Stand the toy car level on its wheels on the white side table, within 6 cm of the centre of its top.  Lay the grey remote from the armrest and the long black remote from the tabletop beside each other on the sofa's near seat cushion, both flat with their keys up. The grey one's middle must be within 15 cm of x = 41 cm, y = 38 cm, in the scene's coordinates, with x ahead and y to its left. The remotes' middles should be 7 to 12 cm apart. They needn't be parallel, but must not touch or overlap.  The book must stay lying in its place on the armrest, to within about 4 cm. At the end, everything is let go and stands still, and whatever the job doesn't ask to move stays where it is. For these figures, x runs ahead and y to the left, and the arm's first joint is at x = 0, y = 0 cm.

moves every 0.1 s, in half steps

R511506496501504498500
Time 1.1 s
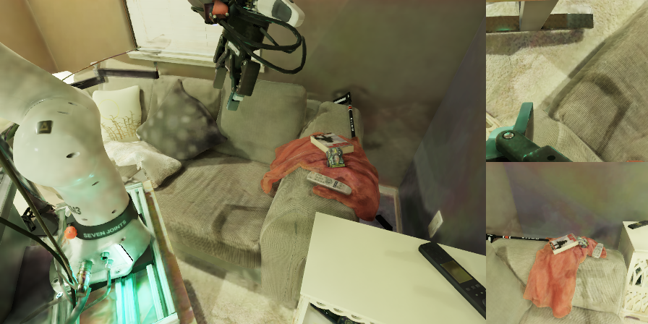C536 R487548369464593504464482592088e398470329

R522512491501508498500
R549526482501518494500
R574540473502528492500
R610560460502542487500
R635574450501552485500
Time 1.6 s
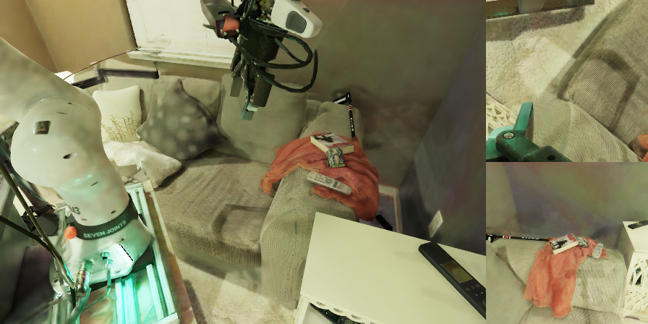C536 R498554366471595510476483595088e403469331

R655586442499558484500
R666592438497562483500
R672594439497566485500
R677592442497568485500
R682590442495568484500
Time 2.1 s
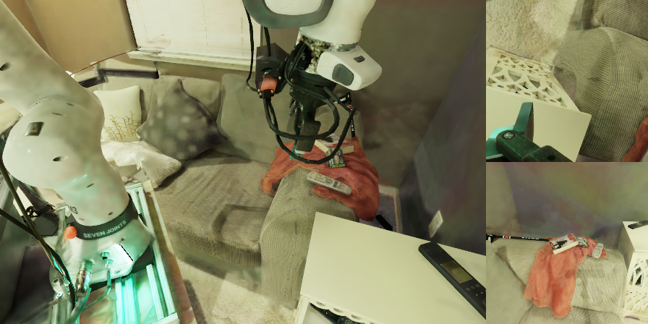C536 R526571355488598516511485598088e420467337

R686590439493568483500
R688590439492568485500
R689592437489568486500
R690592435488568487500
R693594434487566487500
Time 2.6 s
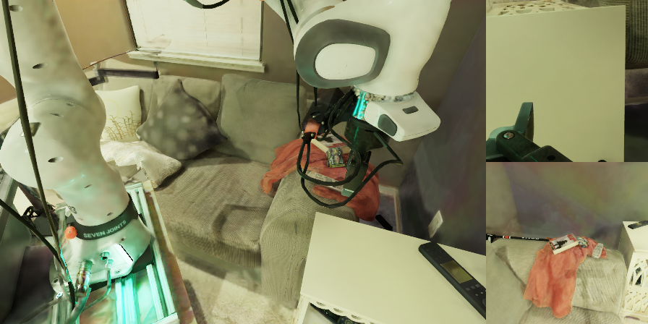C536 R557587344505599511549487586088e445471343

R694596432486566488500
R695596433484568487500
R696596431483568489500
R699598431483568489500
R697596434480566490500
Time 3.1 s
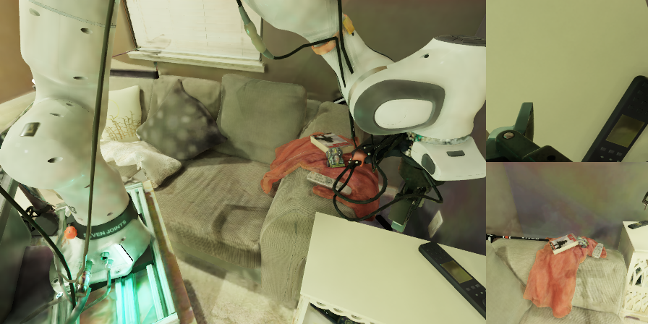C536 R587604331514599497579491560088e472487349

R694594435480564490500
R673580446481554493500
R650570457484546496500
R614550470489534499500
R589532480491526500500
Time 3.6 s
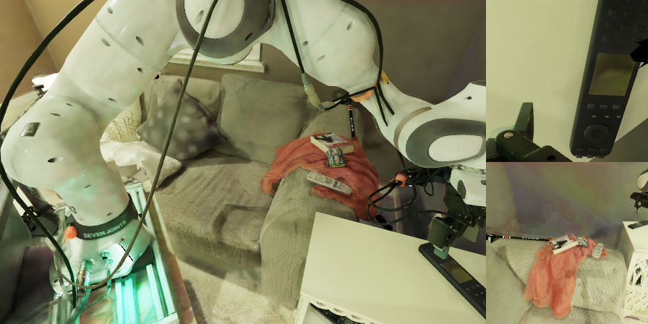C536 R612618323515597483593492535088e491511353

R558516487496518500500
R539504490497512501500
R522498491499506502500
R514494494
R509494496
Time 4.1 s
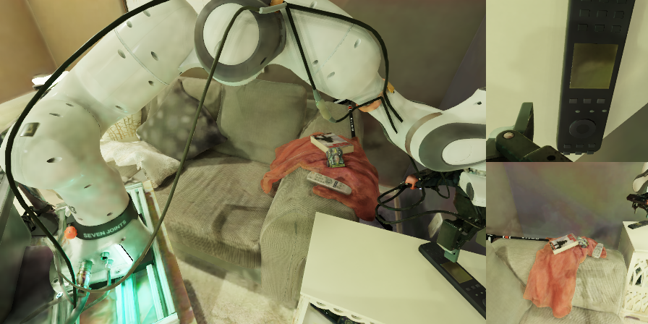C536 R617620322515597480595492531088e495519353

R505494494
R504496496
R504500497
hold
hold
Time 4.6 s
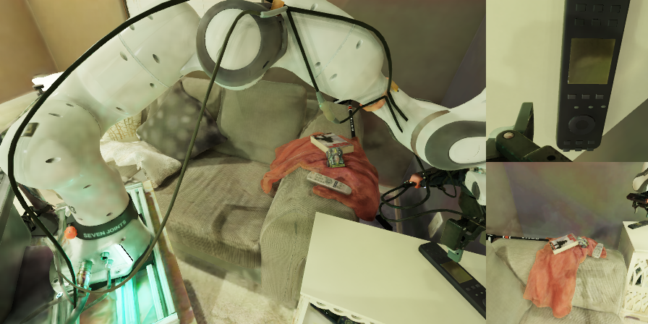C536 R618619321513597480595493529088e496521352

hold
hold
hold
hold
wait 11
R498508499500502500488
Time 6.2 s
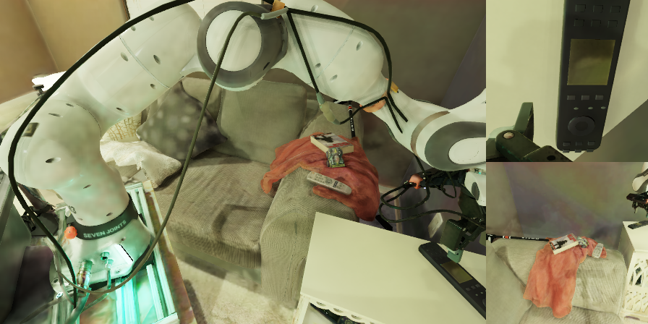C536 R618620321513597480595493529087e496521352

R501518498501502498488
R504542493501504498491
R508568488501506498500
R514588482502508496500
R523598480501508494500
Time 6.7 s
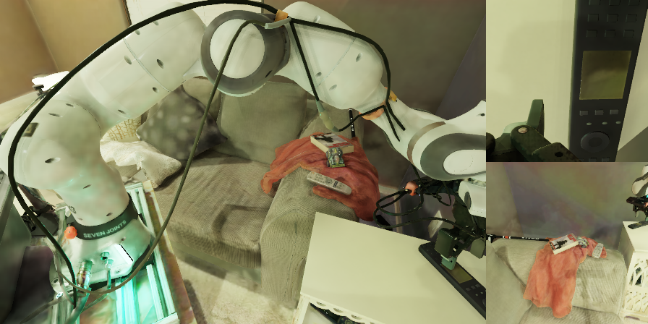C536 R616627320511598481596494526076e497525352

R531588482499506493500
R533574488500504491500
R535556493500502491500
R533542497502500492500
R530528497502498492500
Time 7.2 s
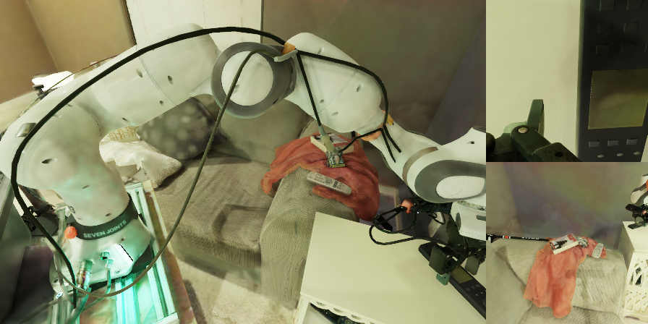C536 R618638318511597479597494523076e499533350

R526518497502498492500
R523514498501498494500
R521510499503498495500
R520512501503500495500
R518512500503500495500
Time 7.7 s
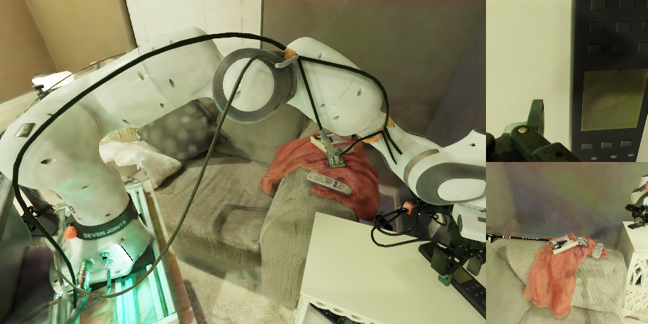C536 R619638318512597480597493523076e500535350

R514512498503500495460
R512510499500500496460
R506506501499500497460
R504500502498500499460
R501504503500500500460
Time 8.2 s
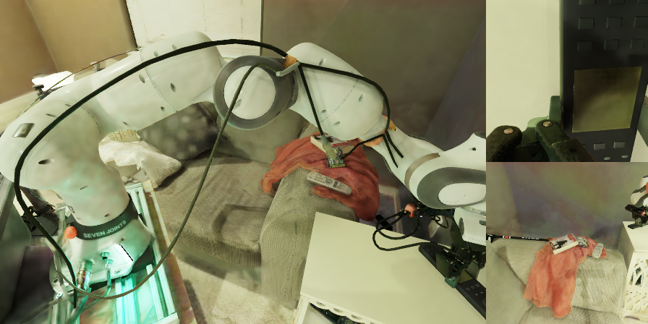C536 R621639317514597481597491523053e500536349

R499504502500500500460
R497504501500500500460
R497504501
R497504501
R497504501
R497504501
R497504501
R496490503
R496478503
R487448507
R478418513
R440388530499498502490
R402368547499494502490
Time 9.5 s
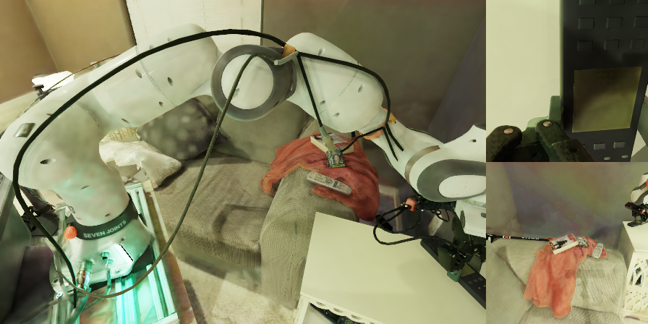C536 R621633320516597481596489524053e498531351

R360382577498478504490
R326404600499464506490
R300442620500448509490
R278476627498438513490
R271498628498432513490
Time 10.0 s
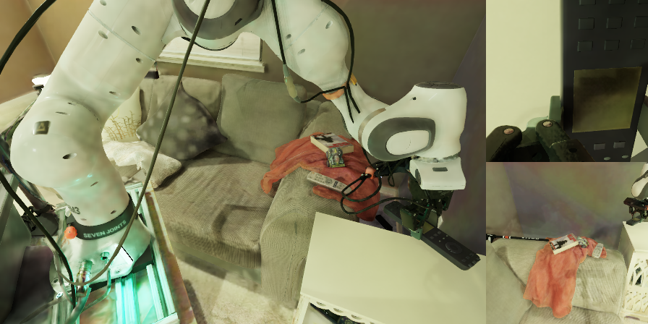C536 R602622341521596484588488546053e485504361

R280498633500428509490
R293488635501426507490
R302480633500424504490
R308476631501424503490
R311478629501424503490
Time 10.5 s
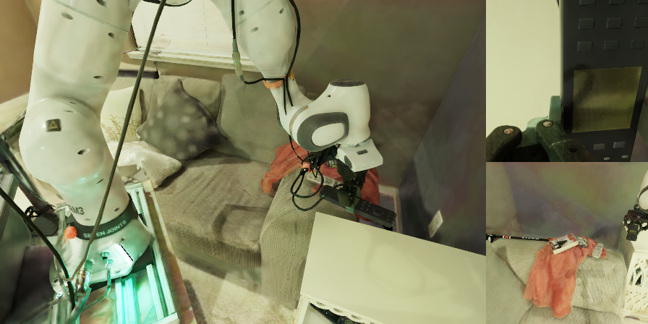C536 R572626369524597493560491579053e471489365

R314480628501424503490
R319482626501424503490
R322482625499424502490
R328484623500424500490
R330486622500424500490
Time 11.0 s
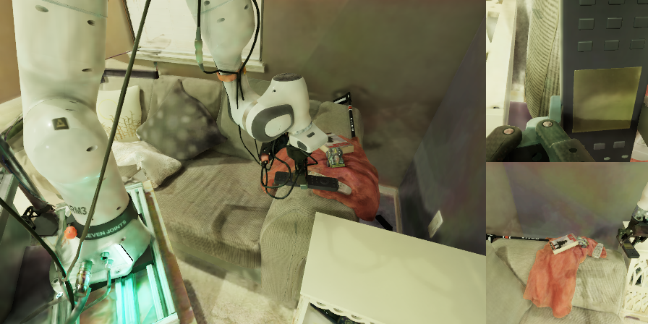C536 R544628397523597505519490598053e460481366

R333486622500426500490
R336488619498426499490
R340488616498426499490
R342490617496424498490
R345494616497424496490
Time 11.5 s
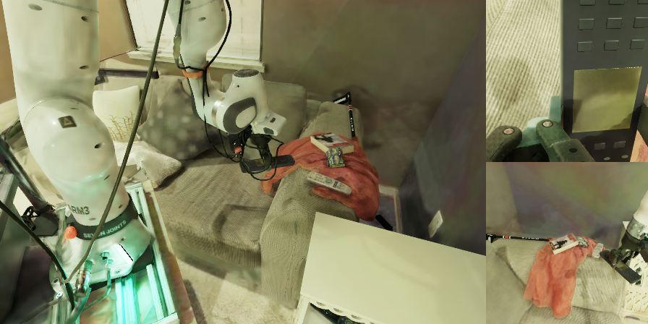C536 R515630424518597515475489596053e453479371

R348500614497424496490
R350508614499424497490
R355524613499426497490
R362540612497426496490
R370560611497428496490
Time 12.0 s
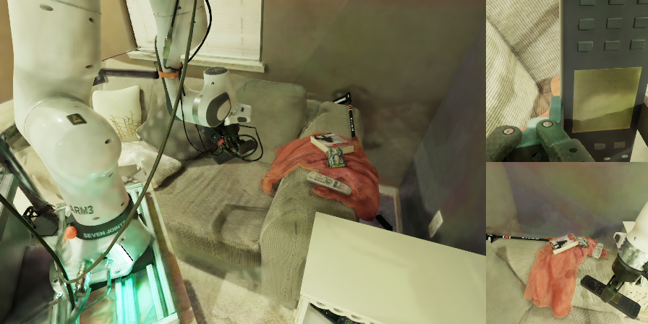C536 R487633449510597522436489576053e450482379

R375576614497428496490
R386600610499432497490
R393618605499434497490
R409644591500440496490
R421662581498446495490
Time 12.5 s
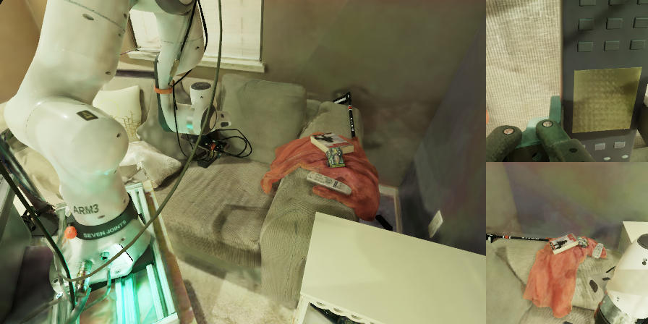C536 R463651468500597525413488547053e451497397

R433678569498452495490
R443686563499454493490
R457690554501458494490
R468692549502462492490
R482690540502470492490
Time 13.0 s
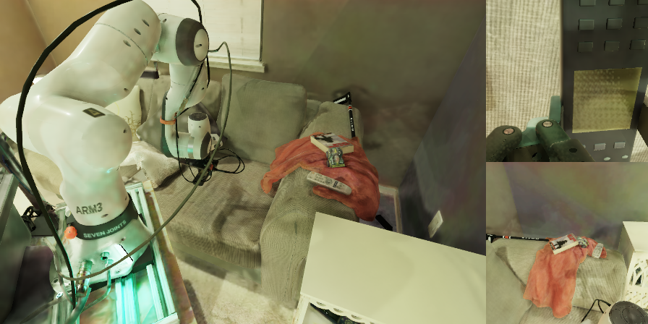C536 R449685478493597523405487527053e451526414

R492686534502474492490
R502668528503480490490
R508654524505484491490
R514616521505486491490
R515582519505488491490
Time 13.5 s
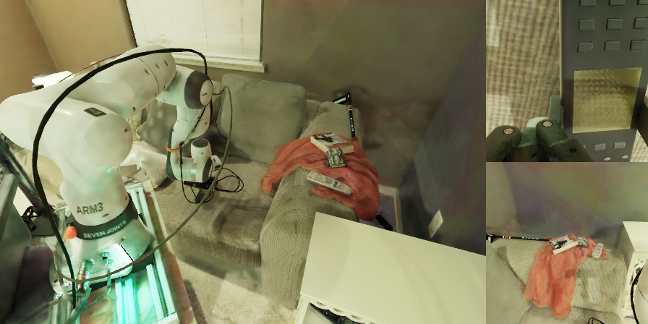C536 R447712479492597523403487523053e451554418

R516544517503488490490
R514516516502488492490
R513500513502488492490
R512492508499488493490
R509492505499488493490
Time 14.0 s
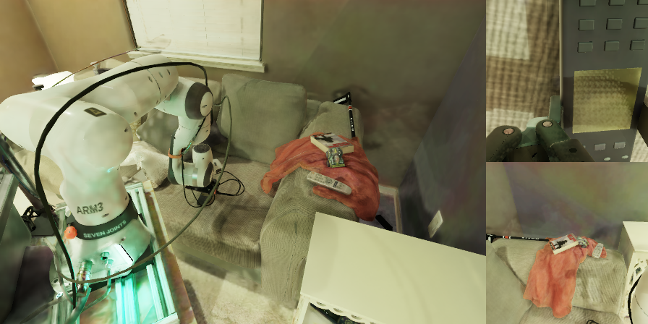C536 R448718482493597525403487522053e450561417

R507492499499488493490
R508494497498490495490
R506494496497494496490
R505492498
R504492497
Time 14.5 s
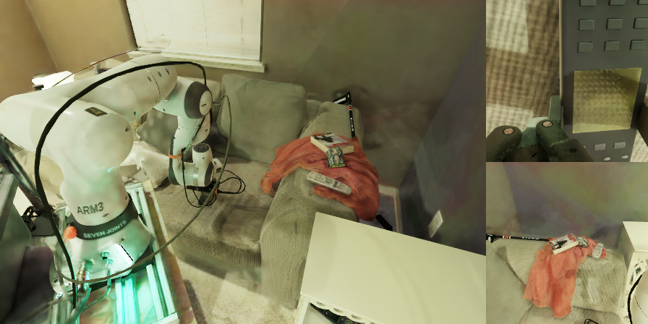C536 R449718482494597525402490517053e449561417

R502494496
R500496496
R497498492
R497500492
R497500492
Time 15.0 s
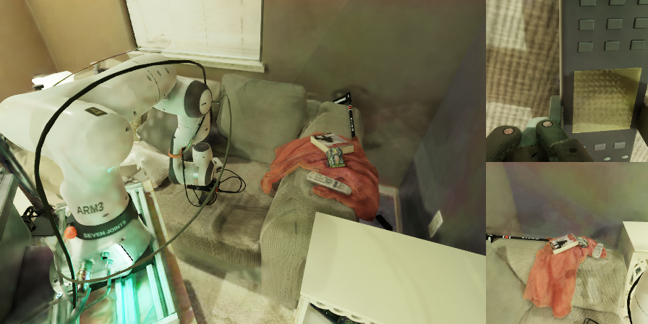C536 R449718482495597524402490517054e449560418

R498498495
R499498497
hold
hold
hold
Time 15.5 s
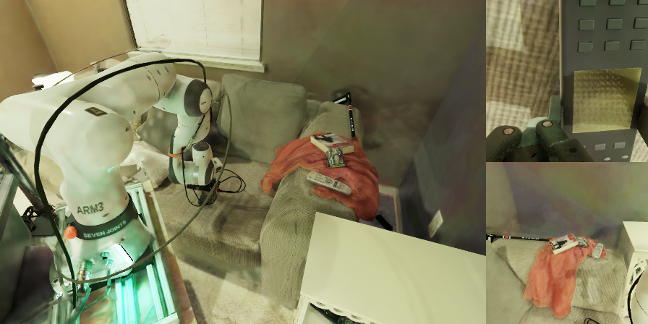C536 R449717482494597523402490517054e449560418

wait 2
R500506500
R500512500
R500514500
R499520502
R501526503
R500526504
R501530507
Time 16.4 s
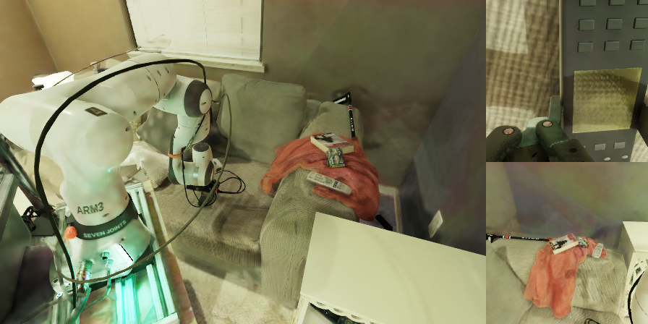C536 R448718480494597522402490517054e449560418

R502534510
R504532511
R503534513
R503534513
R504532513
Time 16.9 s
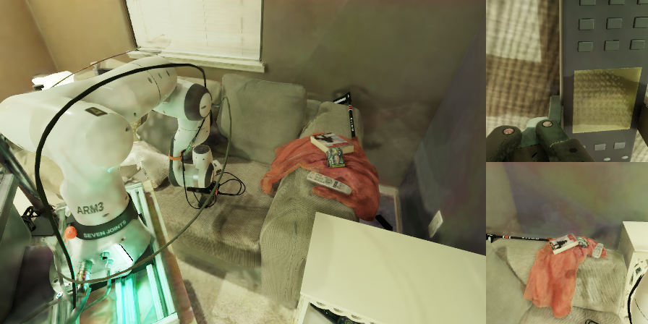C536 R449721480494597522402490517054e449563417

R503536513
R500500500500500500490
hold
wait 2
R500500500500500500522
R500500500500500500522
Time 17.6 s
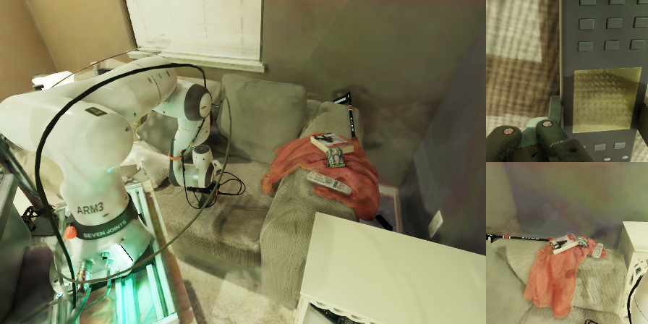C536 R449721480494597522402490517057e449563417

R500500500500500500522
R500502500500500500514
R499504497500500500505
R499504497
hold
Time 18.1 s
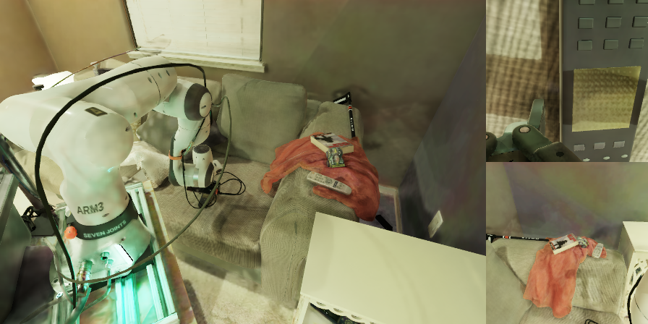C536 R449720480494597522402490517075e449562417

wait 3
R501490503
R501478503
R502442501
R501408498
R511364492499502497513
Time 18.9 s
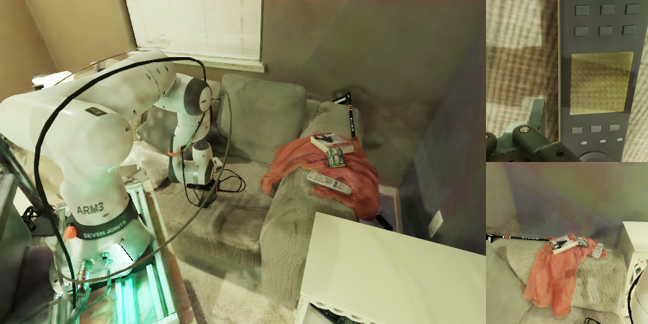C536 R449715481494597522402490517076e449556418

R520332483499504497513
R534310468498506495510
R547298452496508491500
R553296439496510491500
R554296433493512492500
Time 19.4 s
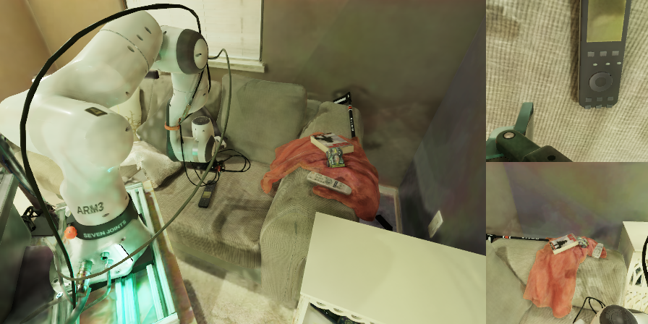C536 R457684479499597522402495520088e450527415

R553298431493512492500
R555300431490514493500
R563306429490514493500
R574312425491514491500
R587322421494514490500
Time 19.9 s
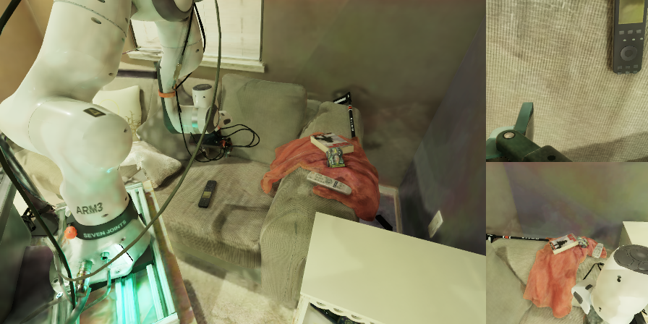C536 R470651470506598518404501526088e447497399

R597332415494514490500
R608344411494512490500
R615354410495512488500
R624364410493510487500
R627374410493510487500
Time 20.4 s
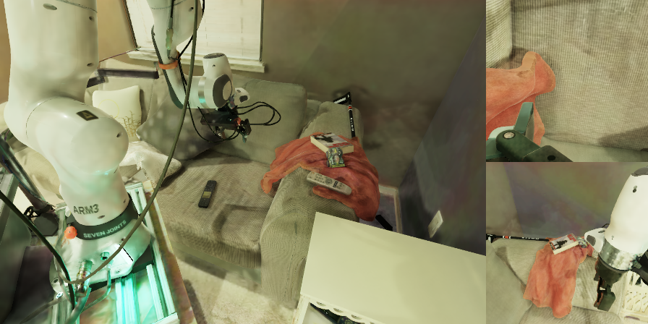C536 R492625455514598513407509535088e445479379

R634384409493510487500
R638390409495510488500
R643398409495510488500
R646404411495510488500
R652412413493510487500
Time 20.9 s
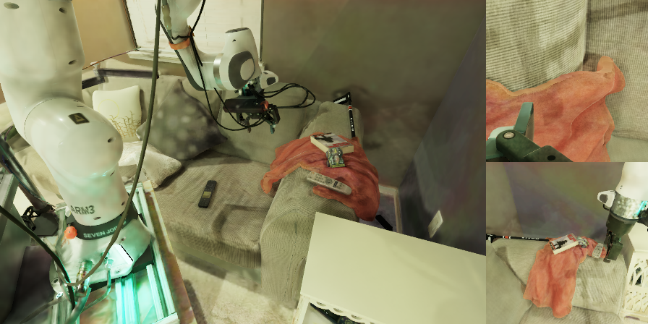C536 R517606437522597508411517541088e442473365

R657416416494510486500
R660420420494510486500
R662422419491508487500
R648430429491508487500
R634438440492506489500
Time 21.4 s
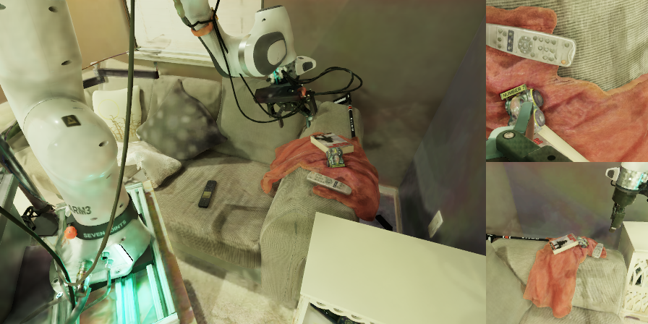C536 R543593421529596503415524547088e443471359

R603454460493504492500
R581470474495502493500
R555484490496500496500
R538494499
R529498504
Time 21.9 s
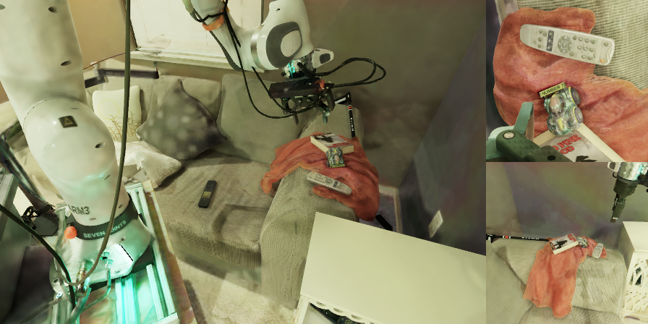C536 R552588416532595502417527548088e445472358

R527498505
R527496505
R523496503
R517498502
R509500500
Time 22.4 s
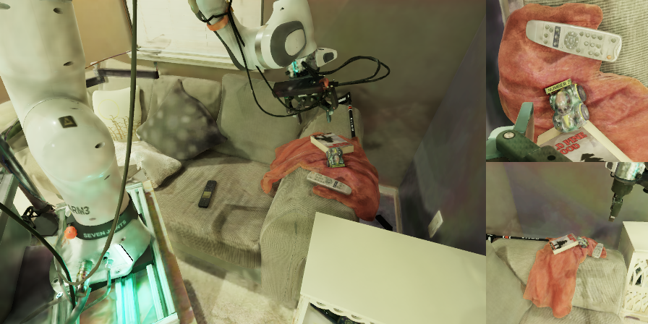C536 R555588416532595501417528548088e446473360

R503500499
hold
hold
hold
hold
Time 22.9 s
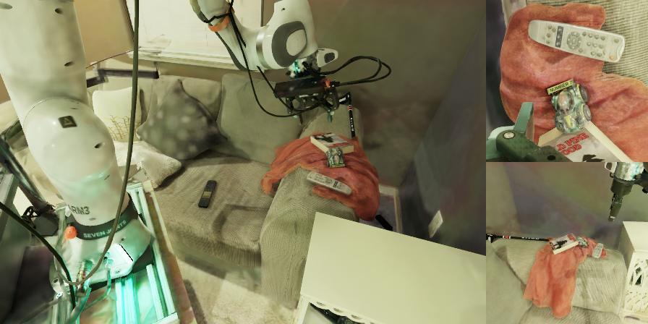C536 R556588416532595500417528547088e447473360

hold
hold
hold
hold
hold
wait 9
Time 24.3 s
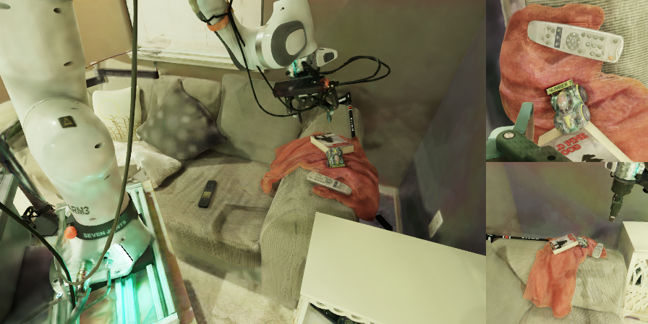C536 R555588416532595500417528548088e447473360

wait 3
R508506502503498499500
R513514505505494498500
R530532511512486499500
R546548519521476499500
R569572528530468499500
R567566523524472497500
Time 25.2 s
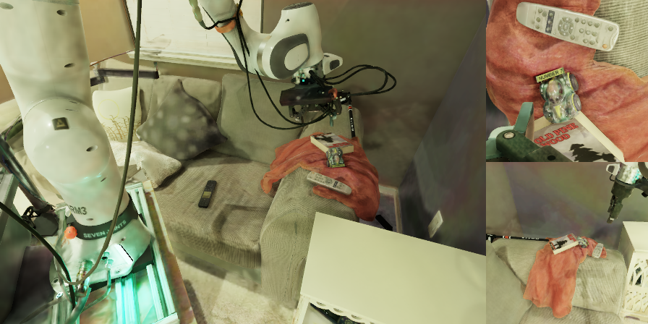C536 R557592418530595510413523543088e449474360

R578576524526468497500
R569558524520474497500
R584568534528468498500
R576554527522474496500
R594572532530466497500
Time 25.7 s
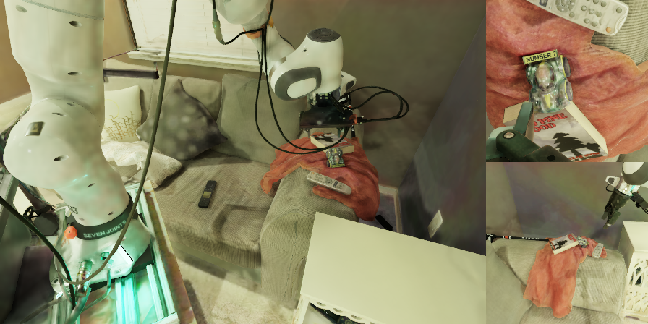C536 R566603420524592530405516528088e464482359

R605588536536460500500
R616602541541454503500
R613602537539458506500
R607594536538462506500
R587574535531472505500
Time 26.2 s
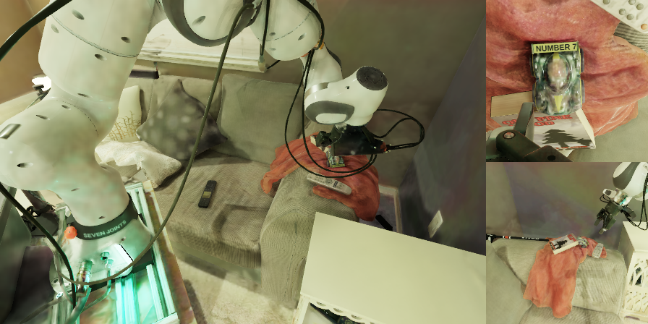C536 R580617423510586551400508506088e483498350

R567554536526480502500
R547534531518488500500
R532522525512492499500
R522514518507496499500
R516514513505496498500
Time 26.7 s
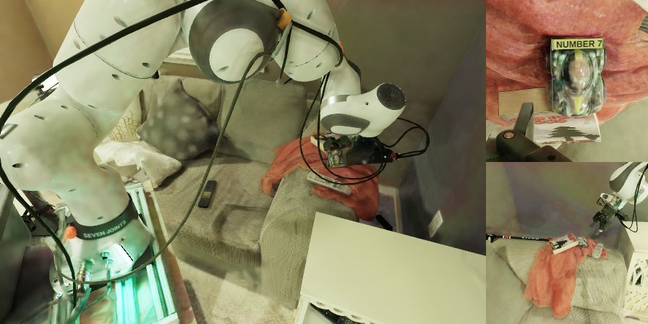C536 R585621426506582557400507501088e490507348

R512516508
R510518507
R509518505
R509514505
R504508504
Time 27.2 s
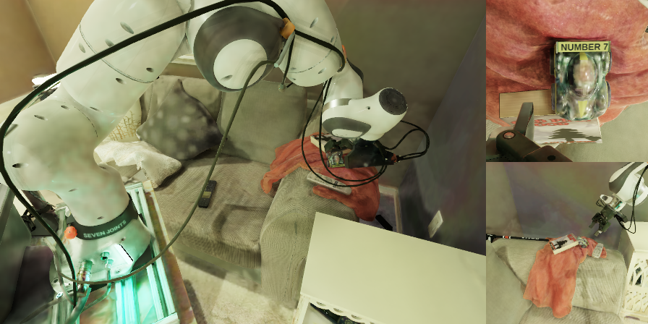C536 R587623427505581559400507499088e491510348

R503502504
hold
R498496499
R498498495
R499498493
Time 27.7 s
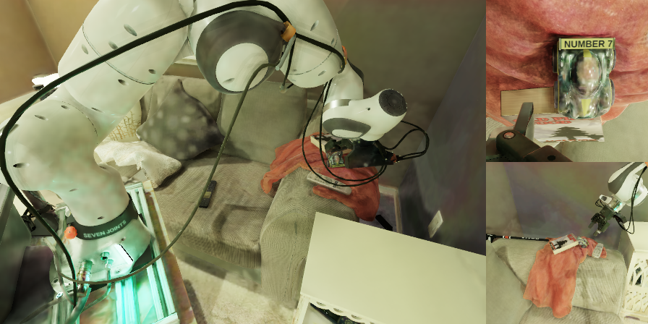C536 R587623428506580560400508499088e492511348

R497498492
R497498496
R496496498
R496496498
R496496498
R496496498
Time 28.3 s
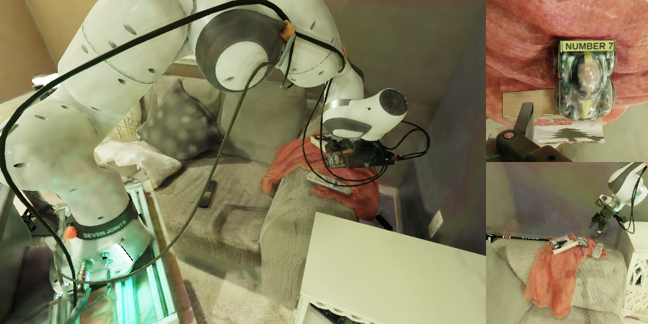C536 R587623428506580559400508499088e492511349

R496498498
R495500497
R495502497
R495502497
R496502498
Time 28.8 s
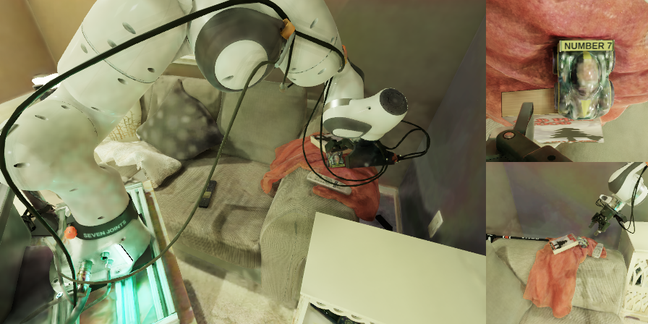C536 R587623428506580559400508499088e492510349

hold
hold
hold
hold
R502508505500502500484
R502516510500502500484
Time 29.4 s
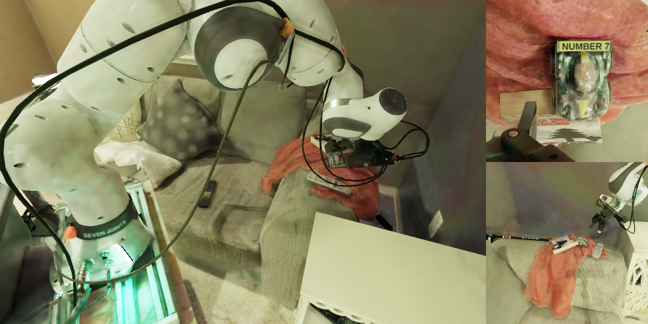C536 R587623427505581559400507499080e492510349

R506536523501504498488
R510552534
R514550534502506496500
R520554535501506494500
R528552534501506494500
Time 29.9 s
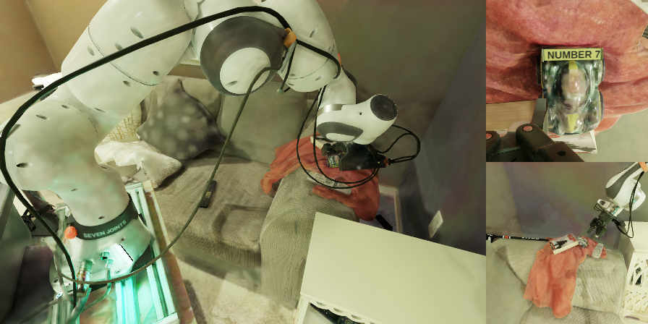C536 R584629431505581559400507499072e493513351

R533548532502506492500
R534542531504506493500
R533538528504506493500
R533534523503506495500
R531530523503506495500
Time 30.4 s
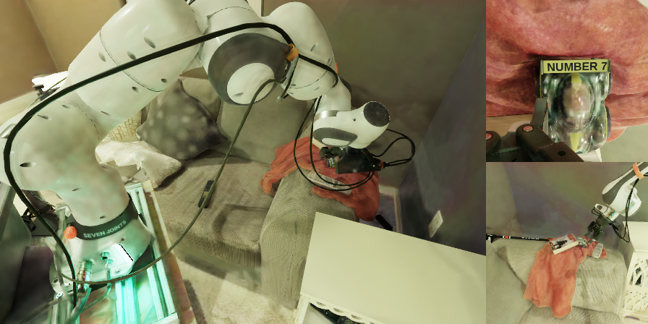C536 R585634434506581559400507500072e494517353

R532528521503506495500
R529528522501506494500
R529528522501504494500
R529526519501504494500
R528522516503504495500
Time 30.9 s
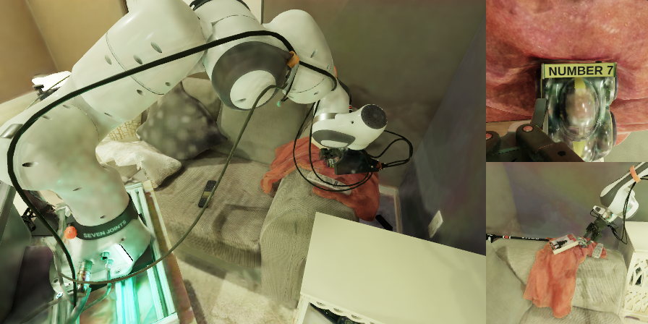C536 R585636436506581559400508500072e495520354

R528518512503504495500
R527516509503504495500
R527514509501504494500
R525514508500504496500
R521512508
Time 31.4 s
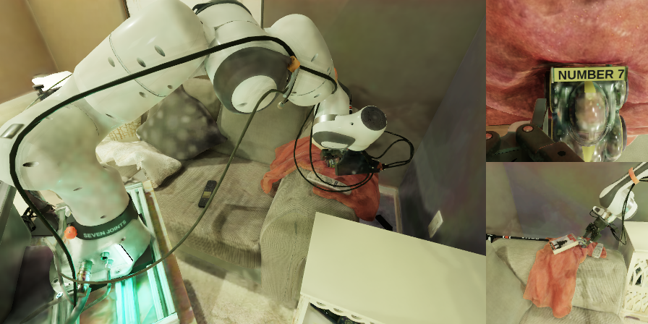C536 R587637437508580559400509501072e496521355

R514510507501502498460
R509506505501502498460
R504502500500500500460
R500498500500500500460
R498496499500500500460
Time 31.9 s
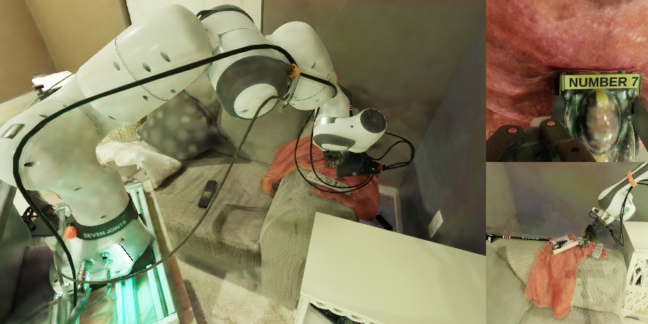C536 R589639438510580559401510502050e496524355

R498496499500500500460
R498496499500500500460
R498496499
R497496501
R497496501
R498496499
R496496498
R496498498
R496498498
R496498498
R497498496
R496500496
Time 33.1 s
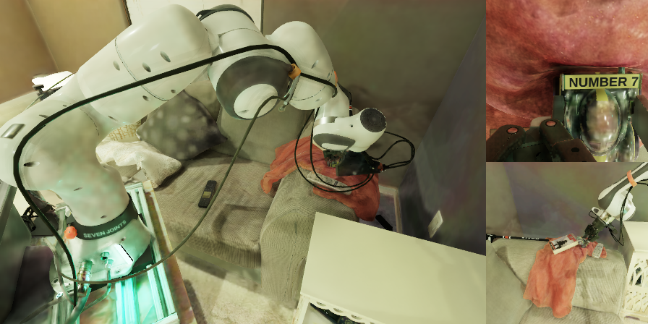C536 R589639438510580559401510503050e496524355

R496500496
R495500497
R496500500
R496498500
hold
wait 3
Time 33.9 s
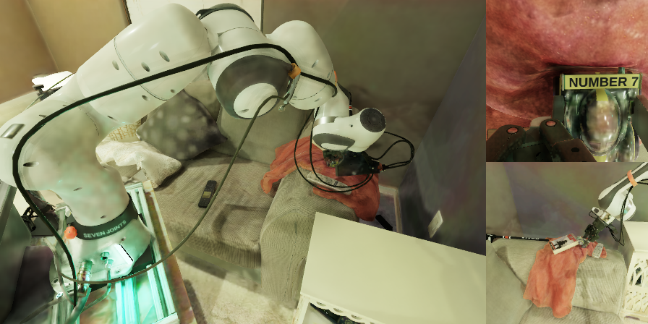C536 R589638438510580559401510502050e496523355

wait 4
R502490496
R501476494
R501448480497502501490
R497424470496504503490
R491400437489510508490
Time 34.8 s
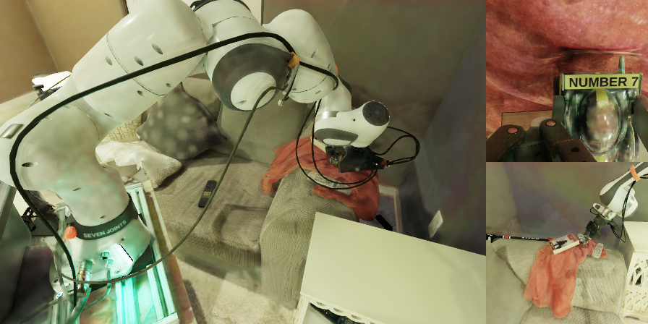C536 R590634436511580559401511504050e495520354

R484388407483516512490
R477408360469528516490
R474430325460536518490
R472460304453544521490
R473480298451548522490
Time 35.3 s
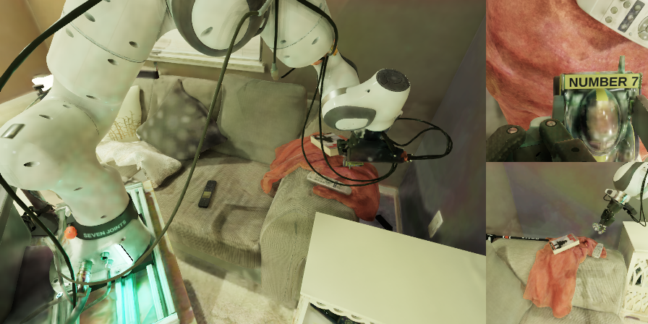C536 R591618407516591538403507523050e485500352

R475488301452550525490
R478492305453550526490
R482492309454550528490
R488492312455552531490
R491490314459552533490
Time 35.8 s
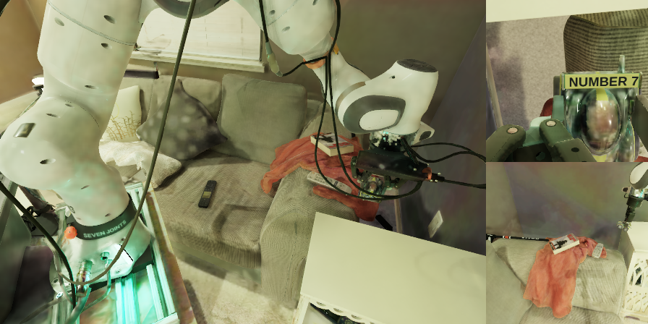C536 R587618371509599508412504548050e480494353

R501490317460552536490
R509492318461552536490
R519500321463552537490
R525530345469544534490
R529558367474536529490
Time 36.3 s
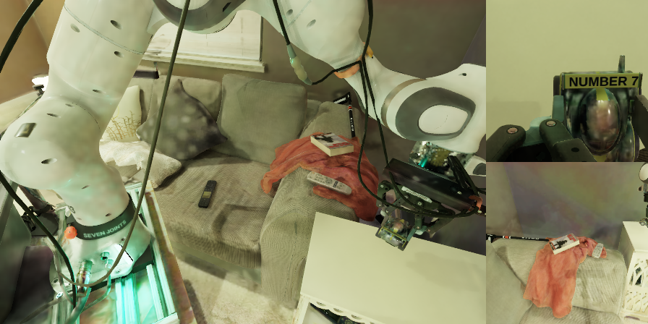C536 R584616331483598486435500576050e485500350

R531586413483522520490
R530600450488510514490
R526588484492504507490
R523566503495500506490
R526542511
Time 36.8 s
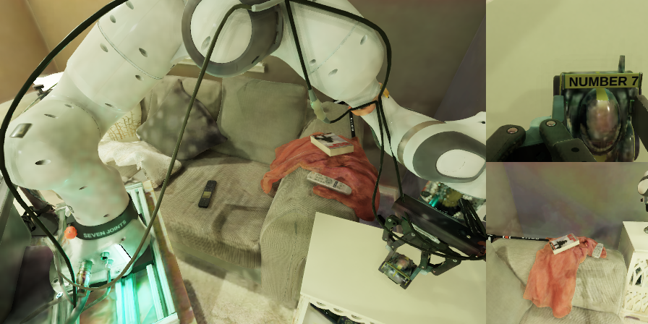C536 R584631321475595482440499580050e493514348

R528530512
R525518513
R521512511
R519510512
R517510511
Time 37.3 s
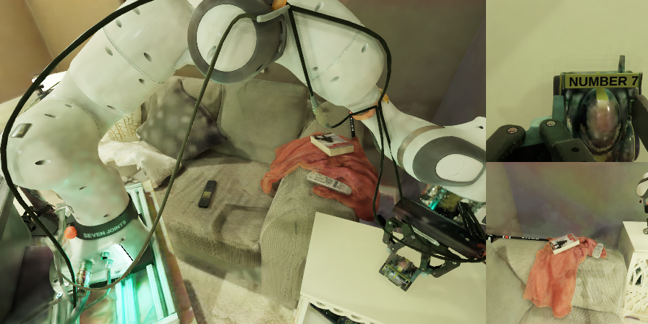C536 R585633321475595481440500580050e494516348

R517510511
R517510511
R517510511
R513508509
R511510505
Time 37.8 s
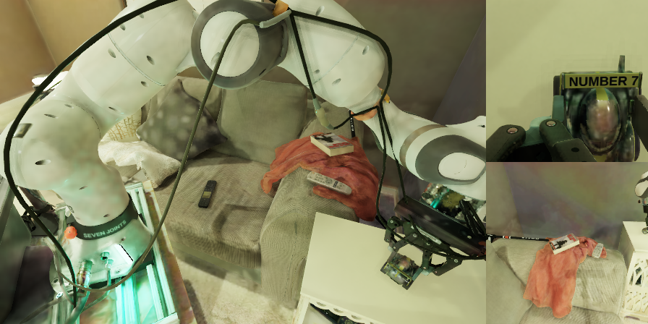C536 R586633322474595481440500580050e495518348

R507508504
R505508503
R505508503
R505508503
R504508502
R504508502
R504508502
R504508502501500498525
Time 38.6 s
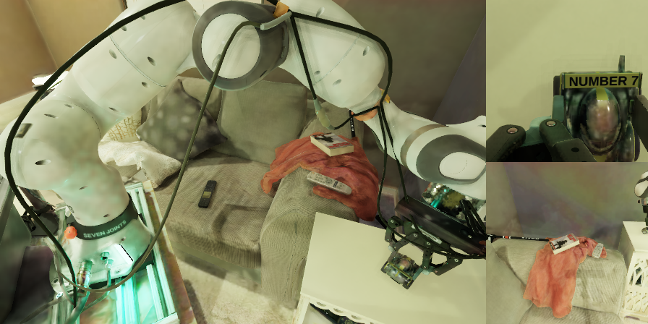C536 R587633322474595481440500580050e495519348

R504508502501500498525
R504508502501500498525
R505504503501500498517
R513486505502500496508
R519470507
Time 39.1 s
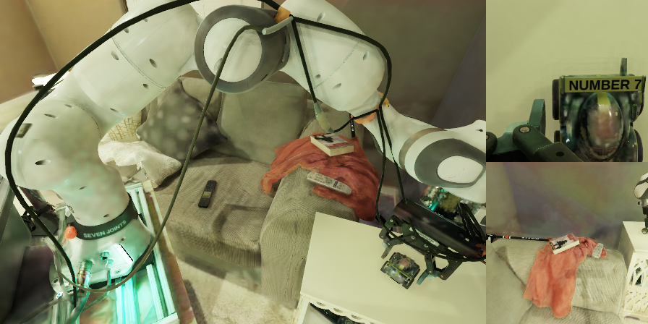C536 R586635322473594481440499580075e496520348

R523438516
R522410522
R504402558504518497500
R486404594506532496500
R463426636511550492500
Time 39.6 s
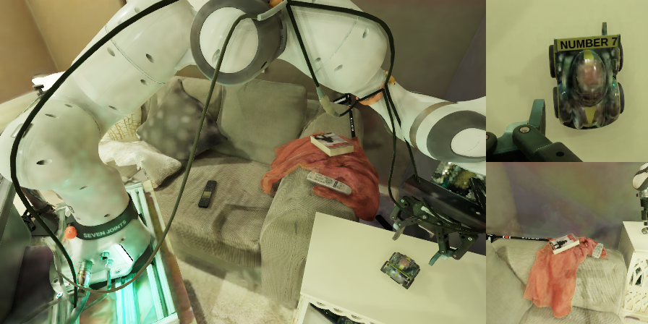C536 R592623329477596484448502585075e494516350

R442448663513560491500
R424466677513568491500
R417476677513570488500
R417488677512572486500
R416496679513572484500
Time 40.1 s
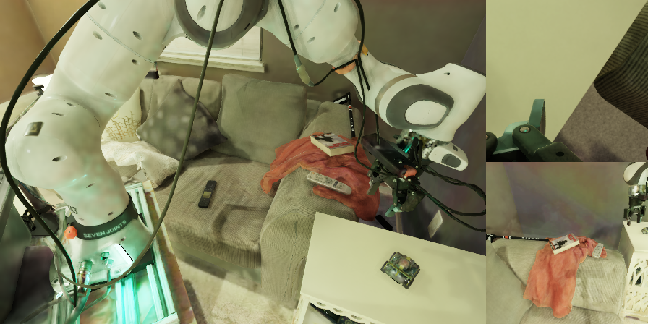C536 R586619358481598498483499598075e488506358

R416508679513570484500
R417514677511568483500
R418522674510568485500
R421528673510566485500
R426532664509562487500
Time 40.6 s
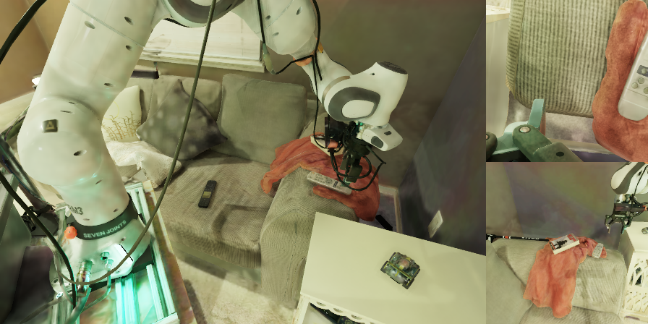C536 R576625397495599510529492595075e478499370

R433536654507558486500
R442530628506550488500
R453528606505544489500
R466522570504532493500
R476516544503524495500
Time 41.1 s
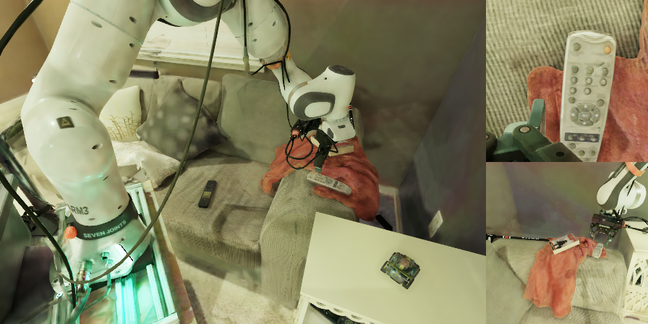C536 R568631421504599514552486584075e473499380

R486508515502514496500
R489500499501508498500
R490496493
R490494493
R490496493
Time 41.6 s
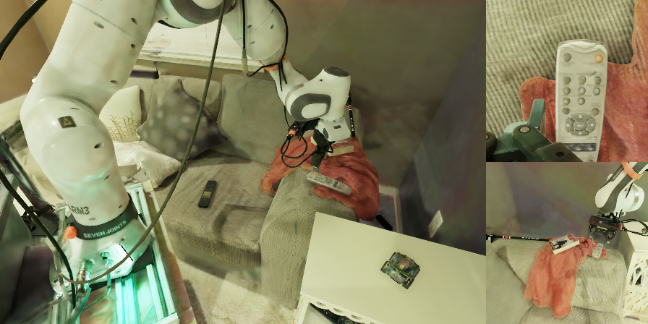C536 R567633423506599514557485581075e473500382

R489496495
R489496495
R488494496
R490492497
R494490499
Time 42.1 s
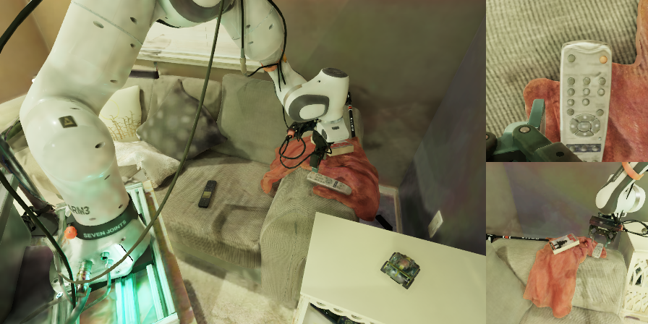C536 R566633423506599514558485580075e472500382

R496492500
R498496499
hold
hold
hold
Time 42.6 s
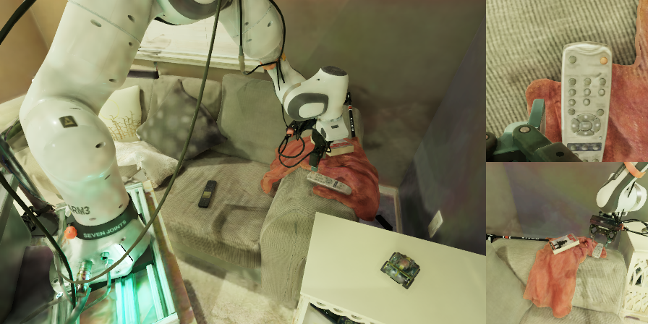C536 R566632423506599514558485580075e472499382

hold
hold
hold
hold
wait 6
R504512502498500499494
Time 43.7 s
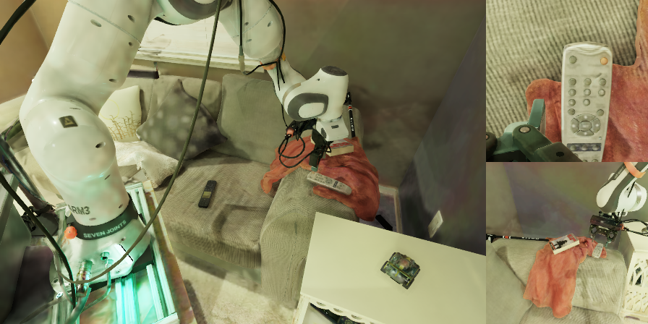C536 R566632423506599514557485581074e472499382

R503522504498500499494
R504544506
R507564513
R508580520
R511590523
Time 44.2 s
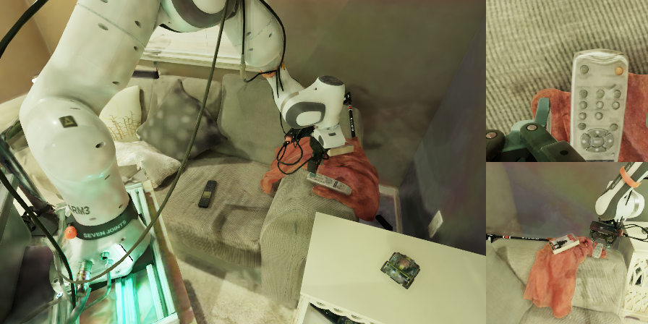C536 R565640422506599512557486581068e474503384

R512580524
R514566521
R516546517
R517532515
R515518514
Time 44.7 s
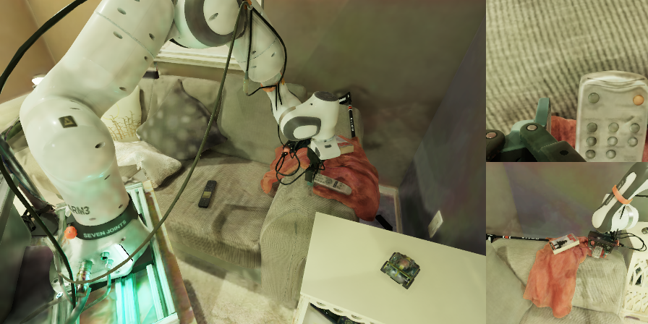C536 R565651424506599511557487581068e477511387

R513508513
R512504513
R510502512
R507502508
R504504504
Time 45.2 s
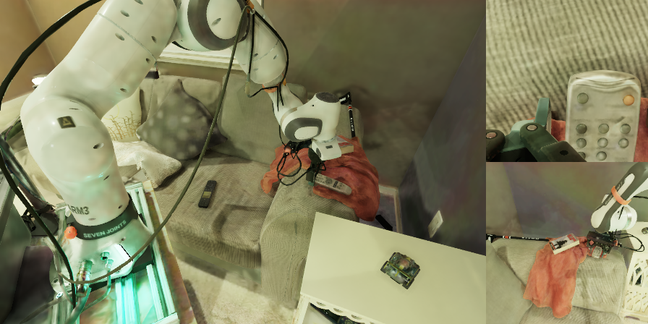C536 R566652425507599513557486581068e478512387

R502502501499500502460
R500502500497500501460
R499500502497500501460
R498500499497500501460
R496500498497500501460
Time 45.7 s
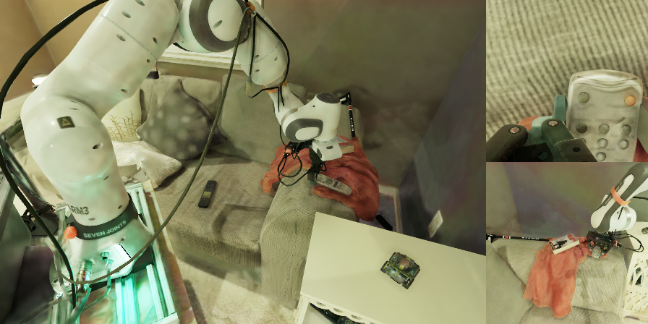C536 R567652426507599513557485581048e479513386

R496500498497500501460
R496500498497500501460
hold
hold
hold
hold
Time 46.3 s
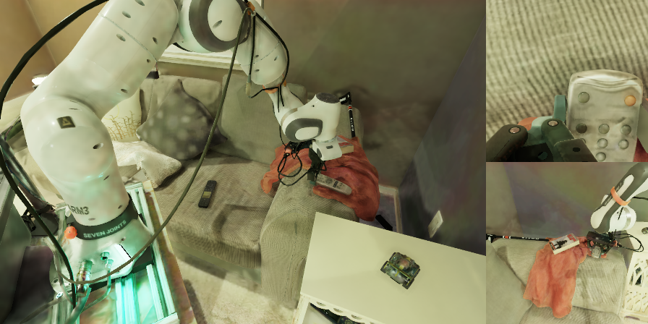C536 R567652426507599513557485581048e479513387

hold
hold
hold
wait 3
R501486498
R500472500
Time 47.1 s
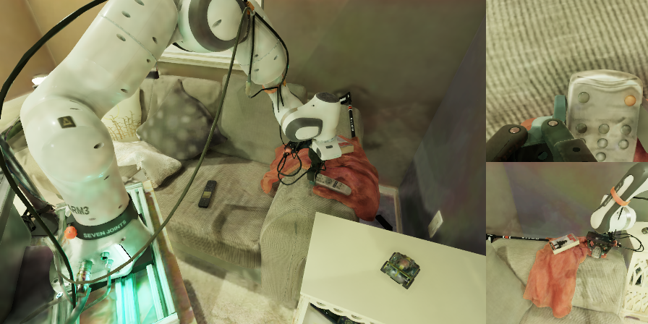C536 R567652425506599512557487581048e478512387

R492440503500498500490
R482408509502494501490
R447382525500482500490
R410370535500470500490
R363398545498452499490
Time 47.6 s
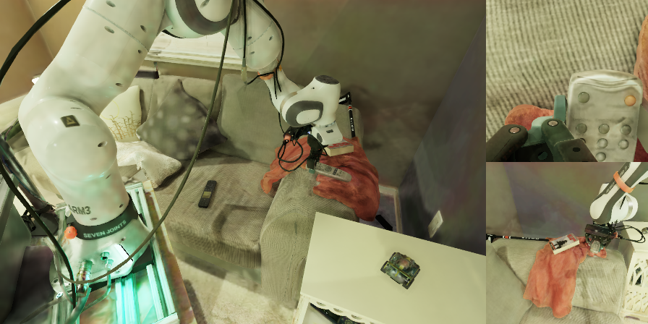C536 R563639430506599511550488586048e473504386

R328432552497436501490
R311468550497426501490
R308488551498420499490
R315496550500418496490
R323496552501418494490
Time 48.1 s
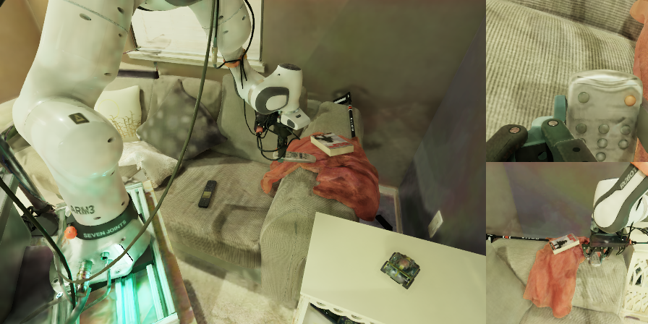C536 R531636442498600508509493599048e461493387

R330498553502418492490
R333498554503418490490
R340508554505416491490
R345516554505416491490
R356534550505416491490
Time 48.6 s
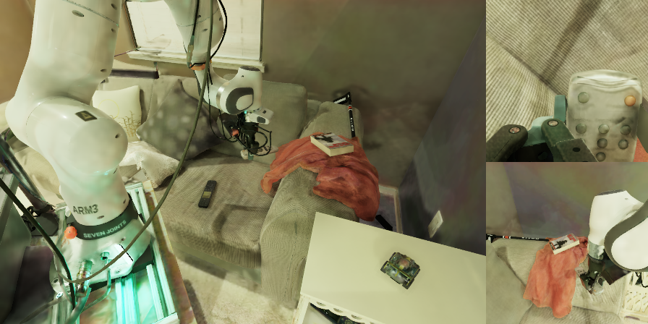C536 R500640453496600503460495591048e453490390

R365548550505418491490
R379580548505418494490
R389606547505418494490
R414644542505420494490
R434670538505424494490
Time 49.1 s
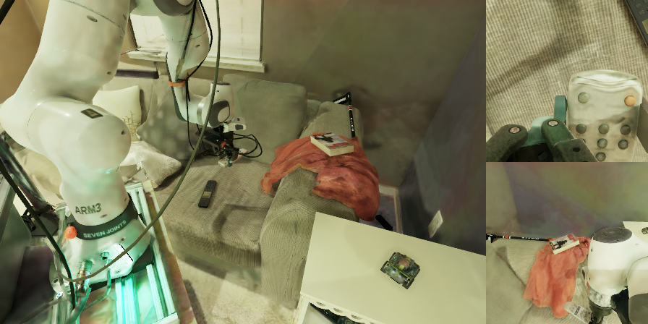C536 R477657458498600499421499562048e450499400

R456690538506428496490
R471702539506434496490
R482700540508442497490
R485692542508448497490
R492678543510460498490
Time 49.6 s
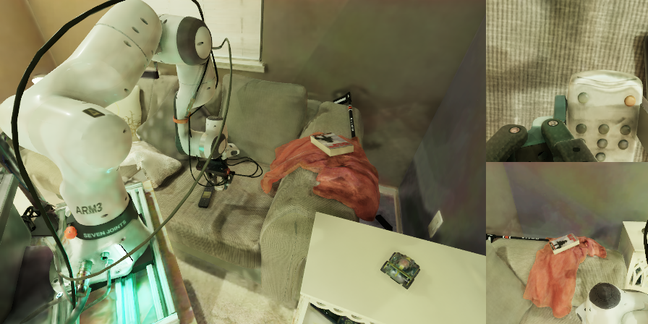C536 R470692458498600496405499531048e454526413

R496664543511470496490
R503640542511480496490
R506622541513486497490
R506590541513490497490
R505564538513492497490
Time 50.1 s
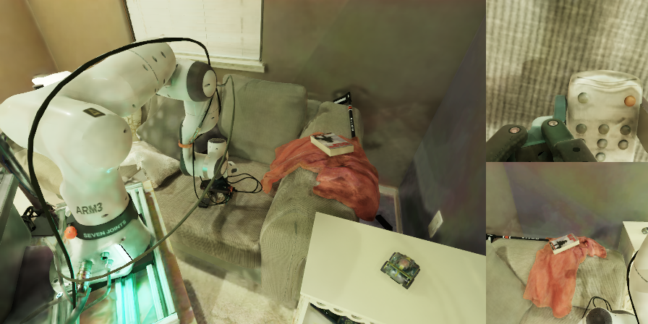C536 R469715459498600495403500523048e454549416

R506542537513494497490
R505530534513494497490
R504516531513494497490
R501508530510494498490
R500502527510494498490
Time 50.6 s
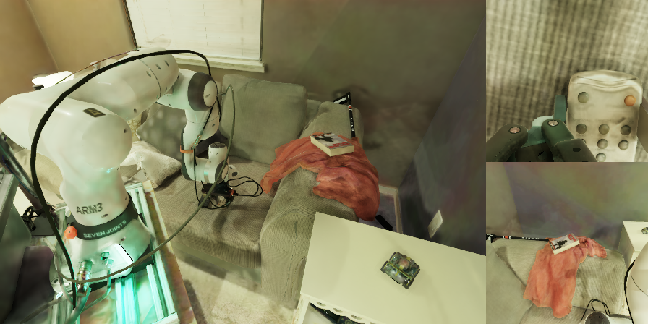C536 R470721460499600496402500522048e454556416

R499502524510494498490
R498502521510496498490
R498500521510496498490
R499500520509496500490
R497502514507498499490
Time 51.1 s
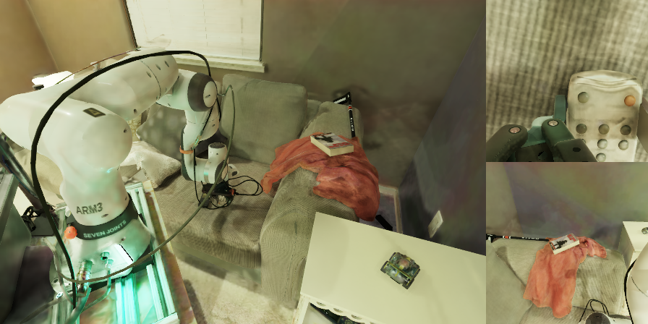C536 R470721462500600499402500520048e454556416

R497502510
R497502505
R496502503
hold
hold
hold
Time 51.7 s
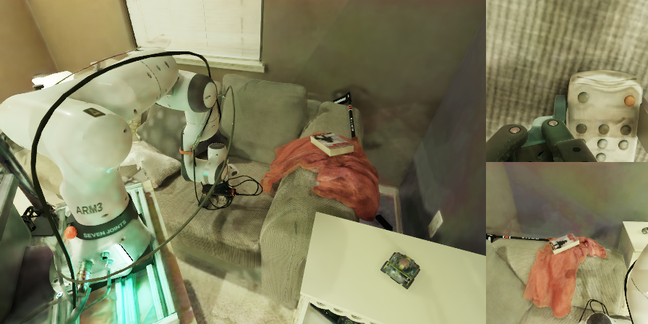C536 R470721463500600501402500519048e454557416

R497500501499500502519
R496500498499500502519
R498500499499500502519
R499498497499500502511
R502482496
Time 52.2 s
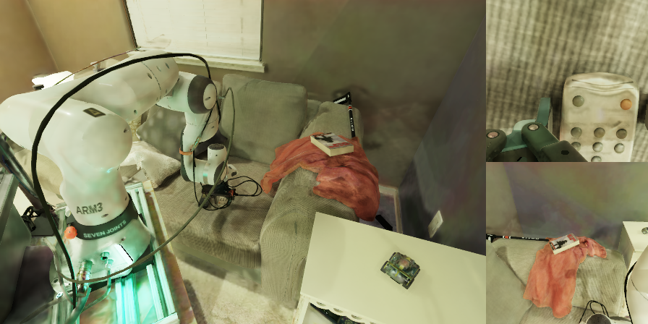C536 R469722463500600501402500520066e454557416

R504464497
R501426498
R497388496
R487342491
R476308486
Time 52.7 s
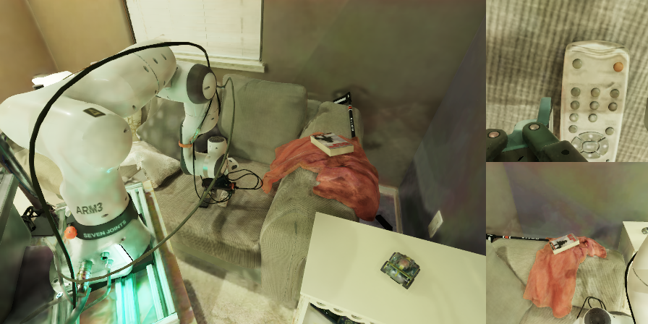C536 R470714467500600503402500520066e454551417

R469300477
R464302470493500501500
R464340460490502502500
R468376452488504501500
R475420452490504502500
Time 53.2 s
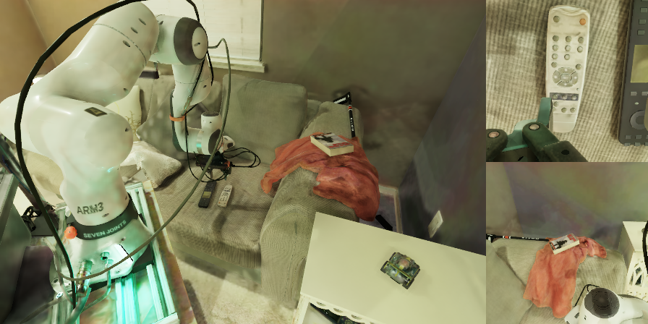C536 R467685470500600505402500518066e451524414

R483452453490504502500
R490472459490506502500
R493480465490506502500
R495482470491506500500
R497482471493504501500
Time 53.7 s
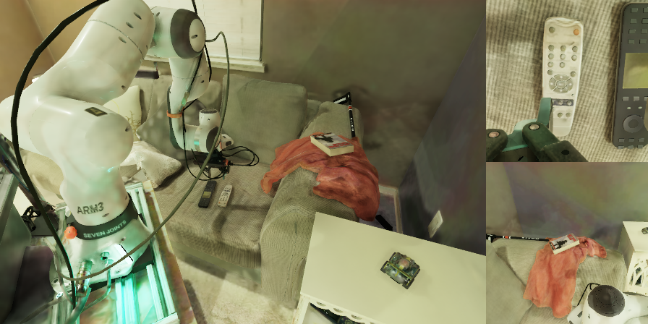C536 R465682467500600503402499519066e450520413

R497482476493504501500
R499484484
R501488489
R502494496
hold
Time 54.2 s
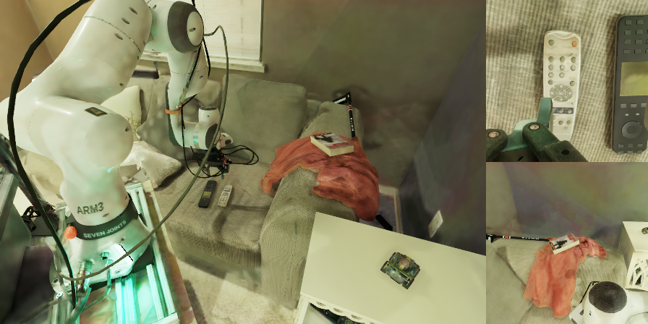C536 R465679464499600500402499520066e449516412

R502506501
R502506501
R503506504
R501506503
R501506503
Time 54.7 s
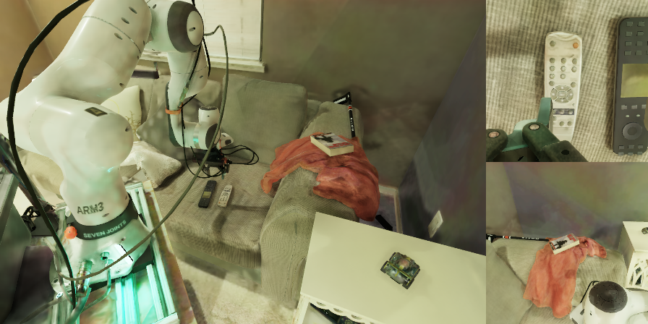C536 R465679464499600500402499520066e449516412

R500506504
R500506504
R500506504
R502506505
R502504505
R502502505
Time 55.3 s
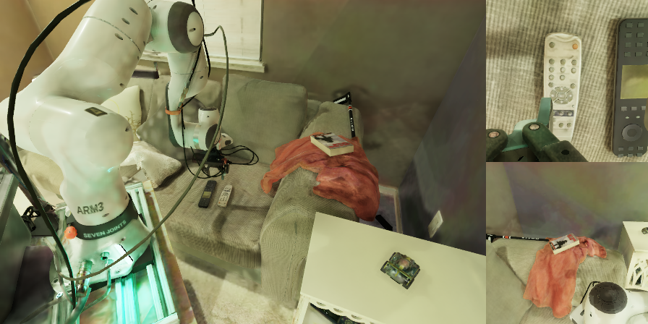C536 R465680464499600500402499520066e449517412

R502502505
R503502504
hold
hold
hold
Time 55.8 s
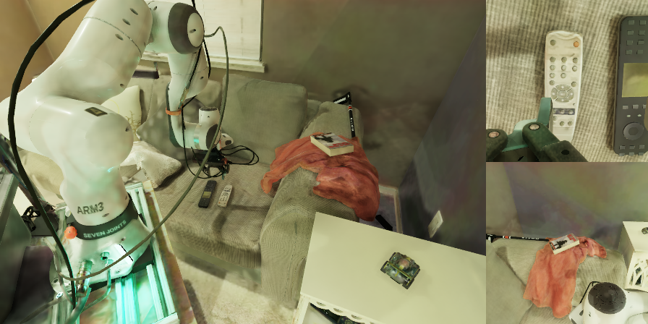C536 R465680464500600500402500520066e449517412

hold
hold
hold
hold
hold
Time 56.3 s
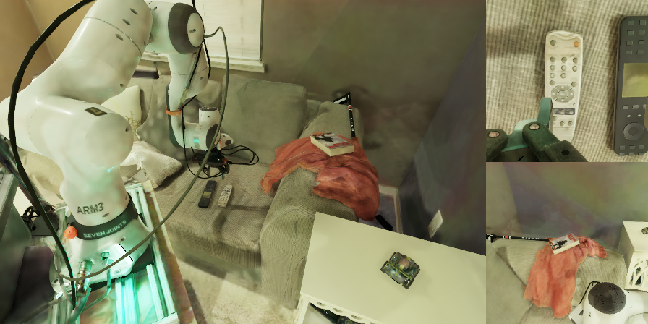C536 R465680464500600500402500520066e450517412

hold
hold
hold
hold
hold
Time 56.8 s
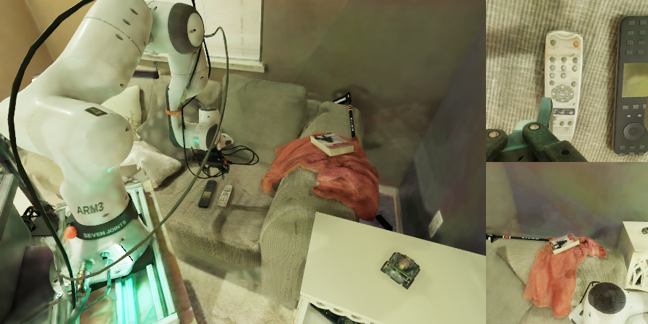C536 R465680464500600500402500520066e450517412

done
